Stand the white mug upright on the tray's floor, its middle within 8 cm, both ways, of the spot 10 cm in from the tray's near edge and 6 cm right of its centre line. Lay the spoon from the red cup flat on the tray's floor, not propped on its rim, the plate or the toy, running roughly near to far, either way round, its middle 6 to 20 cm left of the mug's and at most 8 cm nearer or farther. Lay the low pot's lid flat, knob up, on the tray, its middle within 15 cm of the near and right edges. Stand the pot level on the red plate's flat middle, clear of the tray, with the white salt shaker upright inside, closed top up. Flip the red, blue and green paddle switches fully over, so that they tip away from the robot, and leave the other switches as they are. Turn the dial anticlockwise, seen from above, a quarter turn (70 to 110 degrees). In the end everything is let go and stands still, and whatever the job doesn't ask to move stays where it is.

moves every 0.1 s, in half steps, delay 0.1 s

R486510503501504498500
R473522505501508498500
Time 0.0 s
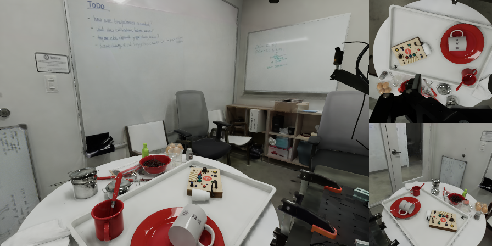C512 R544459358492598518449512415084e652417290

R450538509503514497500
R431550513505520498500
R436548512503518497500
R430552514504520495492
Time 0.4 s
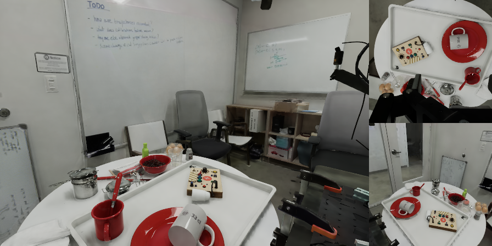C512 R537464358495598520445514418084e647414291

R428552516505522498492
R419552517505524498493
R437536513505518498500
R436536512505518498494
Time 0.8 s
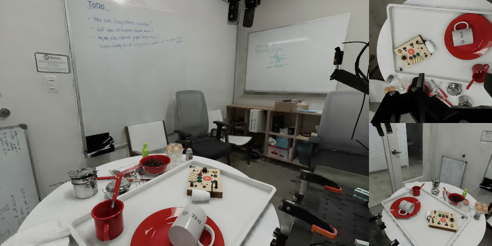C512 R528473360499597523438518424076e638408293

R430538514507520498494
R421544517509524499494
R436534517507518498500
R435538520508518496500
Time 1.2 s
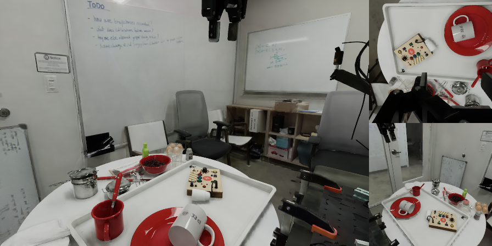C512 R519480360502597525431520430070e628404296

R430540521510520497500
R421546522511522498500
R436536517510516497500
R434540518509516499491
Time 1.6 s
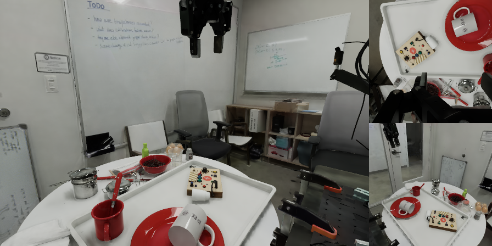C512 R511487362506596529426524437070e618401301

R430544521511518500491
R423550522513522500492
R436540517510516502500
R432544517509516504500
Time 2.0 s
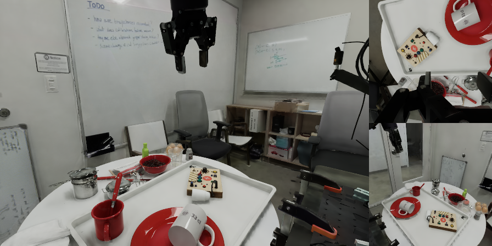C512 R503494364509594533421527445061e608399308

R429548518509518504500
R422554520513522505500
R437544515509516504500
R432550515507516505491
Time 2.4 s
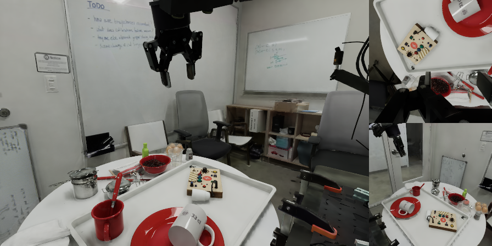C512 R495502366511592538417530453061e598399317

R429552518509518505491
R422560520512520507493
R437548513509516505500
R437554513507518505500
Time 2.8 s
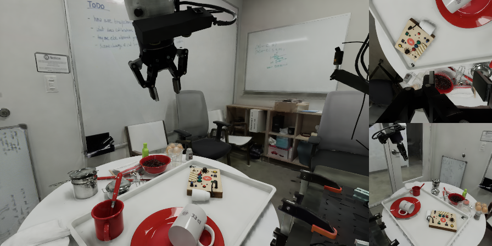C512 R487510368512590542413529461051e588401328

R435554514509520505500
R430558514512522507500
R445546511511518504500
R444552513511520504492
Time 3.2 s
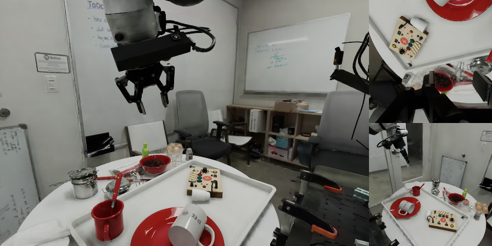C512 R479518369512589544409528469051e579405339

R442556519512522507492
R434562522516522508493
R449548517513518505500
R446554518514518508492
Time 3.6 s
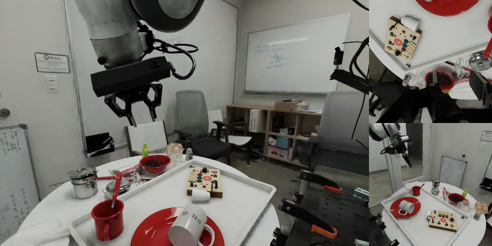C512 R471527371512587548406525478043e569412345

R443556521515520510492
R437562525517522511493
R452548520514518508500
R449552521514520508500
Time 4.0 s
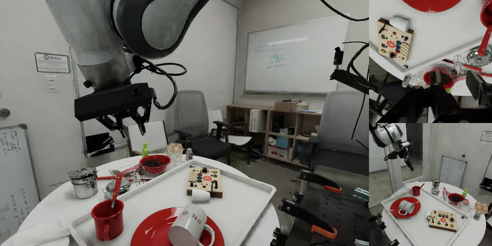C512 R465536373512585551403522488035e560419348

R446556525517520511500
R443556528519522511500
R441566527518522513500
R440572529518524515500
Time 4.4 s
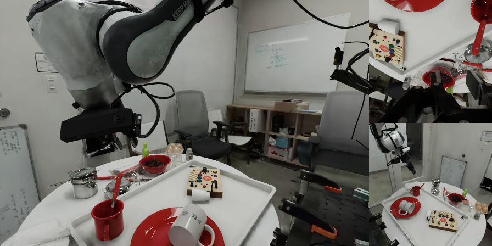C512 R458545375513583555401517498035e552428349

R450558526517520513500
R453558529517520513500
R455552530517518513500
R460538526515516510500
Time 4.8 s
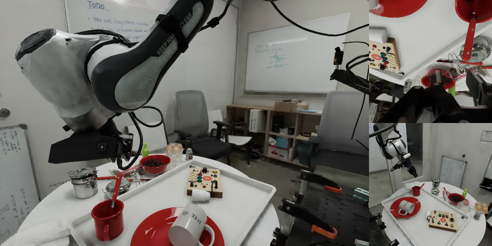C512 R452556378512580558401510508035e545437349

R465534525514514509500
R468528522512512509500
R473522522512512507500
R478514519511510506500
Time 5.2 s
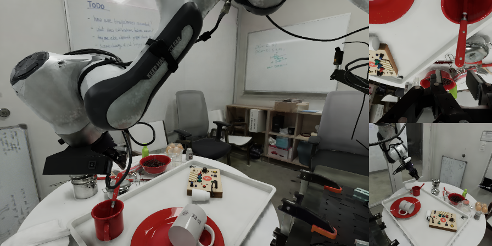C512 R448562380512579560401505513035e541444348

R480510518511508504500
R483508517509506504500
R485508516509506504500
R487508517509506504500
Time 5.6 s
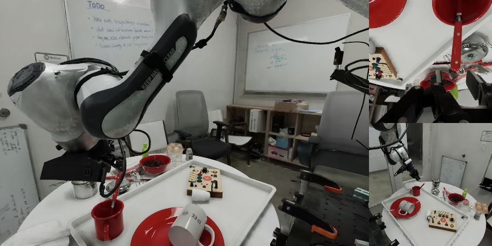C512 R447565381513578561401503516035e539448348

R487508517511506504500
R488508515511506504500
R489502513509506504500
R492498510507504503500
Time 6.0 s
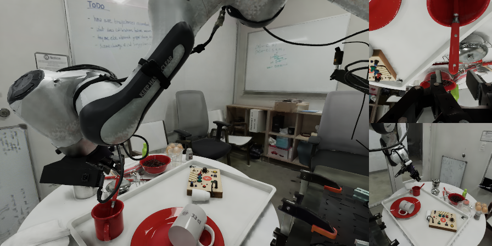C512 R446567382513577562402501519035e538450348

R492492510508502501500
R494490511506502500500
R496488509506502500500
R496490509506502500500
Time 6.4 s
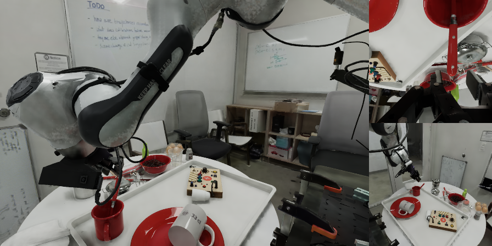C512 R445567383513577562402501519035e537451347

R498492506506502500500
R499496504
hold
hold
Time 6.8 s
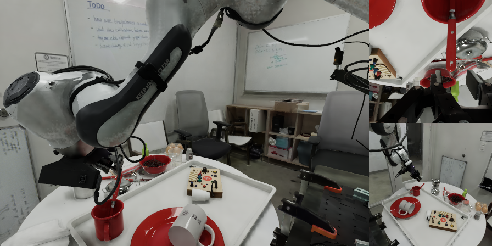C512 R445566383513575564402500520035e537452347

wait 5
R499516502
R497530503
R497550507498502499500
R495560509
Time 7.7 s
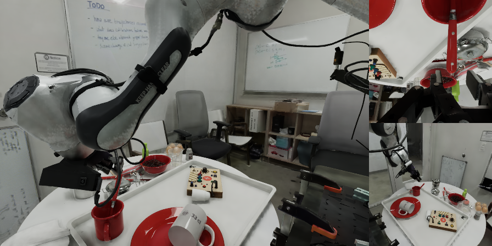C512 R445569384514575564402501521035e536454346

R491556507499502502500
R488550508
R486542508
R486534508
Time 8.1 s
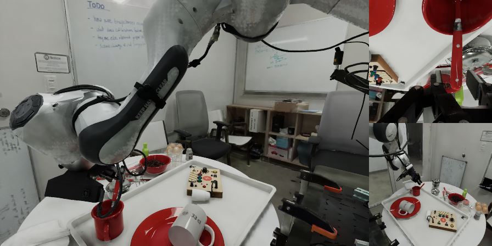C512 R446576386516575565403501522035e534459347

R487528506
R488520504
R490518505
R490518505
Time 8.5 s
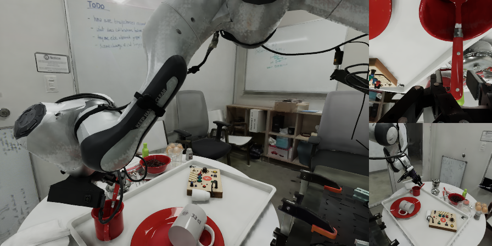C512 R446579387516575565403501523035e534462347

R492520505
R490520503
R491516501
R490512498
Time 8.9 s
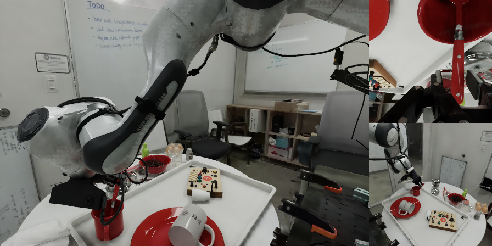C512 R446582388516575565403501523035e534463347

R490508498
R490504498
R490504498497498503465
R491504496497498503465
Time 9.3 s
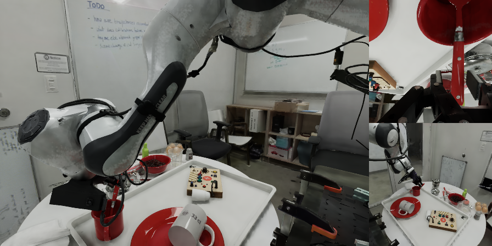C512 R445582388516575564403501522032e533464347

R493504497497500501467
R496504499497500501477
R499504497498500499485
R501504498498500499485
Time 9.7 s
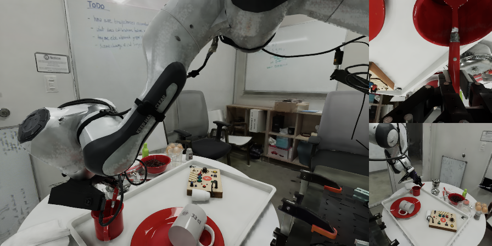C512 R444582388514575564402500522015e533464347

R501504498498500499485
R501504498
R501504496
R501504496
R501504496
R501504496
R501504496
R501504496
R501504496
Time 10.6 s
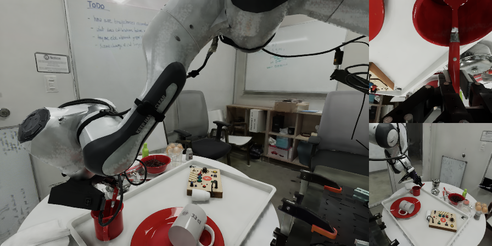C512 R444582388515575564403500522015e533464347

R502488501
R504470506
R505440515
R508410524
R511382534
R518364539
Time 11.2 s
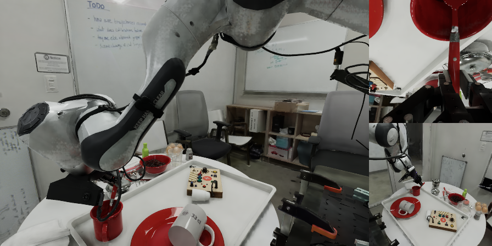C512 R442577389514576563403499522015e534461348

R532362540497494497490
R544366538494490493490
R564382541486484491490
R579394545478478490490
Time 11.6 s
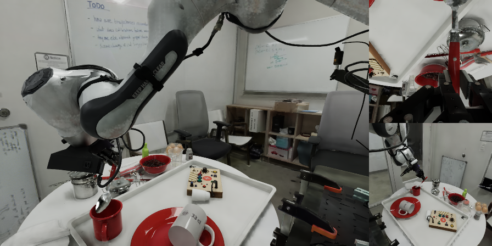C512 R442561395512578561402501519015e539450351

R598418546474474488490
R616436544474470488490
R616450533478474490490
R621468520478474490490
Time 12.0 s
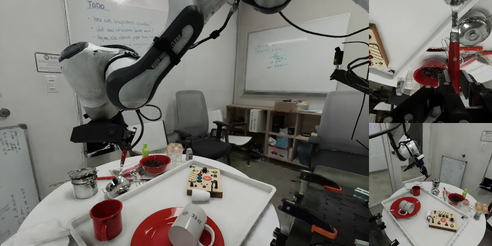C512 R452554404508586551400506506015e548438358

R624478510479472488490
R620484505481472489490
R622492499479472488490
R624500495478472490490
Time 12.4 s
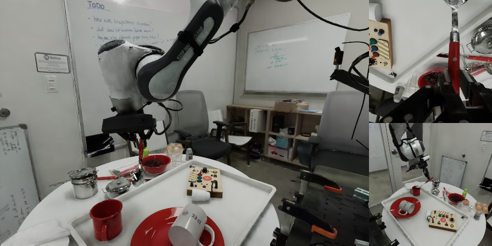C512 R464556408506591541401510493015e558431363

R617502491480474490490
R616508486480472490490
R616514482478472490490
R608514479478472490490
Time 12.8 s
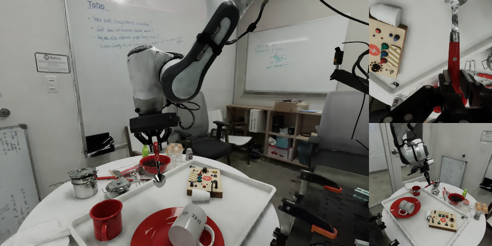C512 R478561408505595529403511480015e565427368

R606520474478472490490
R603524470478472490490
R597524468481472489490
R592530464480472490490
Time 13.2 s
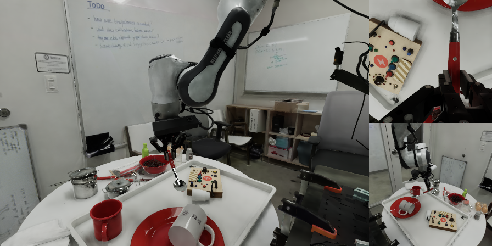C512 R490568406505598518406511467015e571427372

R587538462478470490490
R581542462478472492490
R575552460476472491490
R569558460474472490490
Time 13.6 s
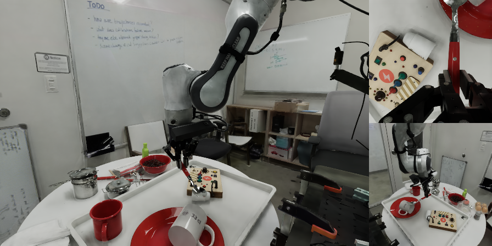C512 R501576403508599508412511454015e575428377

R560558459476472491490
R553564460475472493490
R549568461473472492490
R541564466475472493490
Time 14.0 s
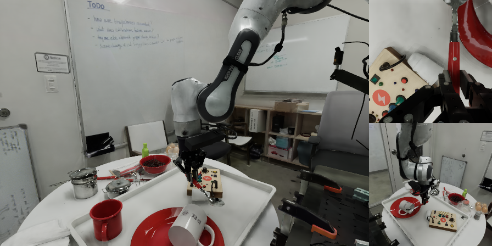C512 R509587398512599496419508442015e576435383

R531570473475472493490
R525568479478474492490
R518554486482478491490
R514548492486482492490
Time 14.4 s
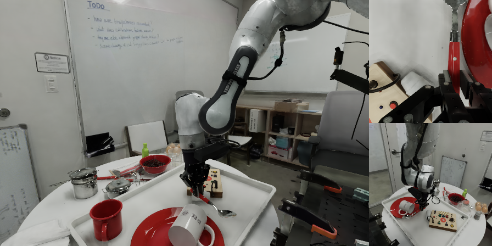C512 R513598394514598486426501433015e577444389

R512538496488486491490
R511526500492488493490
R510520502496490494490
R510516502498492493490
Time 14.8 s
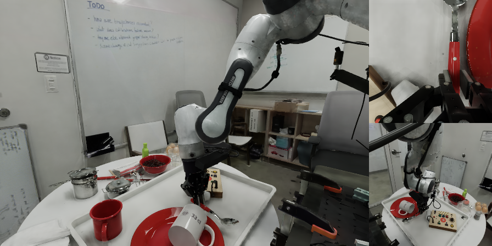C512 R513605393516597481429498430015e576451392

R512512502500494494490
R512508502500494494490
R509506504502494494490
R507506503502494494490
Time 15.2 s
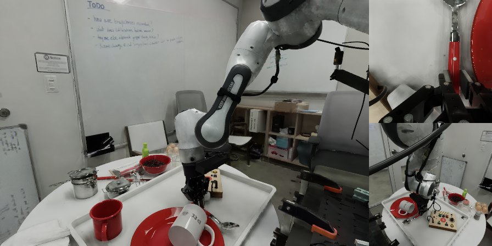C512 R514609393516597480429497430015e575454393

R507508505502494494490
R507506505504494495490
R507502505504494495490
R507502503504494495490
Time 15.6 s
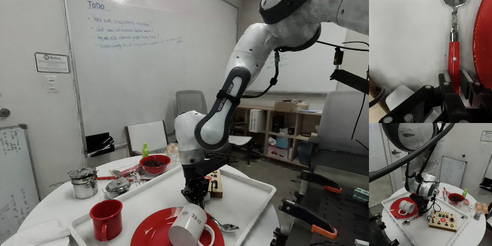C512 R514610393516597480429497429015e575455393

R507502503504494495490
R507502503504494495490
R507502503502494494490
R507502503502494494490
R507502503502494494490
R507502503502494494490
R507502503502494494490
R508502501501496496490
R508502501
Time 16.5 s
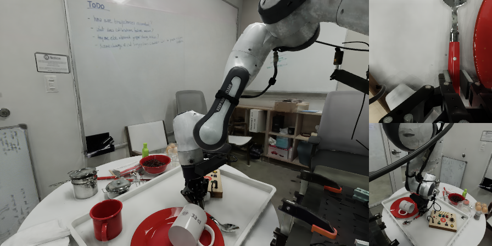C512 R514610393518596481430499428015e574455393

R508502501
R508502501
R508502501
R508502501
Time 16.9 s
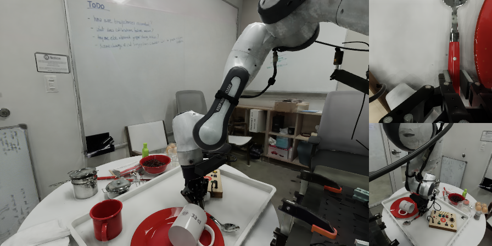C512 R514610393519596481431499428015e574455392

R508502501501500498514
R508502501501500498509
R508502501501500498509
hold
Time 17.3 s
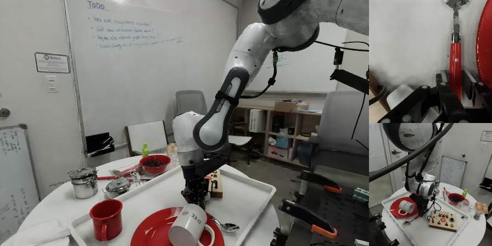C512 R514610393519596481431500427024e574455392

R500500500
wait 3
R497482501
R497464503
R486436510503498503506
R474406514506496507506
R445388522510494512500
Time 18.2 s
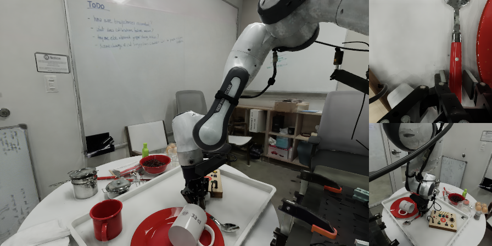C512 R513609395518597483432500427030e574454392

R426380526513492518495
R420392525513492518500
R419410523513492518500
R415426521512492519505
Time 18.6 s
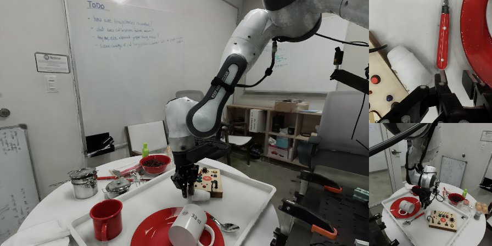C512 R501597400512599490435500424024e573448389

R433446513509496516505
R430452516509496516500
R422454520509494516500
R408452528512494519500
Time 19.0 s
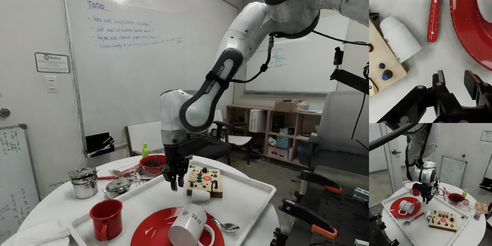C512 R491592402506600494438499422029e571447387

R426458521509494516500
R421464522511494517500
R415470526510494519500
R403472530511492521500
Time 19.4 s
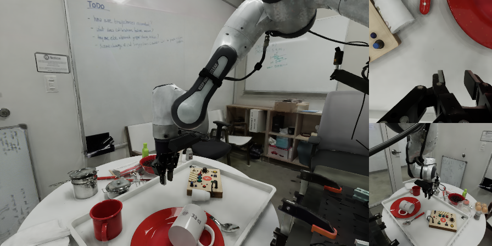C512 R481588406499600499440499420029e568447385

R422476524509494516500
R417478527511494517500
R410478528512494519500
R403478532511494521500
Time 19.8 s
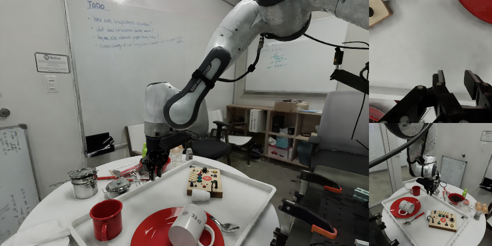C512 R470586409493600504443499418029e564450384

R396478533513492522500
R393480535513492522500
R407482531510494519500
R408484529510494519500
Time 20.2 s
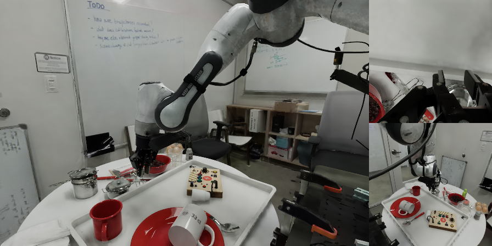C512 R457585413485598509446500416029e559455382

R411484531510494519500
R424484527508494518500
R431486525509496516500
R438486524507496515500
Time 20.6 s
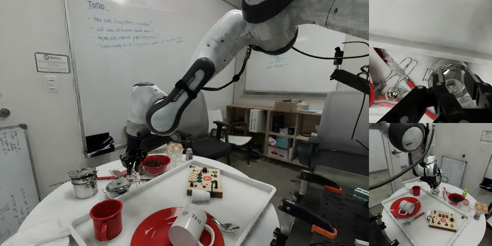C512 R447585416479597512449500414029e555460381

R443486521506496513500
R453484517504498512500
R458484516504498512500
R463484514504498512500
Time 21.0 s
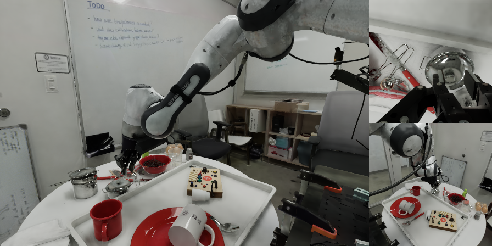C512 R442586418476596514450500413029e553465380

R463482514505498510500
R465482514505498510500
R470482512503500510500
R470482510503500510500
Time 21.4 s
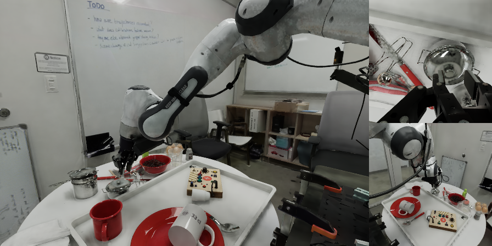C512 R439586419475596515451501413029e552467380

R470482512503500510500
R475482510503500510500
R478480509501500509500
R483480506501500509500
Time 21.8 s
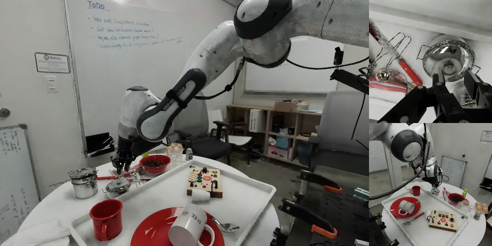C512 R438587419474595516451501413029e551469379

R485478507502500507500
R485478505502500507500
R485478505502500507500
R490480505
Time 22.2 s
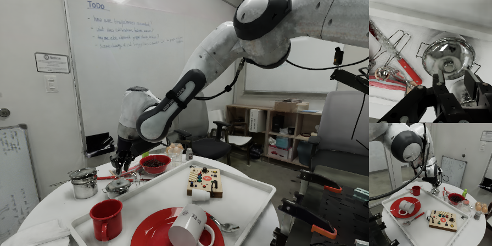C512 R436586420472595516451501413029e551469379

R495486502
R499490502
R503494499
R504494500
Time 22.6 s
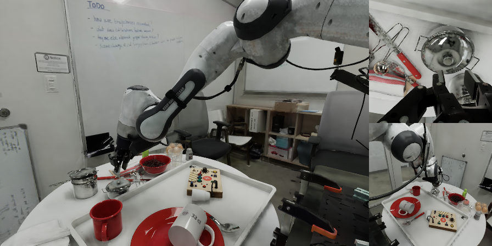C512 R435585420470594517451500413029e551469379

R504494500
R504496500
R505496498
R505500498
R508500496
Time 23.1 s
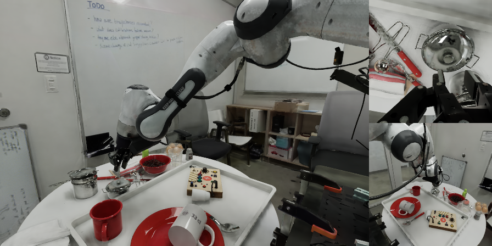C512 R435584421470594517451500413029e551469379

R508502496
R506502496
R503500497
hold
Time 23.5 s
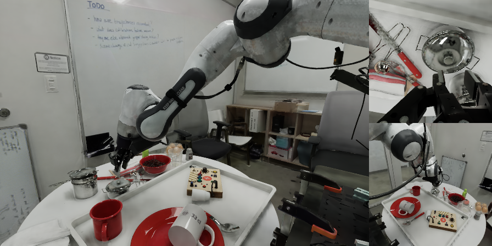C512 R435584420470594517452500412029e551468379

hold
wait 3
R497514503
R492526505
R486544508
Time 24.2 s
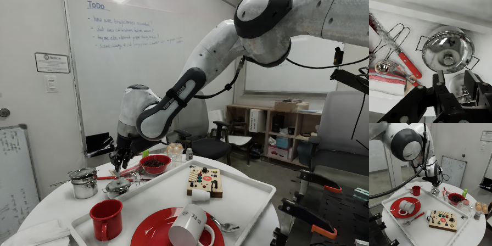C512 R436584421471594517452501412029e551469379

R480556507
R473558509
R469558510
R468552511
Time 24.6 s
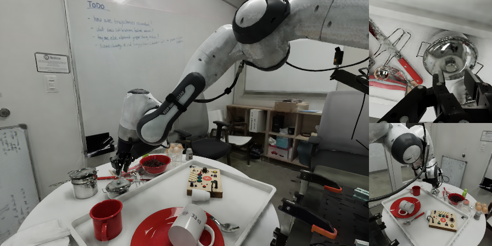C512 R436590421471594517451500413029e550472379

R470546512
R474542514
R478534513
R478532513
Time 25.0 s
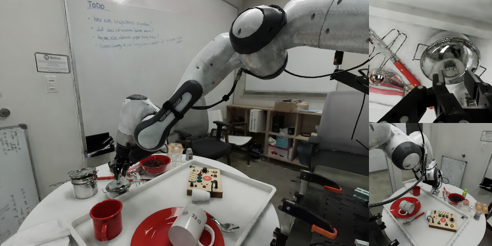C512 R434593421471594517451500413029e549478377

R480534514
R481536512
R481532510
R485528507
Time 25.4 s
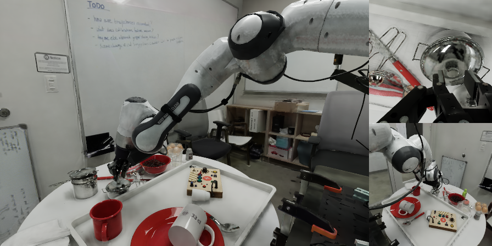C512 R433595422471594517451500413029e548481377

R486524508
R489520507
R491518507
R491518507498498499470
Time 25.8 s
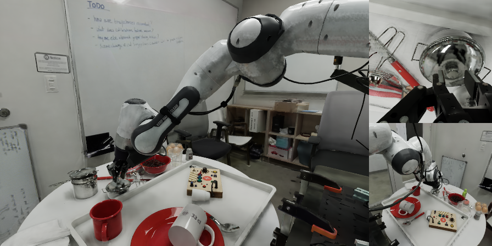C512 R432597422471594517451501413029e548483376

R488514508497498501470
R487506512499500502473
R488496515500502504482
R494496511499502502483
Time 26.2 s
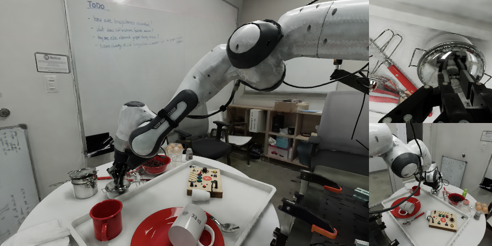C512 R431599422471594516452500412017e547486375

R498496506499502502483
R499496502
hold
R503496499
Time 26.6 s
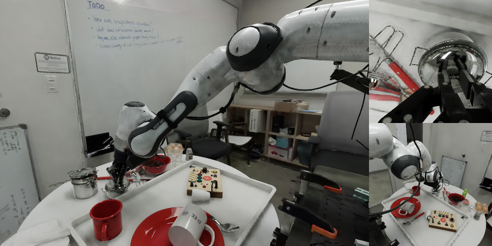C512 R431599423471594516451500413017e547487375

R503496499
R503496499
R503496499
R503496499
R503496499
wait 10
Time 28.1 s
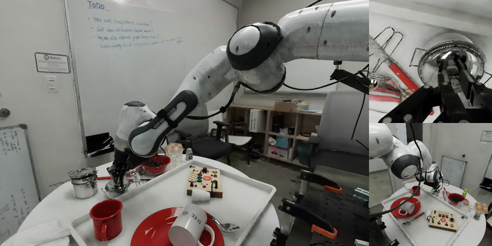C512 R431599422471594516451499413017e548486375

hold
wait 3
R501484503
R501466503
R509440505500512500490
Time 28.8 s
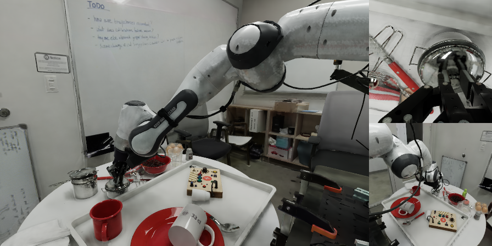C512 R431597423470594516451499413017e548484376

R517420506501520498490
R539406510501532498490
R557398513501540496490
R586402515501546496490
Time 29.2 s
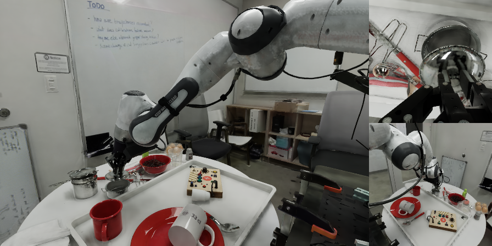C512 R432586425471594519440498420017e549473377

R610408516501550496490
R619426513500548496490
R619442506500544496490
R607456500499538497490
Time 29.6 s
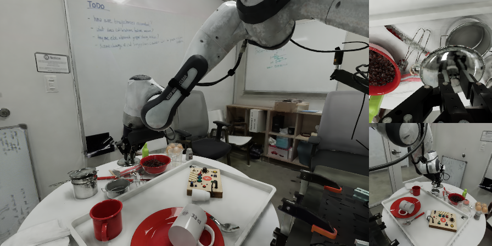C512 R447574430478594526422499438017e553455376

R599466492499534497490
R595472491500534500490
R585474489500532500490
R585476491502532501490
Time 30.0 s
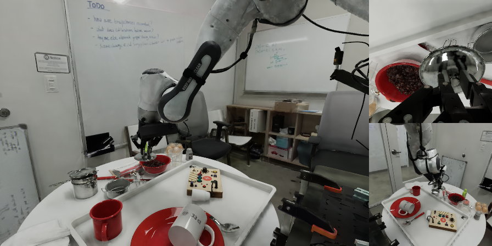C512 R463571432484594529411499454017e557443374

R583478490503532499490
R574480490503530499490
R573484487503530499490
R573486487504532501490
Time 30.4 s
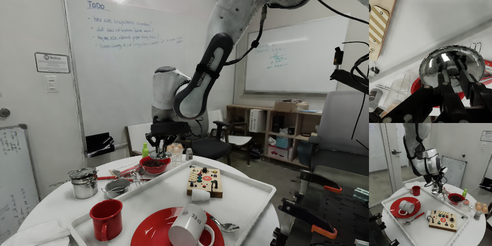C512 R478570433491595531404500472017e560435371

R567488487504530501490
R570492486504530501490
R570494486504528500490
R563496487504526500490
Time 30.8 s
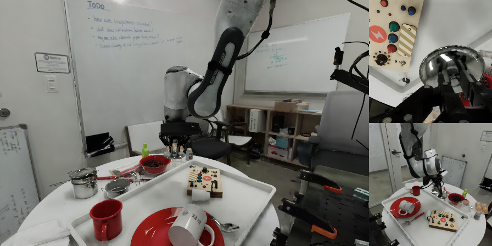C512 R493571433497595532400500491017e563430368

R563498485504528500490
R563500485504528500490
R559500486504526500490
R559504486504526501490
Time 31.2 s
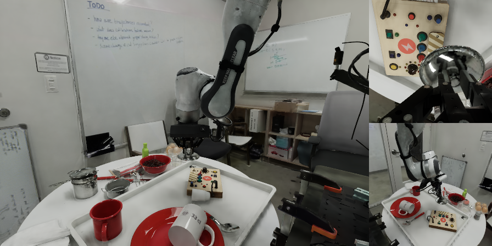C512 R507572432504595532401501510017e564426365

R559506486504526501490
R555506489504526500490
R556510487504526500490
R554512486504526500490
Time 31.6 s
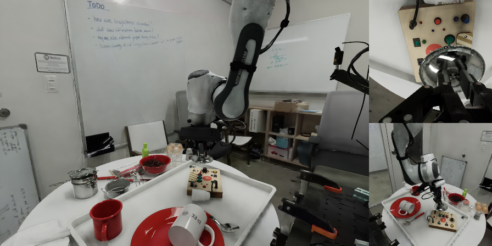C512 R521575430510595530404501529017e565424364

R550512487504524500490
R552516487504524500490
R552518487504526500490
R549518489504524500490
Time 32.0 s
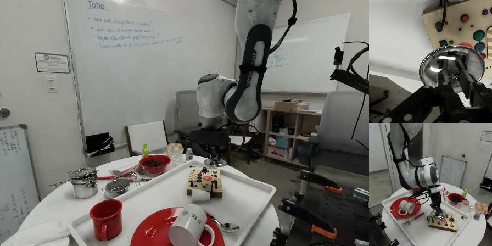C512 R535578428516595528411501546017e565423363

R549522489504524500490
R549526489504526500490
R544530491504524500490
R544538491504524500490
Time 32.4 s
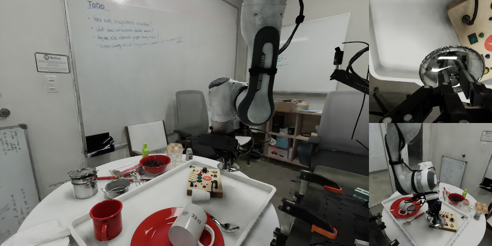C512 R548581424521595525421501562017e565423363

R543548493504524500490
R541552494504524500490
R538562495503524499490
R536568494503526499490
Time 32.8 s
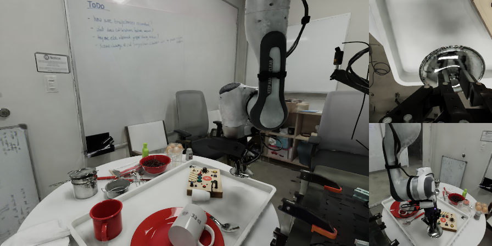C512 R560586420525595521433501575017e563426364

R528566500503524497490
R518570503503520497490
R505570508504516500490
R496568511504514500490
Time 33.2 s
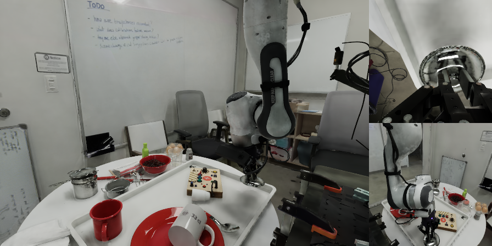C512 R568594417528594516447501585017e560431366

R485554518504506500490
R478550524
R470548527503496499490
R469546527
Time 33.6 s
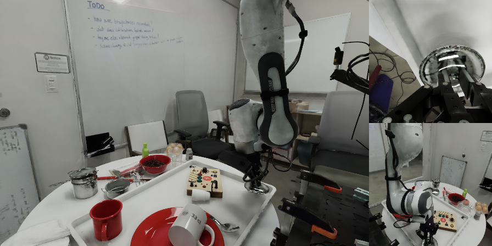C512 R571598416530594515453501588017e557435368

R469546527503494499490
R466548523503494499490
R464548523502492501490
R462548522502492501490
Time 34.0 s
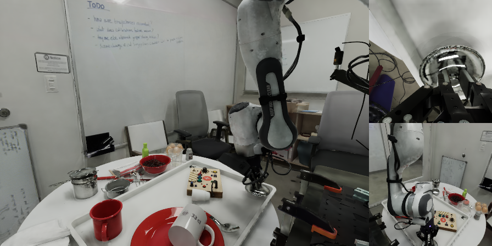C512 R572601416531594515455501589017e556438369

R461546519502490501490
R461544518502490501490
R462542516500490500490
R462542516500490500490
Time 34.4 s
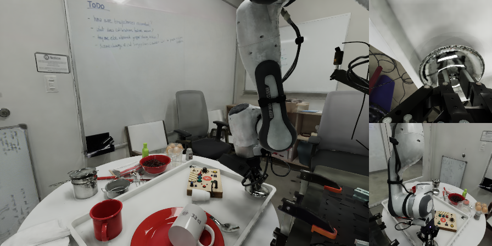C512 R572602417530594515455500589017e555440369

R462542516500490500490
R464542516500490500490
R464542516500490500490
R468536518502492501490
R476522519503494499490
R485508518
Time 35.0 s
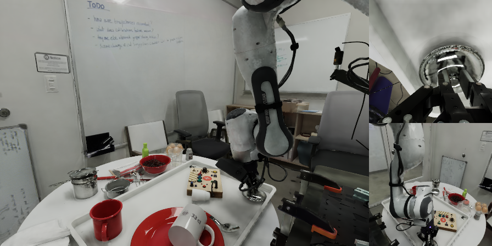C512 R568607417530594515453501588017e553443370

R491498514
R495492507
R501492503
R505492498
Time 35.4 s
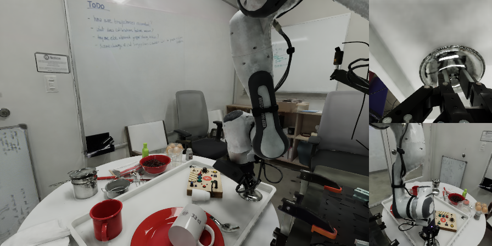C512 R566608419529594517452499587017e552445370

R507492498
R509492499
R509492499
R507492498
R504494495
R502494494
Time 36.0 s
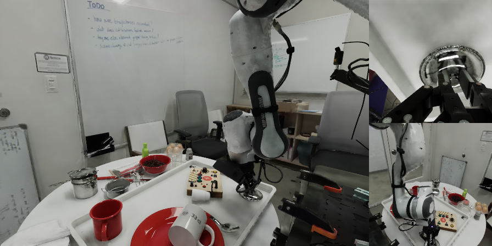C512 R567608419530594517452500587017e552445370

R502494494
R501494496
R501494498
R498494499
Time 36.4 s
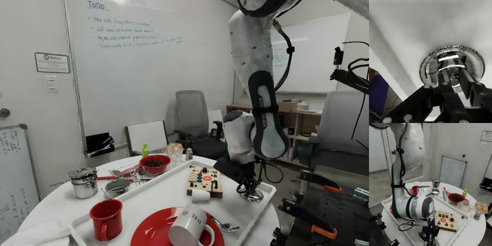C512 R567608419530594517452500588017e552445370

R498496499
hold
hold
hold
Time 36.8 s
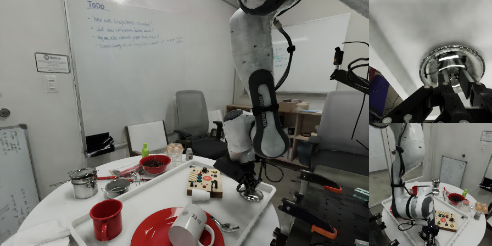C512 R567607419530594517451500587017e552445370

hold
hold
R499502502499500502515
R499502502499500502515
R499502502499500502515
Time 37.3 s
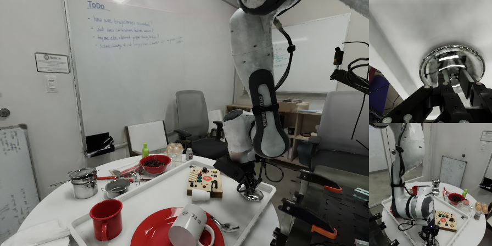C512 R567607419530594517451500587024e552444370

R499500502499500502508
R496484499
R494468498
R486452497496494500500
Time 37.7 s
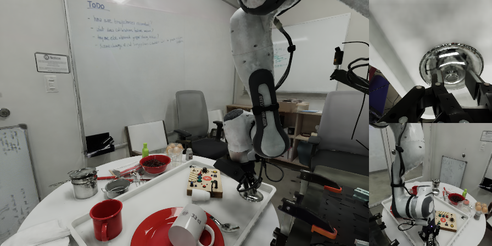C512 R567606419530594517451500587032e553443369

R482442496494488500500
R467434498487480500505
R451430499483474500505
R430430506479466499515
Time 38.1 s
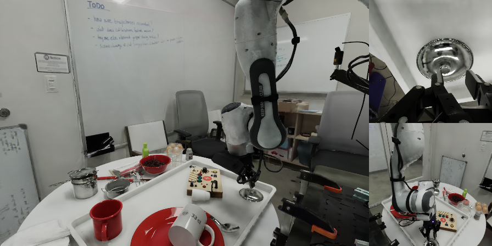C512 R563598419529594515444504583037e558435369

R415428515478460500510
R407438525478458500517
R406448529479460499509
R422468524484468498507
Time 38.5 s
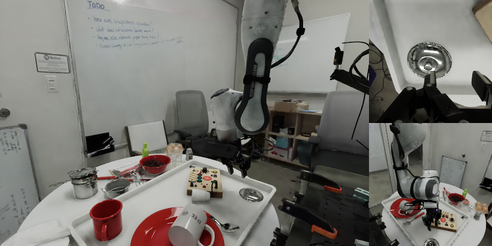C512 R551588421527596510428513569056e568427370

R421480524484468498509
R417488522482468497509
R424496521484472498507
R415500526484470498507
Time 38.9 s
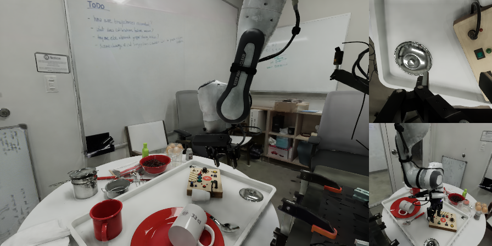C512 R540582424526596506418519554065e571426371

R410508528481468499508
R424516525485476499507
R421526528485476499507
R421534528484476498507
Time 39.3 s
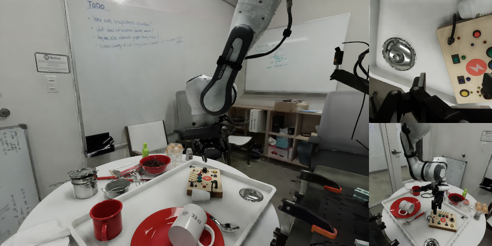C512 R530579427526596504411523539074e570428373

R436536523487482500506
R436542523487482500500
R440546522487484500500
R448544519489486500500
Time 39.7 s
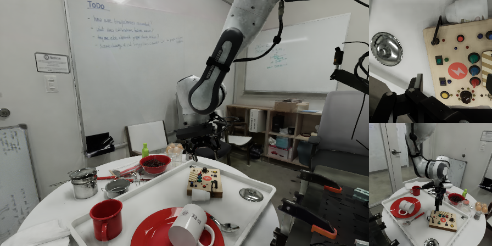C512 R522580429527596501407526527080e568432376

R450544520489488500500
R457544518492490499500
R460544515492492499500
R468540511494496500500
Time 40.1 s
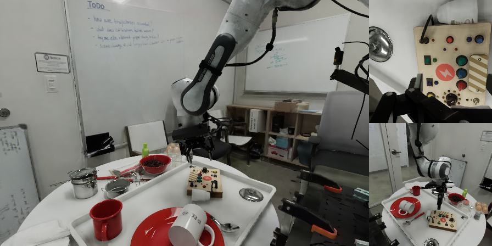C512 R517583431527596499406527519080e567437378

R470540510494496500500
R473538509496496500500
R473538509496496500500
R476536508
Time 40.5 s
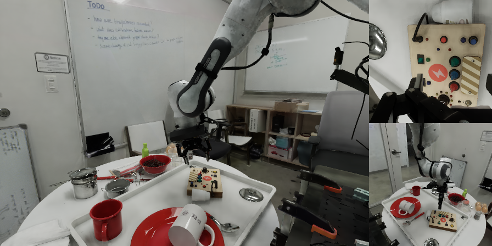C512 R514584431527596498405527515080e565440379

R478536507496498499500
R478536507
R481534506
R483532504
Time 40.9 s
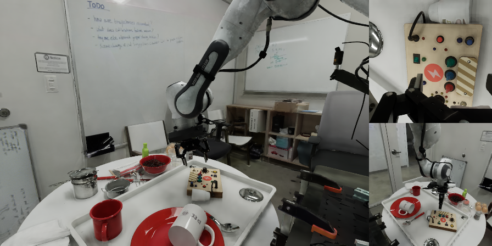C512 R513586432527596497405527512080e565442380

R488530504
R488528504
R490524503
R493518502
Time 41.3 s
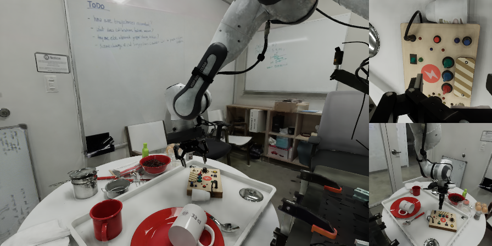C512 R512588432527596496405528512080e564444381

R496510500
hold
R500494500
R501492498
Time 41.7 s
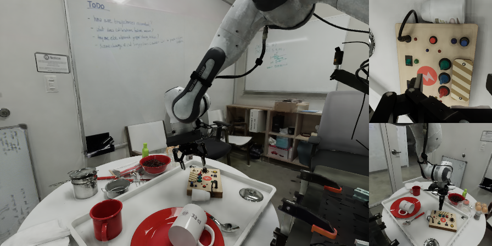C512 R511590433527596496405528512080e563446382

R503494499
R503494497
R505494498
R504494500
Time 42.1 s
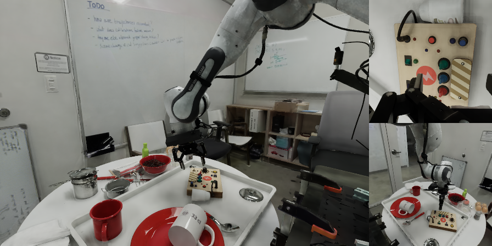C512 R511590433527596496405528513080e563446382

R504494500
R504494500
R504494500
R505496498
R505496498
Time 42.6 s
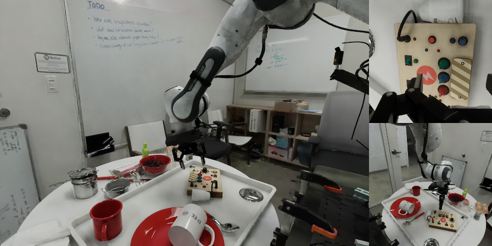C512 R511589433527596496405528513080e563446382

R505498498
R505500498
hold
hold
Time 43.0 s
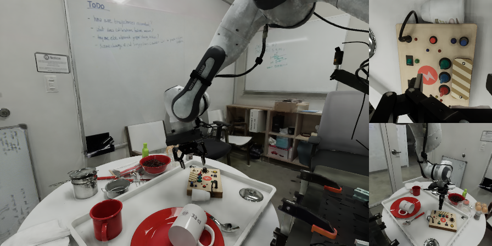C512 R511589432528596496405528513080e563446381

hold
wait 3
R497514503
R496526505
R496546505
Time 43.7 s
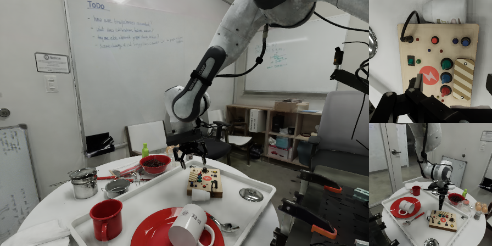C512 R512589432528596496405528513080e563446381

R493564506499498502500
R491576507
R488580510
R484572513
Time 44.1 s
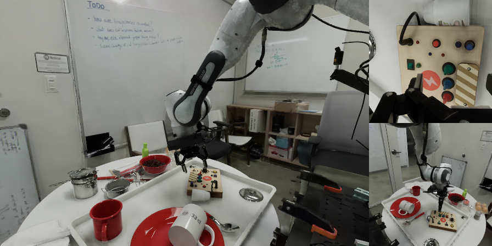C512 R513594431529596496405529513080e562448382

R481564516
R481548516
R481534516
R482526514
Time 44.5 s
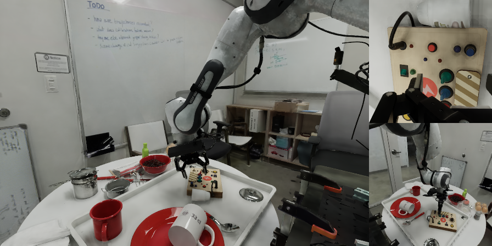C512 R513601431529596496405529513080e561453383

R484522515
R484522513501498503470
R487522512501498503470
R489522511499498502472
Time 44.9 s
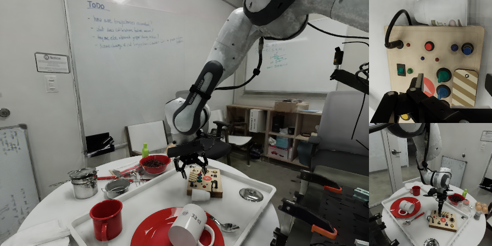C512 R512601432528596496405528513068e560454383

R493516508499498502482
R495510507500498500492
R499508502
R504510500498498499530
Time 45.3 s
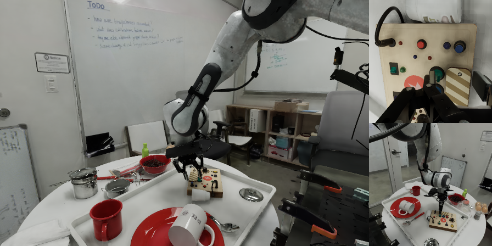C512 R510603433528596496405528513050e560456383

R504504501499498502530
R505502515500498500530
R507498526500498500522
R509496540500498500513
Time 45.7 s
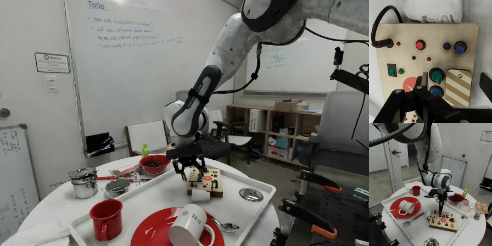C512 R511604434528596497405528514076e560457384

R509496544
R508496531
R507496515
R507496505494498498470
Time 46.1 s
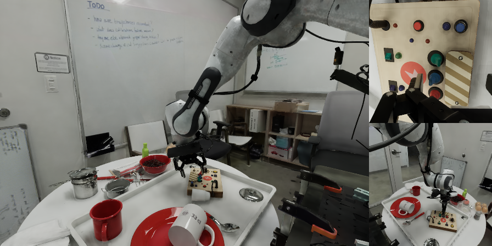C512 R511604440527596499405527514080e560459385

R505494498494498498470
R506494496494500498472
R507492494494500498483
R502494494496500500492
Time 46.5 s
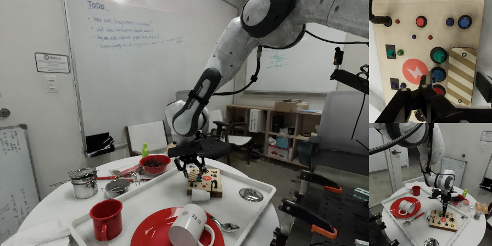C512 R511603441528596498405528513050e560460385

R505498491
R505498493496500500529
R505498493496500500530
R504498506498500499528
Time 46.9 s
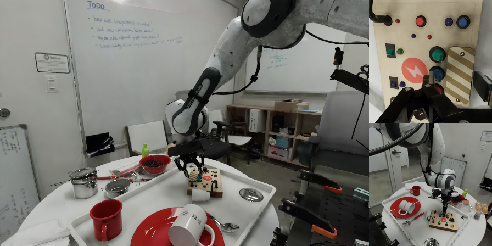C512 R512603441528596497405528512061e561460385

R502498518500500500518
R500498522500500500509
R498498527
R496500526
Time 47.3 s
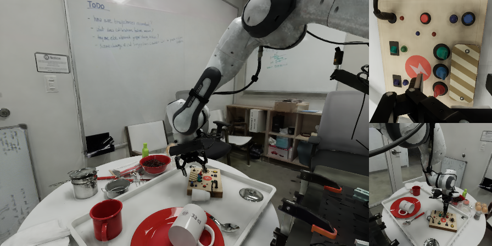C512 R513603442528596496405528512080e561460386

R496502528
R495504526
R493504523
R493504519
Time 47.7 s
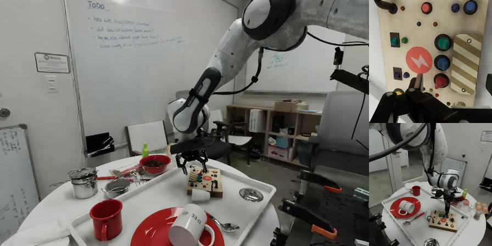C512 R514603445528596495405528512080e562461387

R492504514
R494502511502500501470
R493502508502500501470
R493502506502500501472
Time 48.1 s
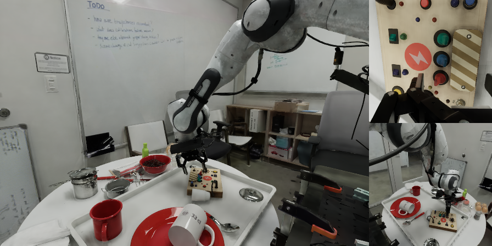C512 R513603446528596495405528512067e562462387

R493500506502500501483
R495502507502500501493
R499504504
R499502502500500500513
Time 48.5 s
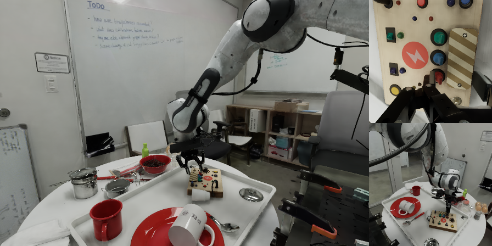C512 R513603446527596496405528512050e562462387

R499498504502500501513
R499498502500500500512
R499496502
R499496502
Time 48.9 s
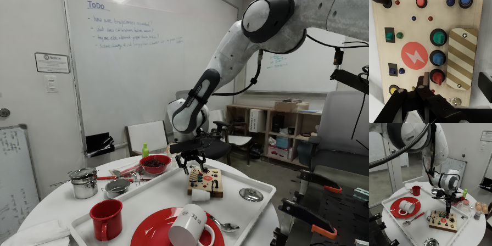C512 R513603446527596496405528512064e562463387

R501496503
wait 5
R502490501503502499500
R502480501502506501500
R502472501503512503500
R504464500505520504500
R510454502508530507500
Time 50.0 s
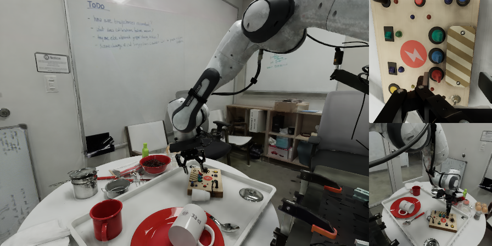C512 R512602448526597495405526515064e562461387

R517450500509538510500
R527448502510544512493
R535446503511548515493
R543452505511552515494
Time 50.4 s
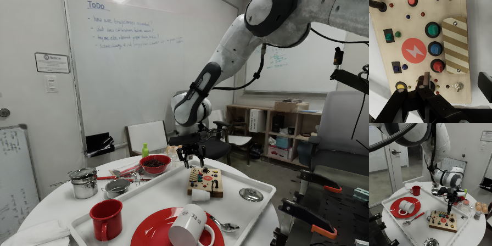C512 R513596450520598494408521533057e565457388

R549458506511552515500
R552470504511552515486
R552482504511552515486
R546498502511552515488
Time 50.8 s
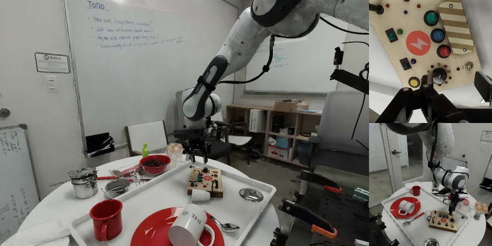C512 R520593454511599494417512555045e570451389

R540510500511552515500
R530518494510546512500
R519520490508542512500
R509510488507530509500
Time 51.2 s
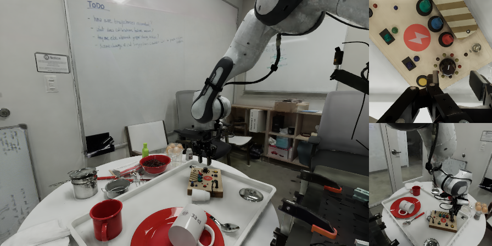C512 R525596456504600497431505572043e572450390

R502512488506522507500
R500514489507516505500
R499516491505514504500
R499516491505512504500
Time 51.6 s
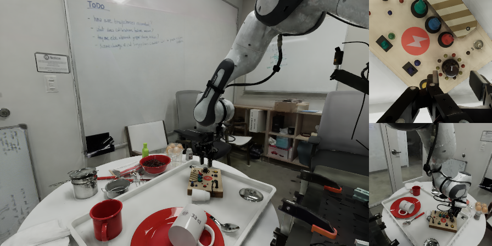C512 R526598456502600498436503577043e573450390

R498518493505510504500
R498520493503508503500
R498520493504508501500
R496516494504508501500
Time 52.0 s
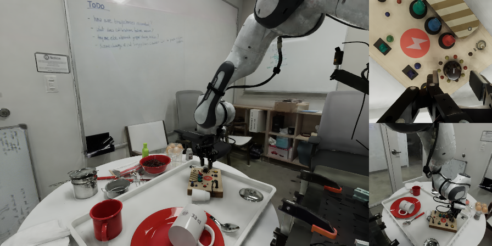C512 R526600455501600498438502578043e572452390

R494510498504506501500
R494506500506506502500
R494504500506506502500
R494504500506506502500
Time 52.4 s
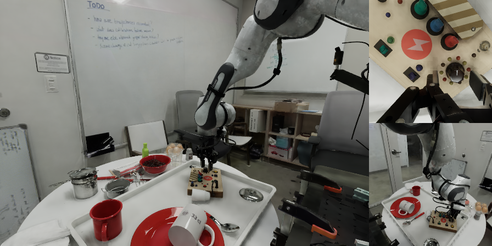C512 R526601455501600498438502578043e572452391

R494504498504506501500
R495504496
R498502495
R500500496
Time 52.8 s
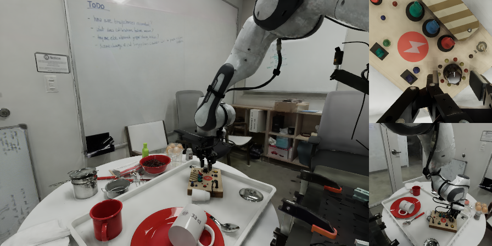C512 R525601455500600499440501580043e572453390

hold
R503498499
R504498500
R502496501
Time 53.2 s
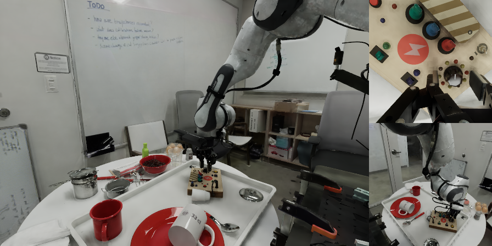C512 R525602455500600500440500580043e572453390

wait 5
R500496500500498500460
R500496500500498500460
R500496500500498500460
R500498500500498500469
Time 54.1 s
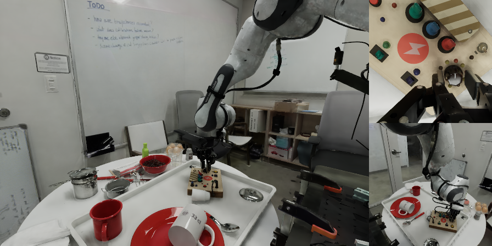C512 R525602455500600500440500580023e572453390

R501500498500482500477
R501502498500466500477
R501502498499452502477
R501502496497446501490
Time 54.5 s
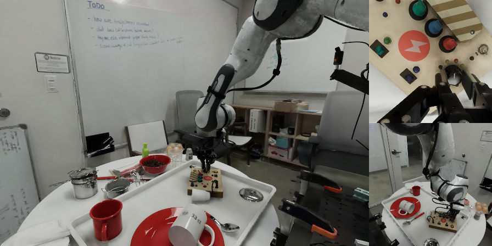C512 R525602455501600501431500572023e572453391

R501502496497442503490
R501502496497442503490
R501502498497440503490
R501502498497440503490
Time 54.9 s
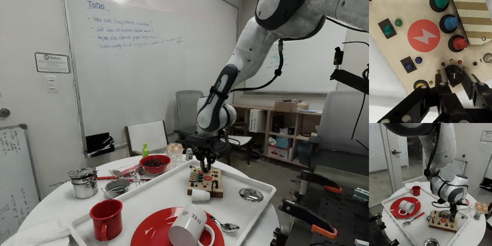C512 R526602455501600501413501550023e574453392

R501502498497440501490
R498502499497442501490
R498502499497442501490
R498502499497442501490
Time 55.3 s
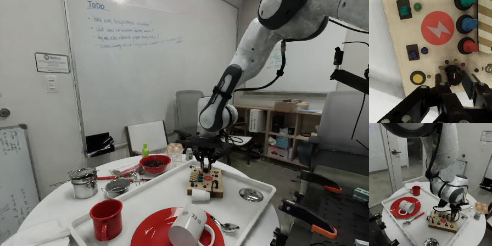C512 R526601455501600501403501523023e577452393

R500504500496442500490
R500504500496440500490
R500504500496440500490
R499504502496442500490
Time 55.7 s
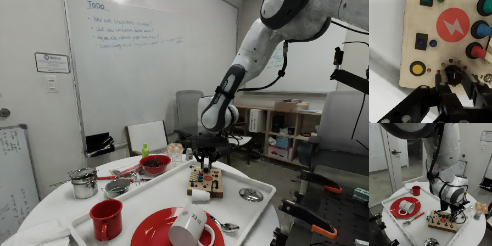C512 R526601454501600502400501494023e579453394

R499504502496442500490
R499506502496442500490
R497506503496442500490
R497506503496442500490
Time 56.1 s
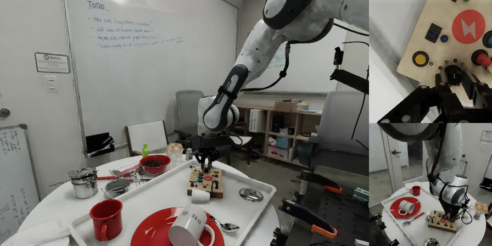C512 R526601454501600501406501465023e582453395

R498506506496442500490
R497506507496442500490
R497506507496458500490
R496506509497476501490
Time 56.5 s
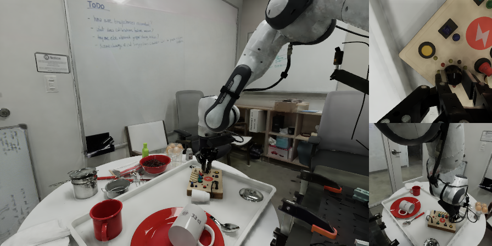C512 R526601453501600501419501441023e584453396

R496504511497488501490
R495504513497494501490
R496504511
R496504511
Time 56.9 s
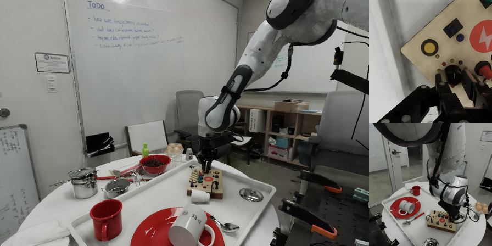C512 R526601453501600500422501437023e585454397

R495504513
R496504511
R497502507
R497502503
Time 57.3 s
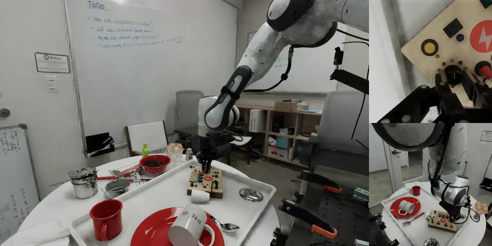C512 R526602455500600500423500437023e585455397

hold
hold
hold
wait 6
R499502497500500500514
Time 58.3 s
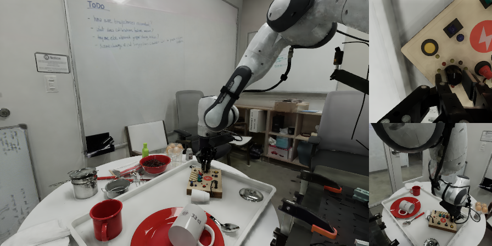C512 R526602455500600500423500437023e585455397

R499502497500500500514
R499502497500500500514
R501502498500500500508
R503484499
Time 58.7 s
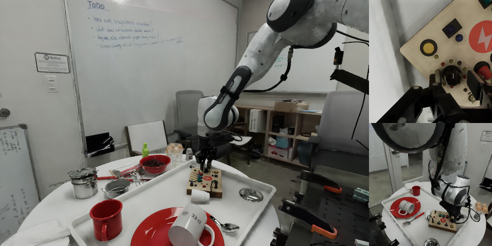C512 R525602454500600499423500437037e585455397

R502464501
R501446496499506497495
R503428493496510494495
R506414479492520488504
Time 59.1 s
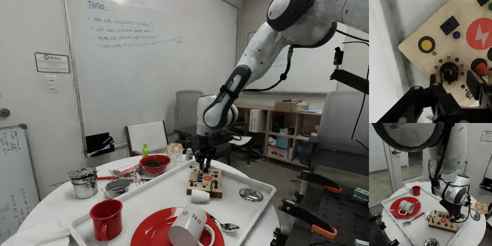C512 R524599455500600499422500437032e585453396

R505406463487528482505
R502404439484538479496
R496404419485544477492
R491418405484548479500
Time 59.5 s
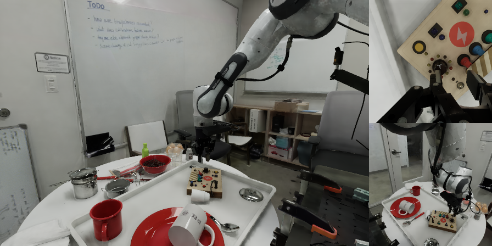C512 R522588450507599491414501449029e583447393

R491430398486548482506
R500446415489540485500
R502460415487540489500
R501468413486542491500
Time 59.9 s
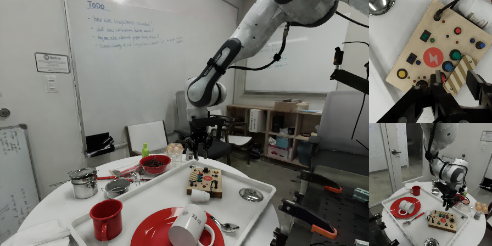C512 R518581437511598482406504466035e580441389

R504474422488538493500
R499480418485538494500
R495484411482540497500
R498484425486536497500
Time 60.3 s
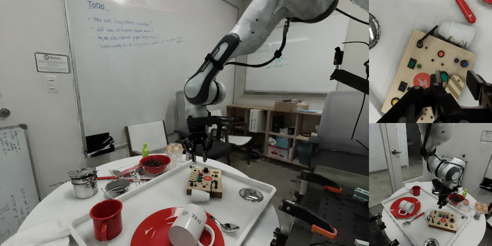C512 R515580425507596472402503483035e580438387

R495490421483538500500
R494496419480540503500
R498494437484534503500
R494502436482536504500
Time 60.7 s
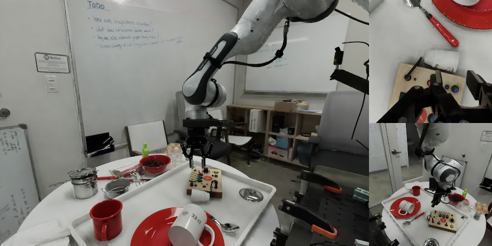C512 R512581413502592460400501498035e581438387

R489510432478540507500
R481518425471542508500
R479526424469544510500
R479530430469542510500
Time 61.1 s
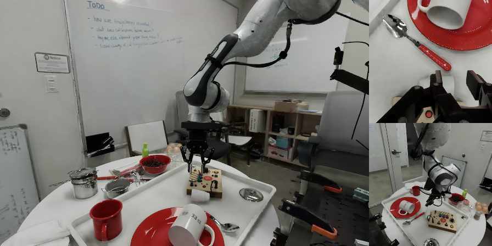C512 R510583402491585449401498514035e583440390

R478530438471538508500
R485522460479528505500
R485516467482526504500
R485512473483524504500
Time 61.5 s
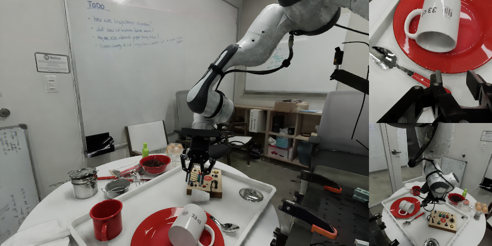C512 R508587394481577439404498527035e586445393

R485508477486520503500
R488508481489518502500
R489508483489518502500
R489506485489518502500
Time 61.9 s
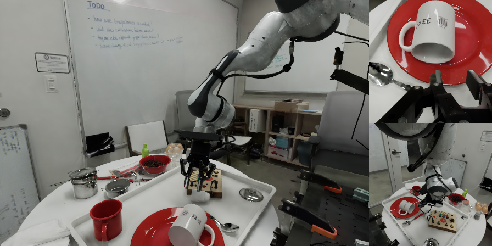C512 R506588390476572435406499534035e588448395

R493504491491514501500
R493504491493514502500
R493504491493514502500
R492504493493512502500
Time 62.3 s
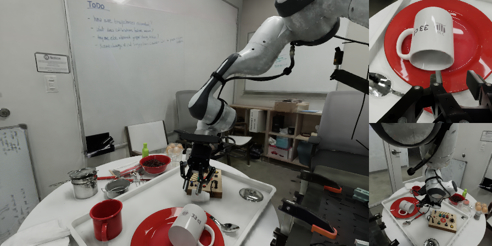C512 R505589387472569433407500538035e589450397

R494504493494512500500
R495504496496512500500
R496502500497510501500
R497500503498508499500
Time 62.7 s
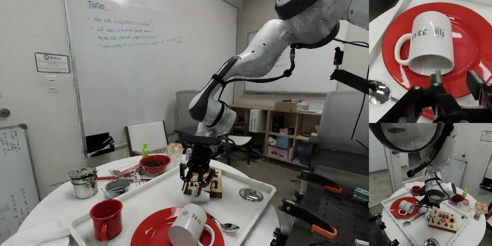C512 R504590386471567432408500540035e589452397

R498498506500508500500
R498498506500506500500
R498498506500506500500
R500498504
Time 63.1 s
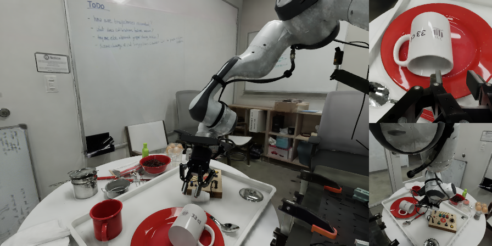C512 R504590386470567432409500541035e590452398

hold
hold
hold
hold
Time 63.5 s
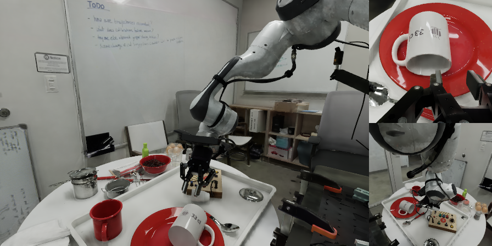C512 R504590386468566432409500542035e590452398

hold
hold
hold
hold
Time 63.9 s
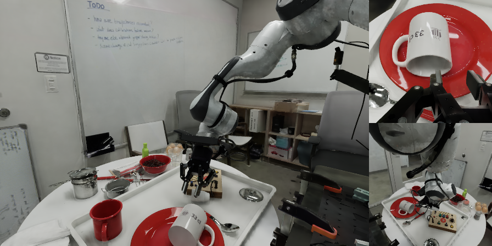C512 R504590386468566432410500543035e590453398

hold
R495512490
R491524479
R483538466
R478546457
R478542462
R480538467
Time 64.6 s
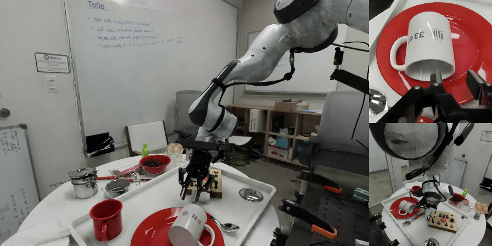C512 R502594381468567432410501543035e588455398

R483532477502498501500
R487528482
R488524487
R490518492
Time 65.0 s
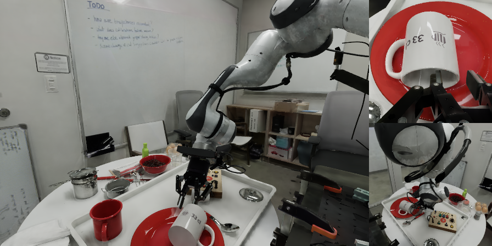C512 R500598377469567433410501543035e586458399

R490518492
R490518492
R490520492
R489520489
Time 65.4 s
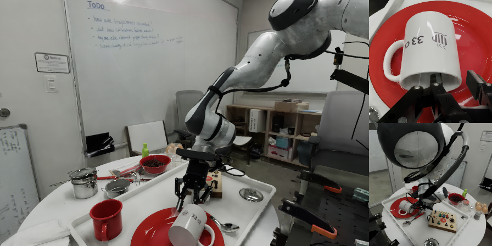C512 R500599375469567433410501543035e585459399

R489518494
R493514497
R493512502
R494510504
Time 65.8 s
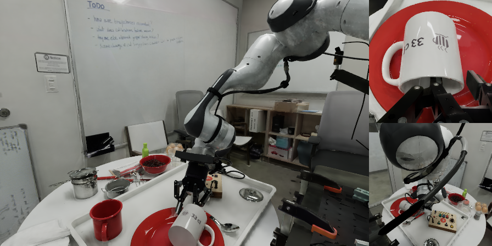C512 R499601374469567433410501543035e585460399

R494508504500498500465
R494510504500498500465
R494510504500496500467
R499508504500496500477
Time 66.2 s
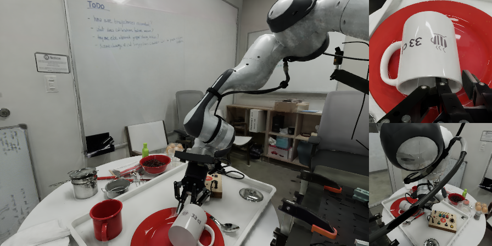C512 R498601375468567433410501543013e584461398

R502506501500496500487
R504502500500498500491
R504502500499498502491
R504502500499498502491
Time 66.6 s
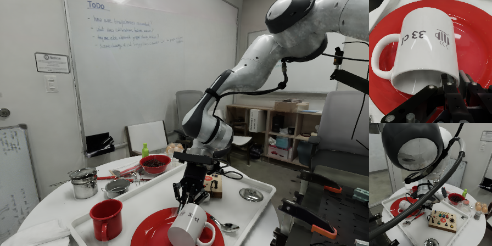C512 R498601375469567433409501542009e583461398

R504502500
R504502500
R504502500
R504502500
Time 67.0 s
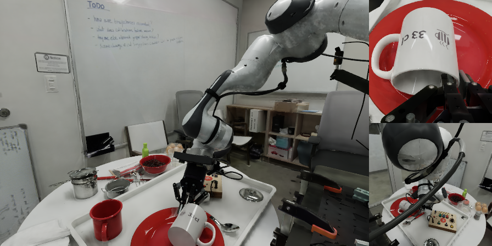C512 R498602375469567432409500542009e583461398

R504502500
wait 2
R504482501
R504464501
R506444502504502495491
R507426503508506490491
R513412505513510482491
R517404506519516473491
R526400510526522465491
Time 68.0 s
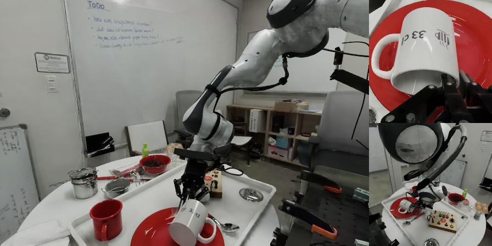C512 R499597377470570436410502544009e582454395

R538400512531524458491
R553406518533526453491
R562412523535528451491
R568418530537528454491
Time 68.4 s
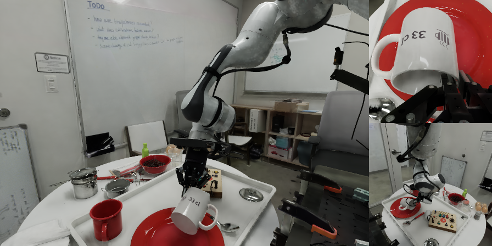C512 R503588381479583449416512554009e578439386

R570424530537530454491
R573432532536530456491
R575438534536528456491
R575446534536528456491
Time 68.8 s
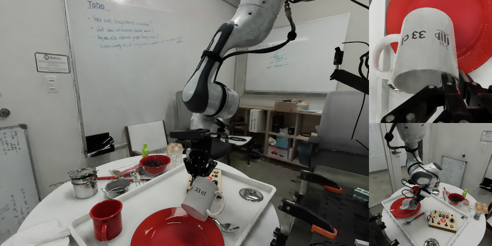C512 R512582388493593465427519566009e572427373

R573450534538528456491
R572456531537528458491
R570458529534528460491
R571464527533528459491
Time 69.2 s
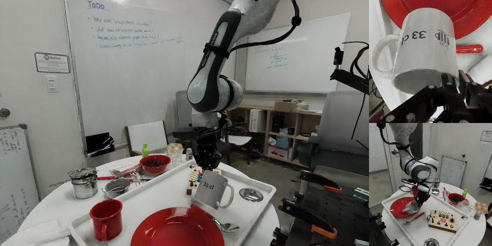C512 R522579395510598482440520578009e567421362

R573468527533528459491
R570474529533528459491
R569480528533528459491
R566490529534526461491
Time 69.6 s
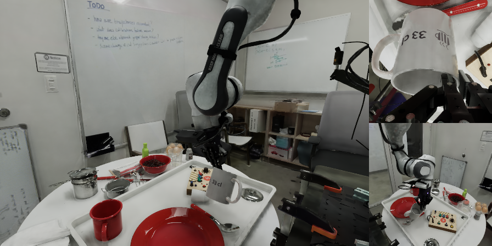C512 R533577402529596495455518587009e563421355

R562502534534526460491
R556520534534526460491
R547534533533526459491
R529532526525518469491
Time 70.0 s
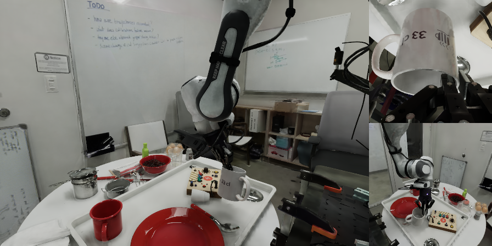C512 R543578406547588504470511595009e557424351

R518536520523514472491
R513536518522512474491
R508524512519510479491
R505526508515508484491
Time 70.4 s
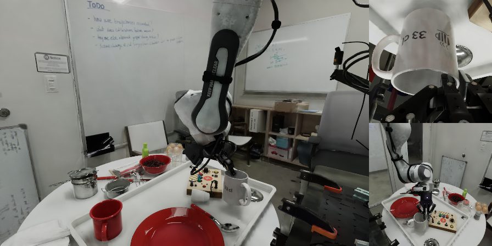C512 R546584409557582509477506597009e549432350

R502524505511506487491
R503522503508504490491
R504516501507504492491
R503514499505502493491e479524488
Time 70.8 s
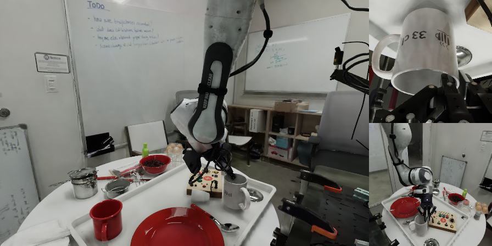C512 R546588410560579510479503598009e545437349

R502514494505502493491e480522484
R499516491504502495491
R499518487
R499516487
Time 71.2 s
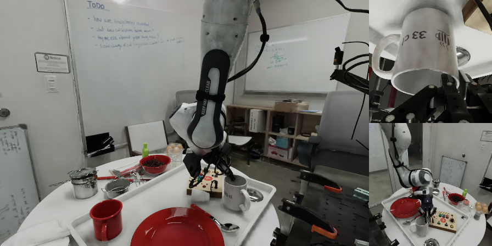C512 R547589411562577512479501598009e543440348

R500510489
R499506491
R498502489
R498502489
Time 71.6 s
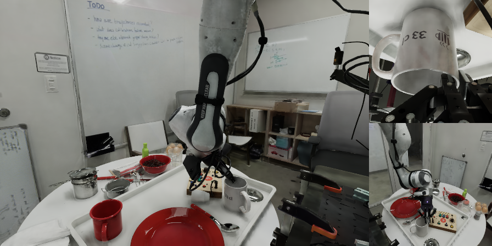C512 R547591411563577513479501598009e542441348

R498502489
R498502489
R498502489
R499500491
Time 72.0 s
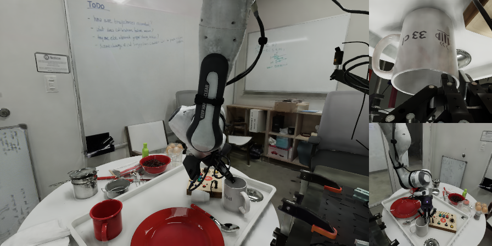C512 R546591410562577512480501598009e542441348

R502500494
R503498497
R503498499
hold
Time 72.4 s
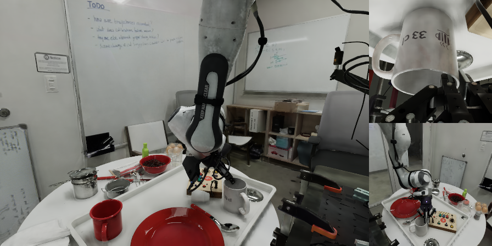C512 R546591410563577512480501598009e542441348

hold
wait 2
R500498500498500499521
R500498500498500499521
R500498500497500501521
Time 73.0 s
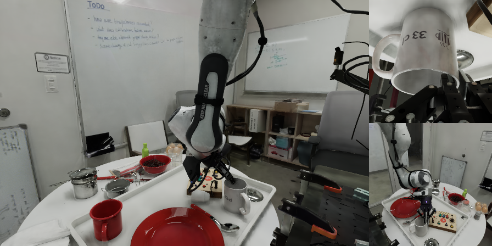C512 R547591409563577512480501598017e542441348

R497500501499500502512
R486486497e500494487
R474474495
R460456493497496501500
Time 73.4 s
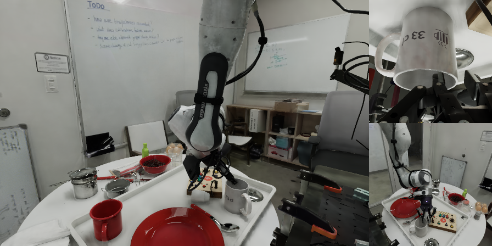C512 R546590409563577511482501598030e542440347

R449442494498490499500
R450446496496482500500
R453452499496474500500
R454460508494462500500
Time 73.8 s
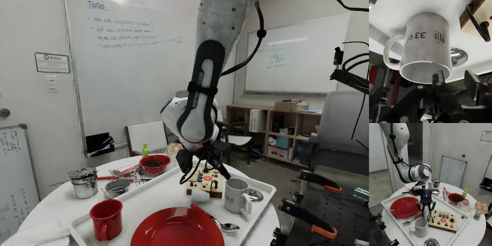C512 R538583408561578512477503597030e544436345

R453464517494454498500
R447470523494446498500
R439474526494442498500
R431482530494440500500
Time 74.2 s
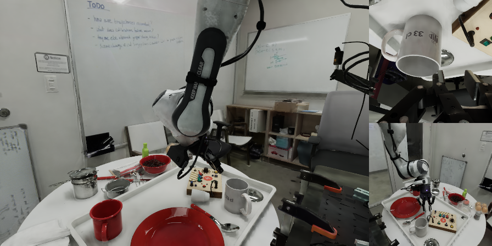C512 R530577410558579522457507590030e545433342

R427488530494438500500
R423492529491438501500
R421496528491438501500
R418498525491438501500
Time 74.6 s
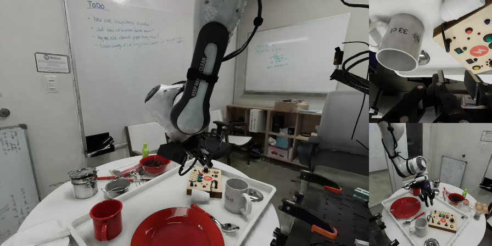C512 R519575413550580533434510575030e545433341

R419500523491438501500
R418504518491438501500
R417506516491438501500
R418510514491438501500
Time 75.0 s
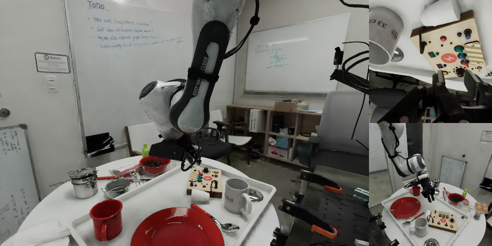C512 R508574416539582542416512553030e545433341

R416512513492438499500
R417516511492438499500
R415520511492438499500
R415524509489438500500
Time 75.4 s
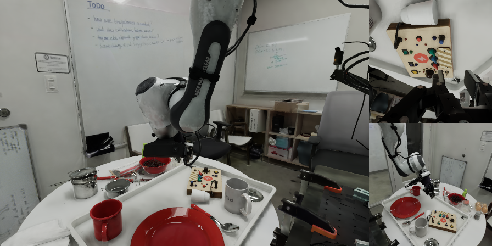C512 R496573418526584547405514528030e545433342

R416528507489438500500
R415532504490438498500
R415536504492438499500
R413540499492438499500
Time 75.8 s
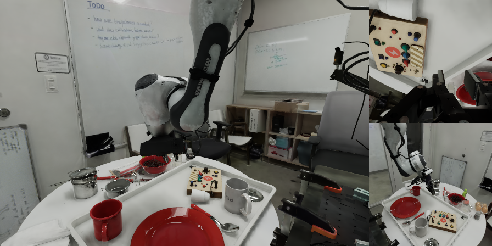C512 R485573418512587547401514501030e545434345

R412542497492436499500
R413544493492436499500
R414544491492436499500
R414546489491438501500
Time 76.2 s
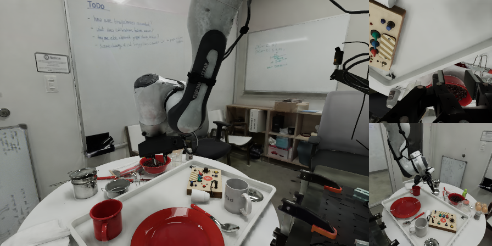C512 R473575418499589545405513473030e545437350

R413548487491438501500
R415550483491438501500
R415552481491436501500
R414554478491436501500
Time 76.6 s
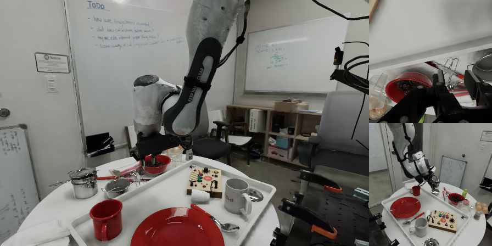C512 R462576416487591539415510448030e546441356

R415556477491436501500
R415558477491438501500
R416562475490438503500
R417564475490440503500
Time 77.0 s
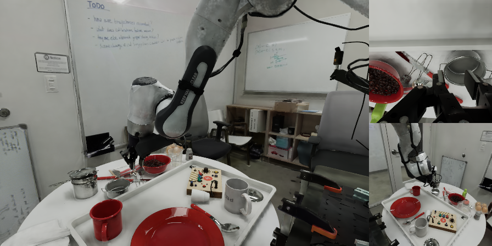C512 R450579414478593529434507426030e547448365

R426566476491444501500
R441564480493456502500
R450564479494462500500
R457562477496468500500
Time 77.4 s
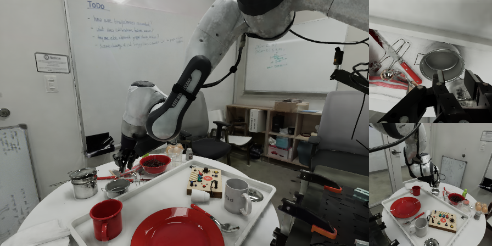C512 R441582413470593520452503412030e549456373

R462560477496472499500
R468556477496476499500
R476552478496480499500
R480552480494482498500
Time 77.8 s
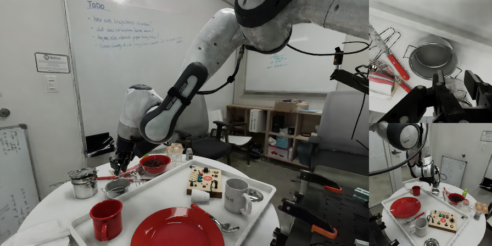C512 R437584412468594515462503407030e550462376

R482552480494482498500
R481552478494482498500
R481552478494482498500
R487550478496486499500
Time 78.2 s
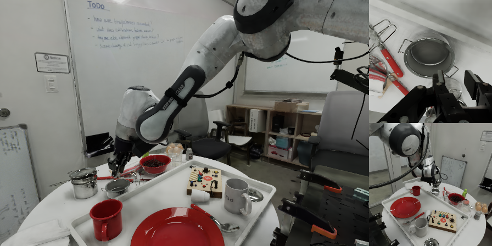C512 R435585412468594512468502405030e550465377

R491548478496490499500
R498546478496494499500
R500544477
R502542477
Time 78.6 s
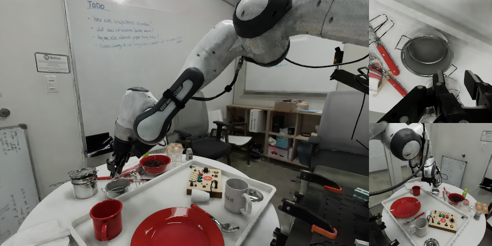C512 R433586412467594511471501404030e550469378

R502542477
R501538481
R499526487
R494512493
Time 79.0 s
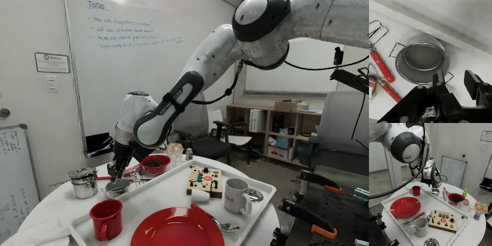C512 R434591410468594508473499404030e550471378

R494500498
R495494502
R499494504
R503496503
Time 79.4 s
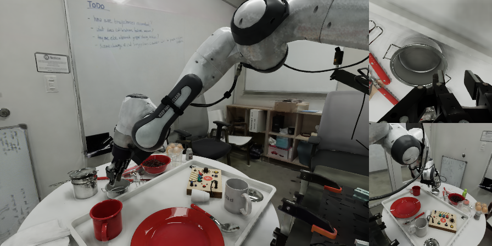C512 R433591409467594509473499404030e549472377

R506498502
R506500502
R506498502
R504498500
R503498499
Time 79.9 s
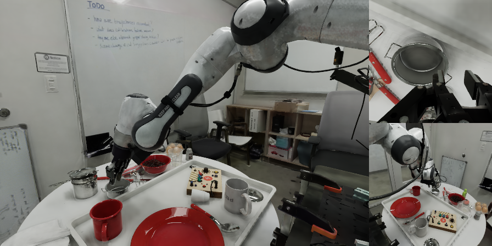C512 R433591410468594509473500404030e549472377

R503498499
R503498497
R496512500
R490526505
R480544507
R474556512
R472558513
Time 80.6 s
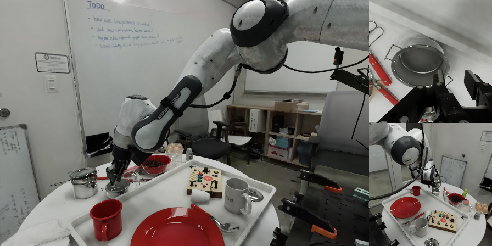C512 R432594410468594509473500404030e548475376

R474558514
R477552515
R479544516
R482538514
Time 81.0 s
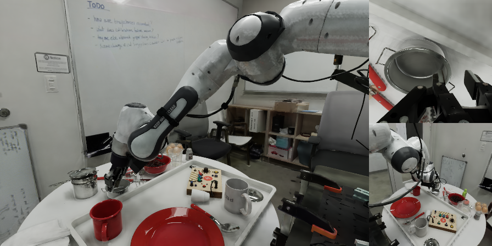C512 R430600410467594509474500403030e547482374

R487530512
R488530510
R490530509
R490532509
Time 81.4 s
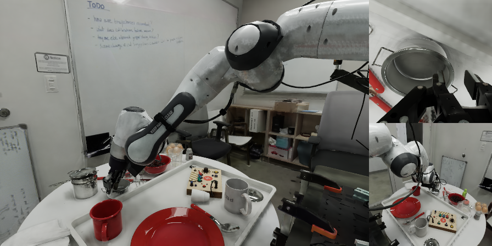C512 R428603411467594510474501403030e546487373

R493530508
R495526509
R497520507
R498516506
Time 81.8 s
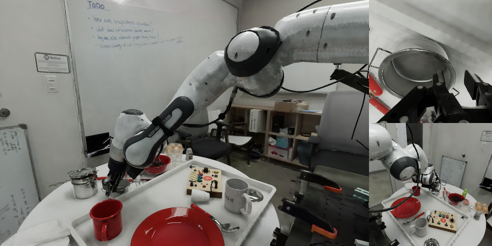C512 R427605411467594510474501403030e545490372

R500514506
R500514504496502499470
R500512504498502499470
R500510506498502499472e496510492
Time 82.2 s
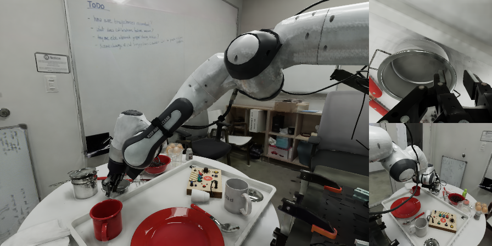C512 R427606411468594509473500404017e545492371

R500506504500502500483
R501502503500500500490
R502502501503500499490
R504502501503500499490
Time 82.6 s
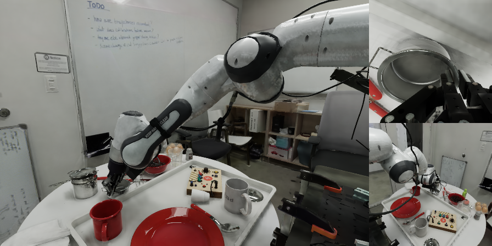C512 R427606412467594508473499404010e545493370

R504502501
R504502501
R504502500
R504502500
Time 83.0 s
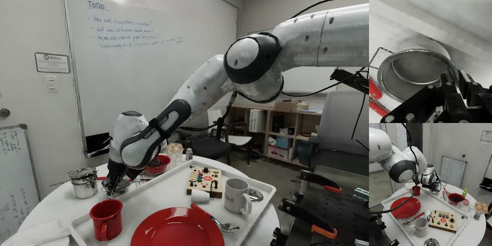C512 R426606412468594509473500404010e545493370

R504502500
R504502500
R504502500
R504502500
R505484498
R505468498
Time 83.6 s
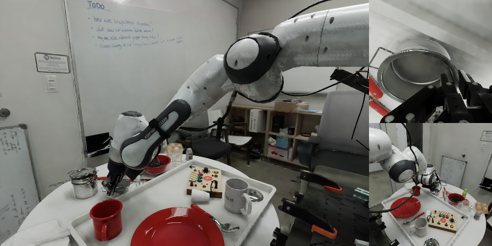C512 R426606412467594510473501404010e545493370

R507436494498494499490
R506406489497490501490
R510380480497480501490
R515366467497468501490
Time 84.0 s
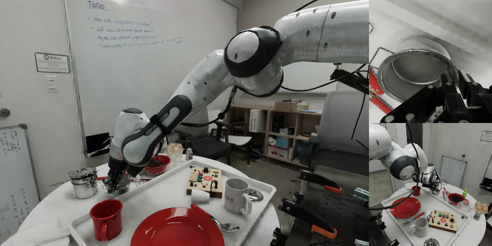C512 R427601413467594509475501403010e546486372

R531362439498456499490
R547364420498448499490
R560380409500446500490
R568394406500448500490
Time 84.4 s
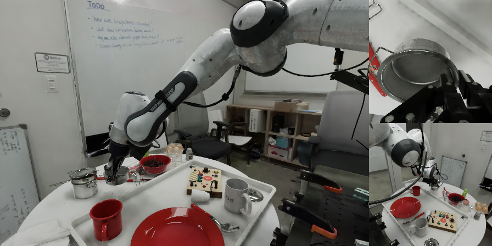C512 R431586406467594501494499400010e550470378

R565408413502452501490
R566420416503454503490e558392517
R565426418505456504490e557402513
R562430421504458506490
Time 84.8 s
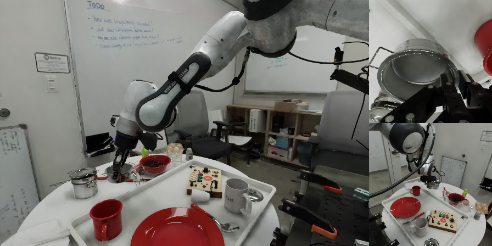C512 R441580395469595493514498401010e558458382

R562432421504456506490
R563436423504456506490
R561438429504456506490
R561444433505456508490
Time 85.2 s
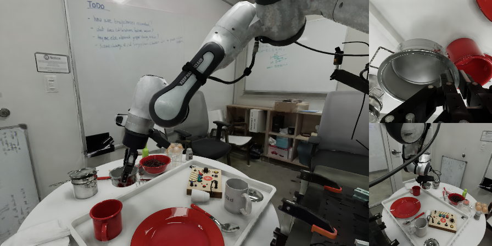C512 R452577384471595486532496405010e564450384

R563448436505456508490
R559452439505458508490
R560458442507456509490
R559462445507456511490e546454502
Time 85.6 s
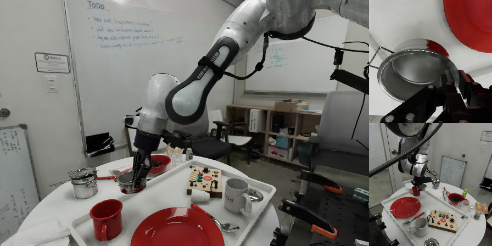C512 R465577375475595480548494413010e571445387

R555466450507458511490
R556470453507456511490
R556474455507456511490
R552476460507456511490
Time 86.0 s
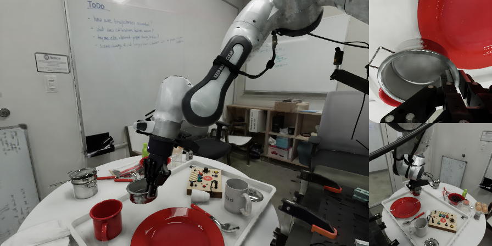C512 R477579367479594475564494423010e576443388

R552482464508456514490
R551488468508456514490
R545490472508458514490
R543500476506458513490
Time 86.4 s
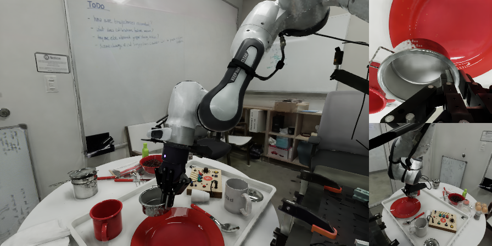C512 R490583360484594470577493436010e581443390

R541508481506456513490
R538514484505458515490
R533526487505456515490
R526534488503458514490
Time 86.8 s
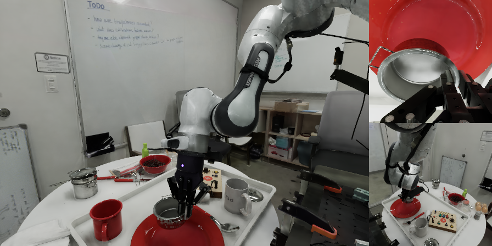C512 R503589357490594468587493451010e584444392

R510530491503462516490
R495532496503466516490
R483528500503470516490
R473524505503476516490
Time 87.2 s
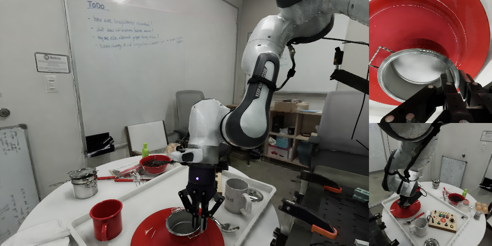C512 R511596354494594466593493464010e584448394

R460522509504480517490e483532506
R453518512505484515490e480528503
R448516514505486515490
R444510513505488515490
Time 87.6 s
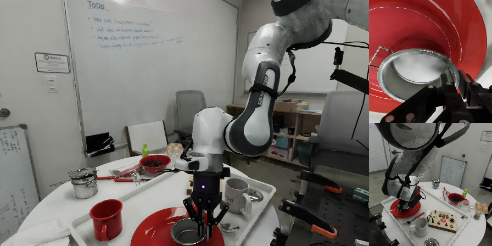C512 R514601353496593465595493469010e584452396

R444508513505490515490
R444508513505492515490
R446508514505492515490
R446506514505492515490
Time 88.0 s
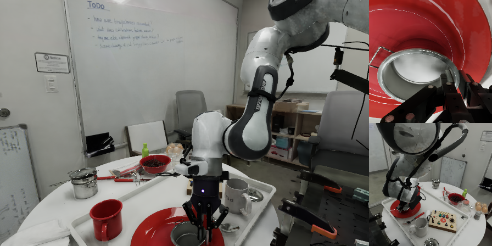C512 R513603353495593465595493470010e582454396

R448506513506492513490
R450504513507492511490
R451504511507492511490
R451502511507492511490
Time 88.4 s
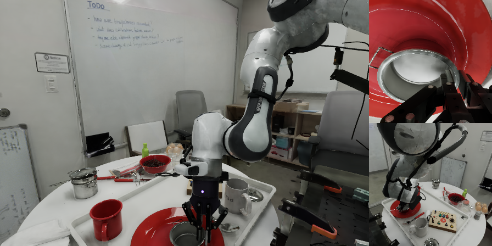C512 R513603353494593465595494470010e582454396

R453502512507492511490
R453502512505494510490
R458500510503496510490
R468498505502498507490
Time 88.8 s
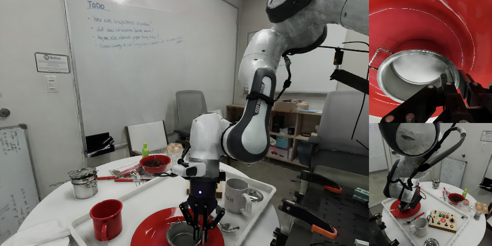C512 R509604355493594467596498472010e581455396

R480494501
R490492498
R496492499
R501492498
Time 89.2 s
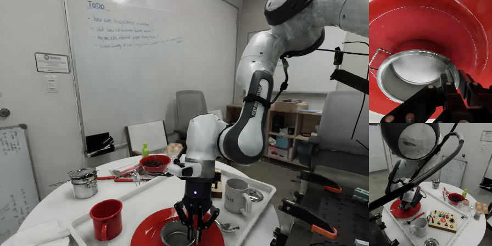C512 R506605355491594467596500473010e580457396

R503492499
R504494500
R504494500
R506494500
R506496500
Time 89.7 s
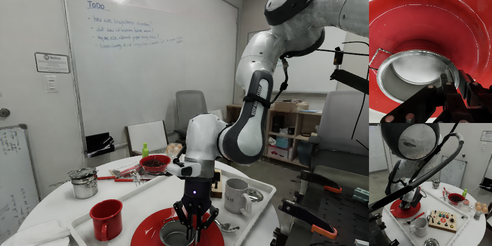C512 R506604355490594467596500473010e580457396

R507496498
R507496498
R505498498
hold
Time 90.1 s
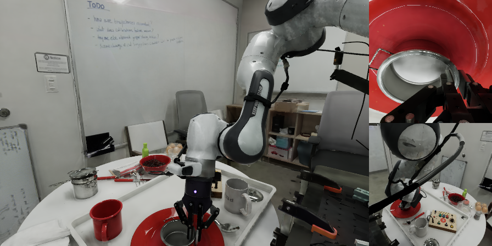C512 R506604355490594466596500472010e581457396

hold
hold
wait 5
R501498503503500499520
R502500501501500498520
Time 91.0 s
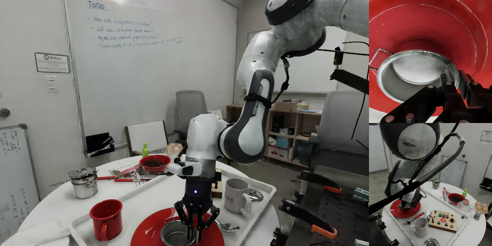C512 R506604355490594466596500473010e581457396

R502500501501500498520
R501500498501498498511
R502484501
R502468505
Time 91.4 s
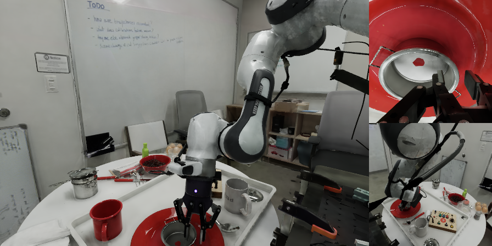C512 R507603355491594467596500473030e581455396

R503452510503504497500
R506442513505508498500
R510444514509516493500
R513448516514520490500
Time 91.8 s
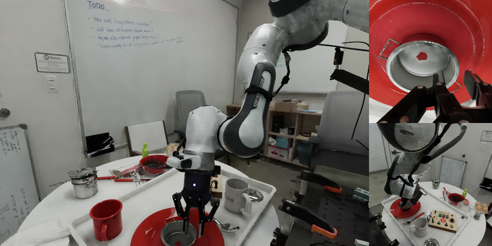C512 R506597356491595470596500471030e581450394

R514450518520528486500
R513448522527532485500
R514448531533534485500
R513444539537536486500
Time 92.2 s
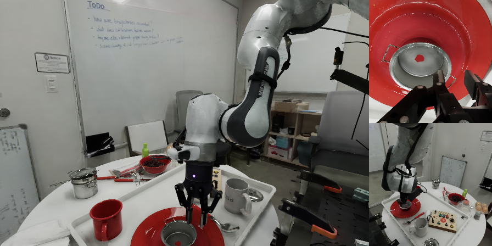C512 R508591358495598481590496457030e578439386

R516444549538538489506
R518444554538540491506
R524452562536540494505
R528458566536542496500
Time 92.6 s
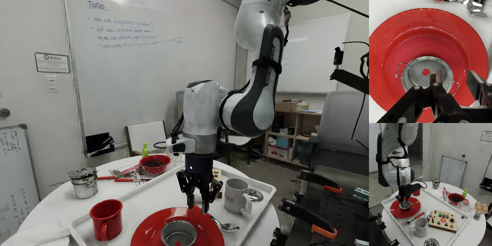C512 R510584365499600500579501439036e573427374

R533470572534542500506
R535478573533542504506
R535490573531542509505
R533500572529544515500
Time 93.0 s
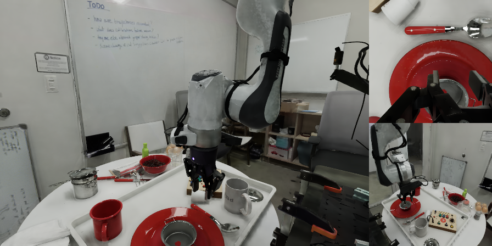C512 R514580375499598518565514425042e572420365

R528512566524542522511
R524522560518542526511
R518530556514540531507e480524514
R512536554513538533500e485532529
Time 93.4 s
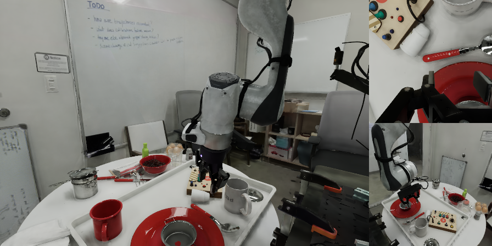C512 R519580385493594532544532416052e571419363

R505544549511536534500
R505552544509536533500
R502558539505534532500
R502558535504530529500
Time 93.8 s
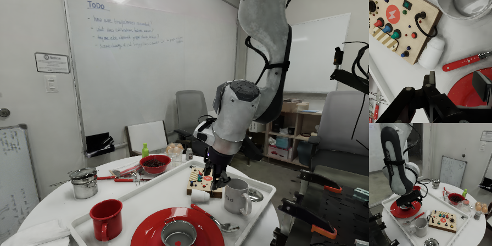C512 R521582393483589542522545413050e571421366

R498550523499522521500
R497548518499518519500
R494544515500516517500
R495540513499514515500
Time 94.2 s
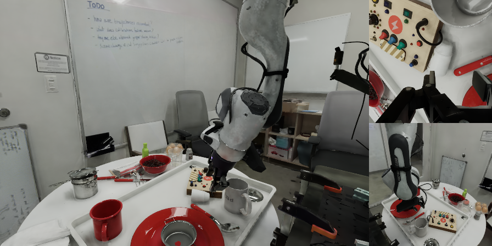C512 R522585397477586546507549413050e573424371

R496540509498512512500
R498538510498512512500
R499536508498510510500
R500536506498510510500
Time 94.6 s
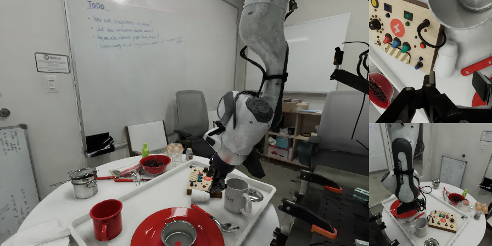C512 R522586399474583549499550414050e573426373

R500538506499510508500
R500536504497508507500
R502534501498506506500
R501532498
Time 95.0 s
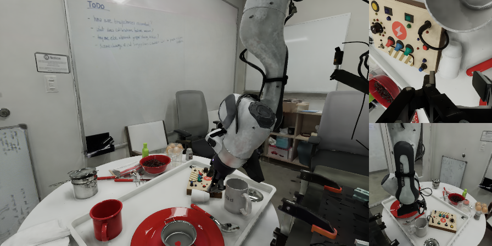C512 R522588401473582551493551414050e574427375

R501530496
R502528494
R502528494
R501526496
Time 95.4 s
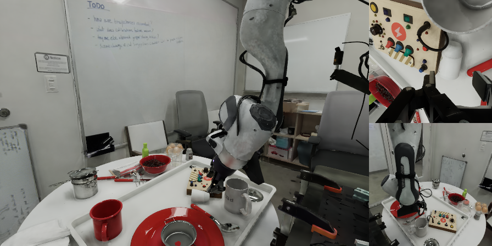C512 R522589400472581551491551414050e574429376

R500520500
R497512501
R497504501
hold
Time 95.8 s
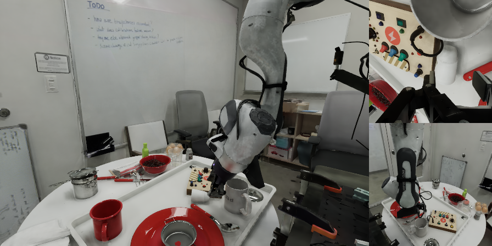C512 R522592400473582550490549414050e574431378

R497496501
R500494500
R502496501
R502496501
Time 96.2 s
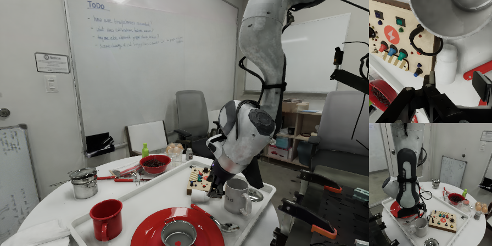C512 R521592400473582550491549414050e574431379

R502496501
R502496501
R502496501
R502496501
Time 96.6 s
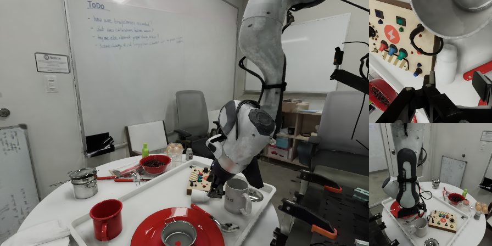C512 R521592400473582550492550414050e574431379

R497508507503504499500
R492522514507506498500
R487538523509508499500
R485552524510510497500
R487558518508510496500
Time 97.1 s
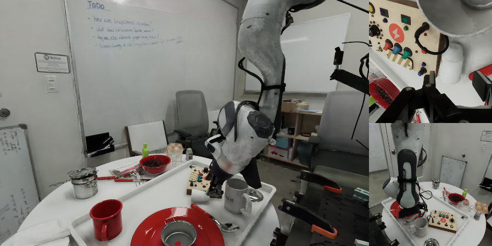C512 R520593403473580554490553416050e572433379

R489558517505508498500
R492554516501506496500
R496548518501506496500
R496542518501506496500
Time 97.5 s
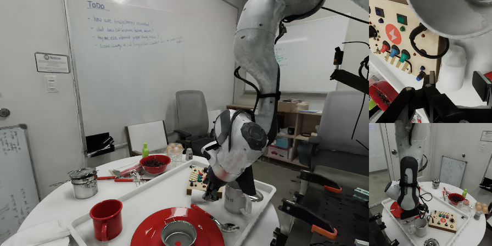C512 R518598405474579556488555417050e570438382

R498534512
R498532510
R499532508
R498532510
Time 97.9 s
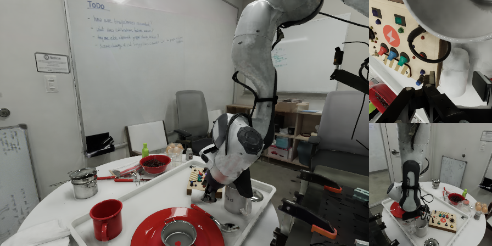C512 R517601407474578557488556418050e569441383

R499530508
R500526504
R504524501
R504520500
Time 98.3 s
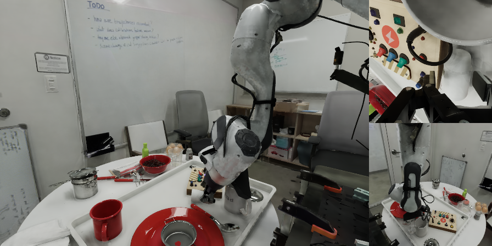C512 R517602408475578557487556418050e568443384

R504518500
R503516499
R500510500
R500506500500500500460
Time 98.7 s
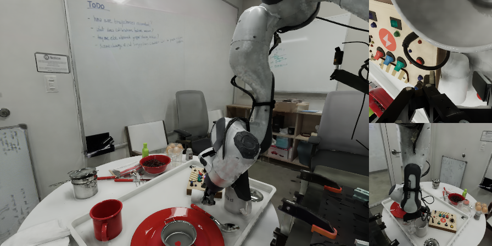C512 R517604408476579557487556418050e567444384

R501502503500500500460
R501500503500500500460
R502498501500500500462
R502498501500500500463
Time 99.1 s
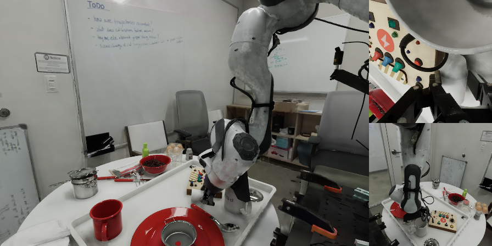C512 R517605408476579557487556418037e567445384

R501498498500500500463
R501498498500500500463
R500480494
R500464489
R498448482501498496490
R498432476501496492490
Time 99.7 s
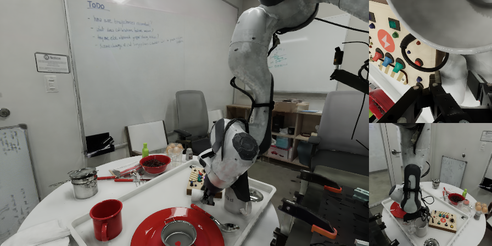C512 R517604408477579557487556418037e567444383

R496428471504494484490
R495428468504490478490
R491428460508486469490
R489430455508484462490
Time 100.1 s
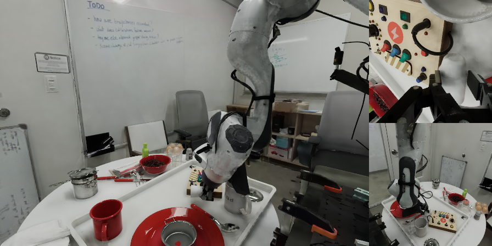C512 R516597405484579559496559419037e565438378

R489432451510482457490
R489432451512480456490
R490432453513480454490
R492434454516480452490
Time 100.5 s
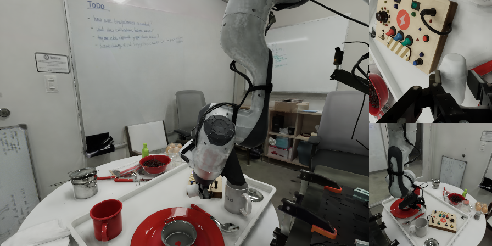C512 R512591398497579561517561422037e560433369

R490438453516480452490
R488442453514480452490
R484446451514480452490
R478450451514480452490
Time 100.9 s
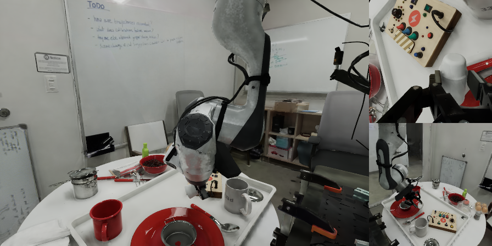C512 R511584390511573567539559429037e555431360

R473454452513480454490
R468460449513482454490
R466472449513482454490
R465482446512482451490
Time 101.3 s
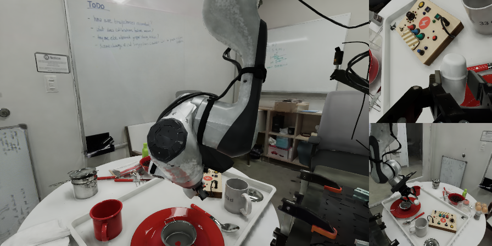C512 R508577383521564574560551438037e550432352

R465494446512484451490
R463500445512484451490
R463506445511484453490
R461512445511486453490
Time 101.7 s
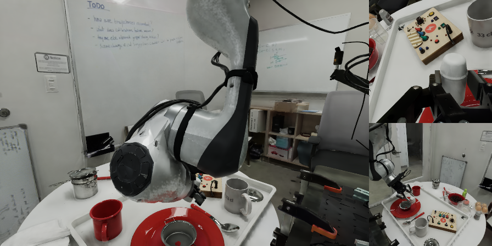C512 R505575374529553580577537448037e543438345

R461518445511486453490
R460524447514486452490
R461532449513486454490
R464540454513488454490
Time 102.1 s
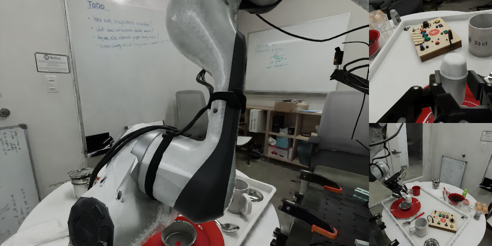C512 R501577366532540586589519458037e536449338

R470544467511490459490
R474544479511492466490
R479546492509496476490
R482546497508498484490
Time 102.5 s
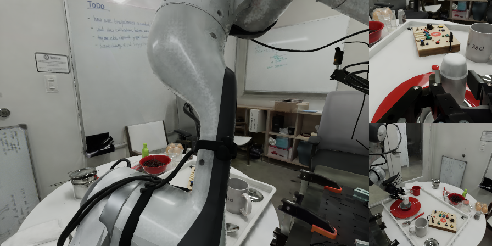C512 R499583360534529590593502464037e531461331

R484546503505500491490
R483546504
R483532506
R483528506
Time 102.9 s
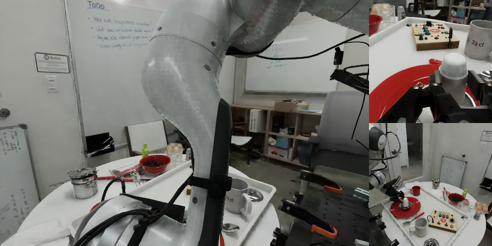C512 R499590360535527590593498464037e529469329

R483524506
R483522506
R483520506505496504490
R483520506503496503490
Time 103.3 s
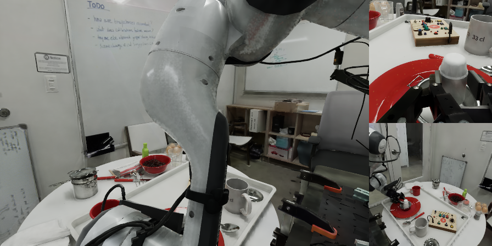C512 R499593360536526589593498463037e529473329

R483520506503496503490
R481520506503496503490
R480518507502496505490
R480514507502496505490
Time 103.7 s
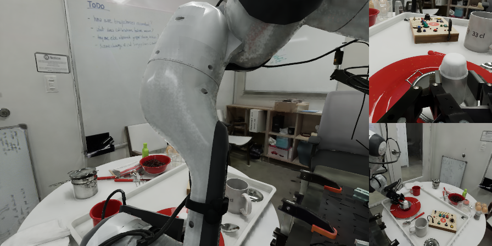C512 R499596360536526589593497463037e529475328

R480510507502496505490e499510487
R480506507504496506490e499508487
R480504507502496505490
R483506504500496504490
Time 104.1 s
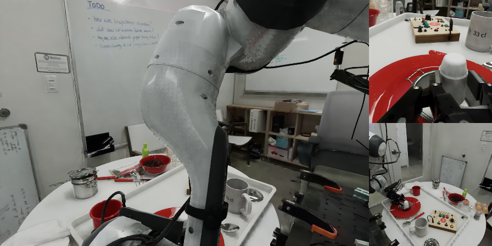C512 R499596360536525590593498464037e528476327

R486506503
R488506504
R490506503
R493504502
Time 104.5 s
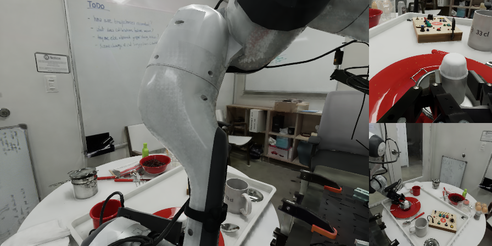C512 R497597361535526590593499464037e528477327

R496502500
hold
hold
hold
hold
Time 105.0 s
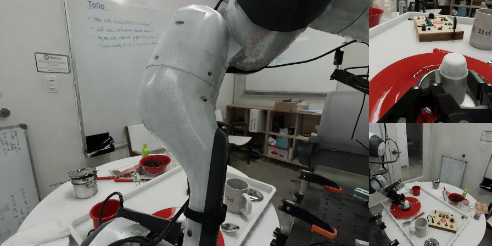C512 R497597361534526590594499465037e528477326

hold
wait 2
R501504498
R500506496
R500506496500500500514
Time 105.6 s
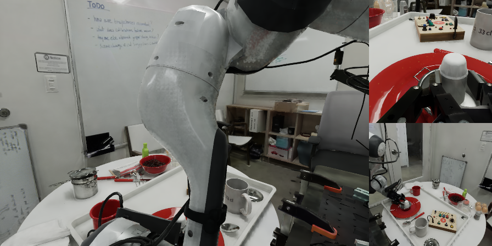C512 R497597361534526590594499465037e528477326

R499506497500500500512
R499504497500500500512
R499502497500502500507
R498486493
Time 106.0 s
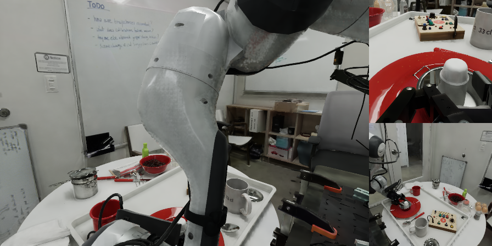C512 R497598360534526590594499465049e528477326

R496470488
R495446479
R493424472
R493398463501502498522
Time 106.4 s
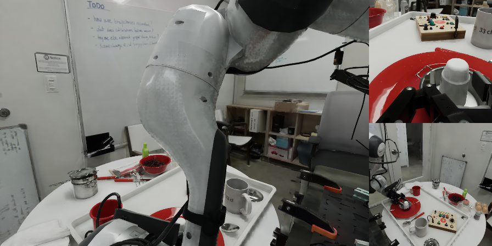C512 R494595359533526591594501465049e529475326

R495380456501502498522
R504380456499502497533
R509386459500502496524
R516416474500502496514
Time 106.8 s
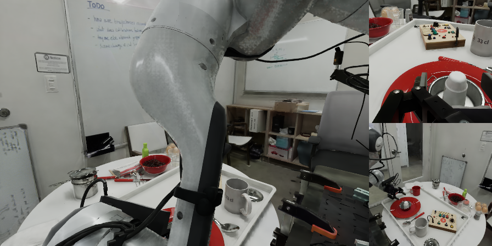C512 R490582353532526591594502466079e529469324

R522442487500504496505
R527464495500504494500
R528474500500504494500
R528478500500504494500
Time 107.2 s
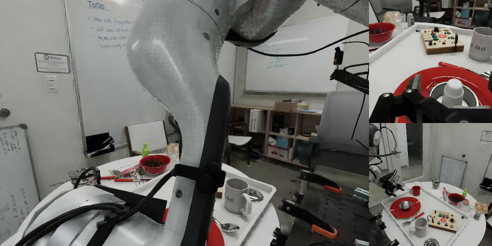C512 R490578351532526591594502466084e530464323

R524476498500504496500
R519478501
R511480500
R506488500
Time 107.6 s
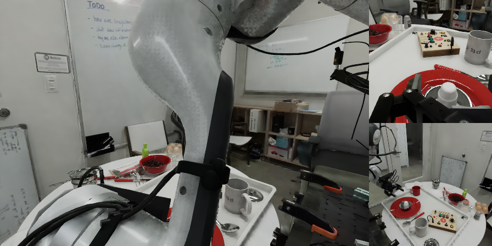C512 R493576351534525591594500465084e530462324

R502494501
R501502498
R501506498
R499508497
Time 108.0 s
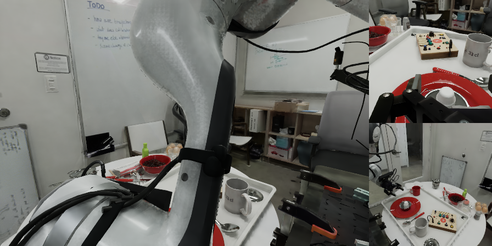C512 R493574351534526590594499465084e530460324

R498508499
R496506499
R496506499
R496506499
R496506499
R498506499
R497506501
R497506501
R497506501
R497506501
R496506500
R496504500
R496504500
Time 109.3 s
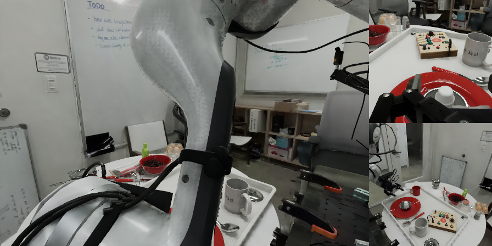C512 R493575351534526590594499465084e530461324

hold
hold
hold
hold
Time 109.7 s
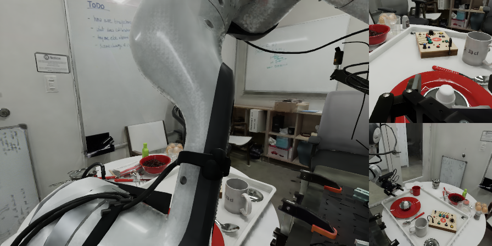C512 R493575351534526590593499464084e530461324

done
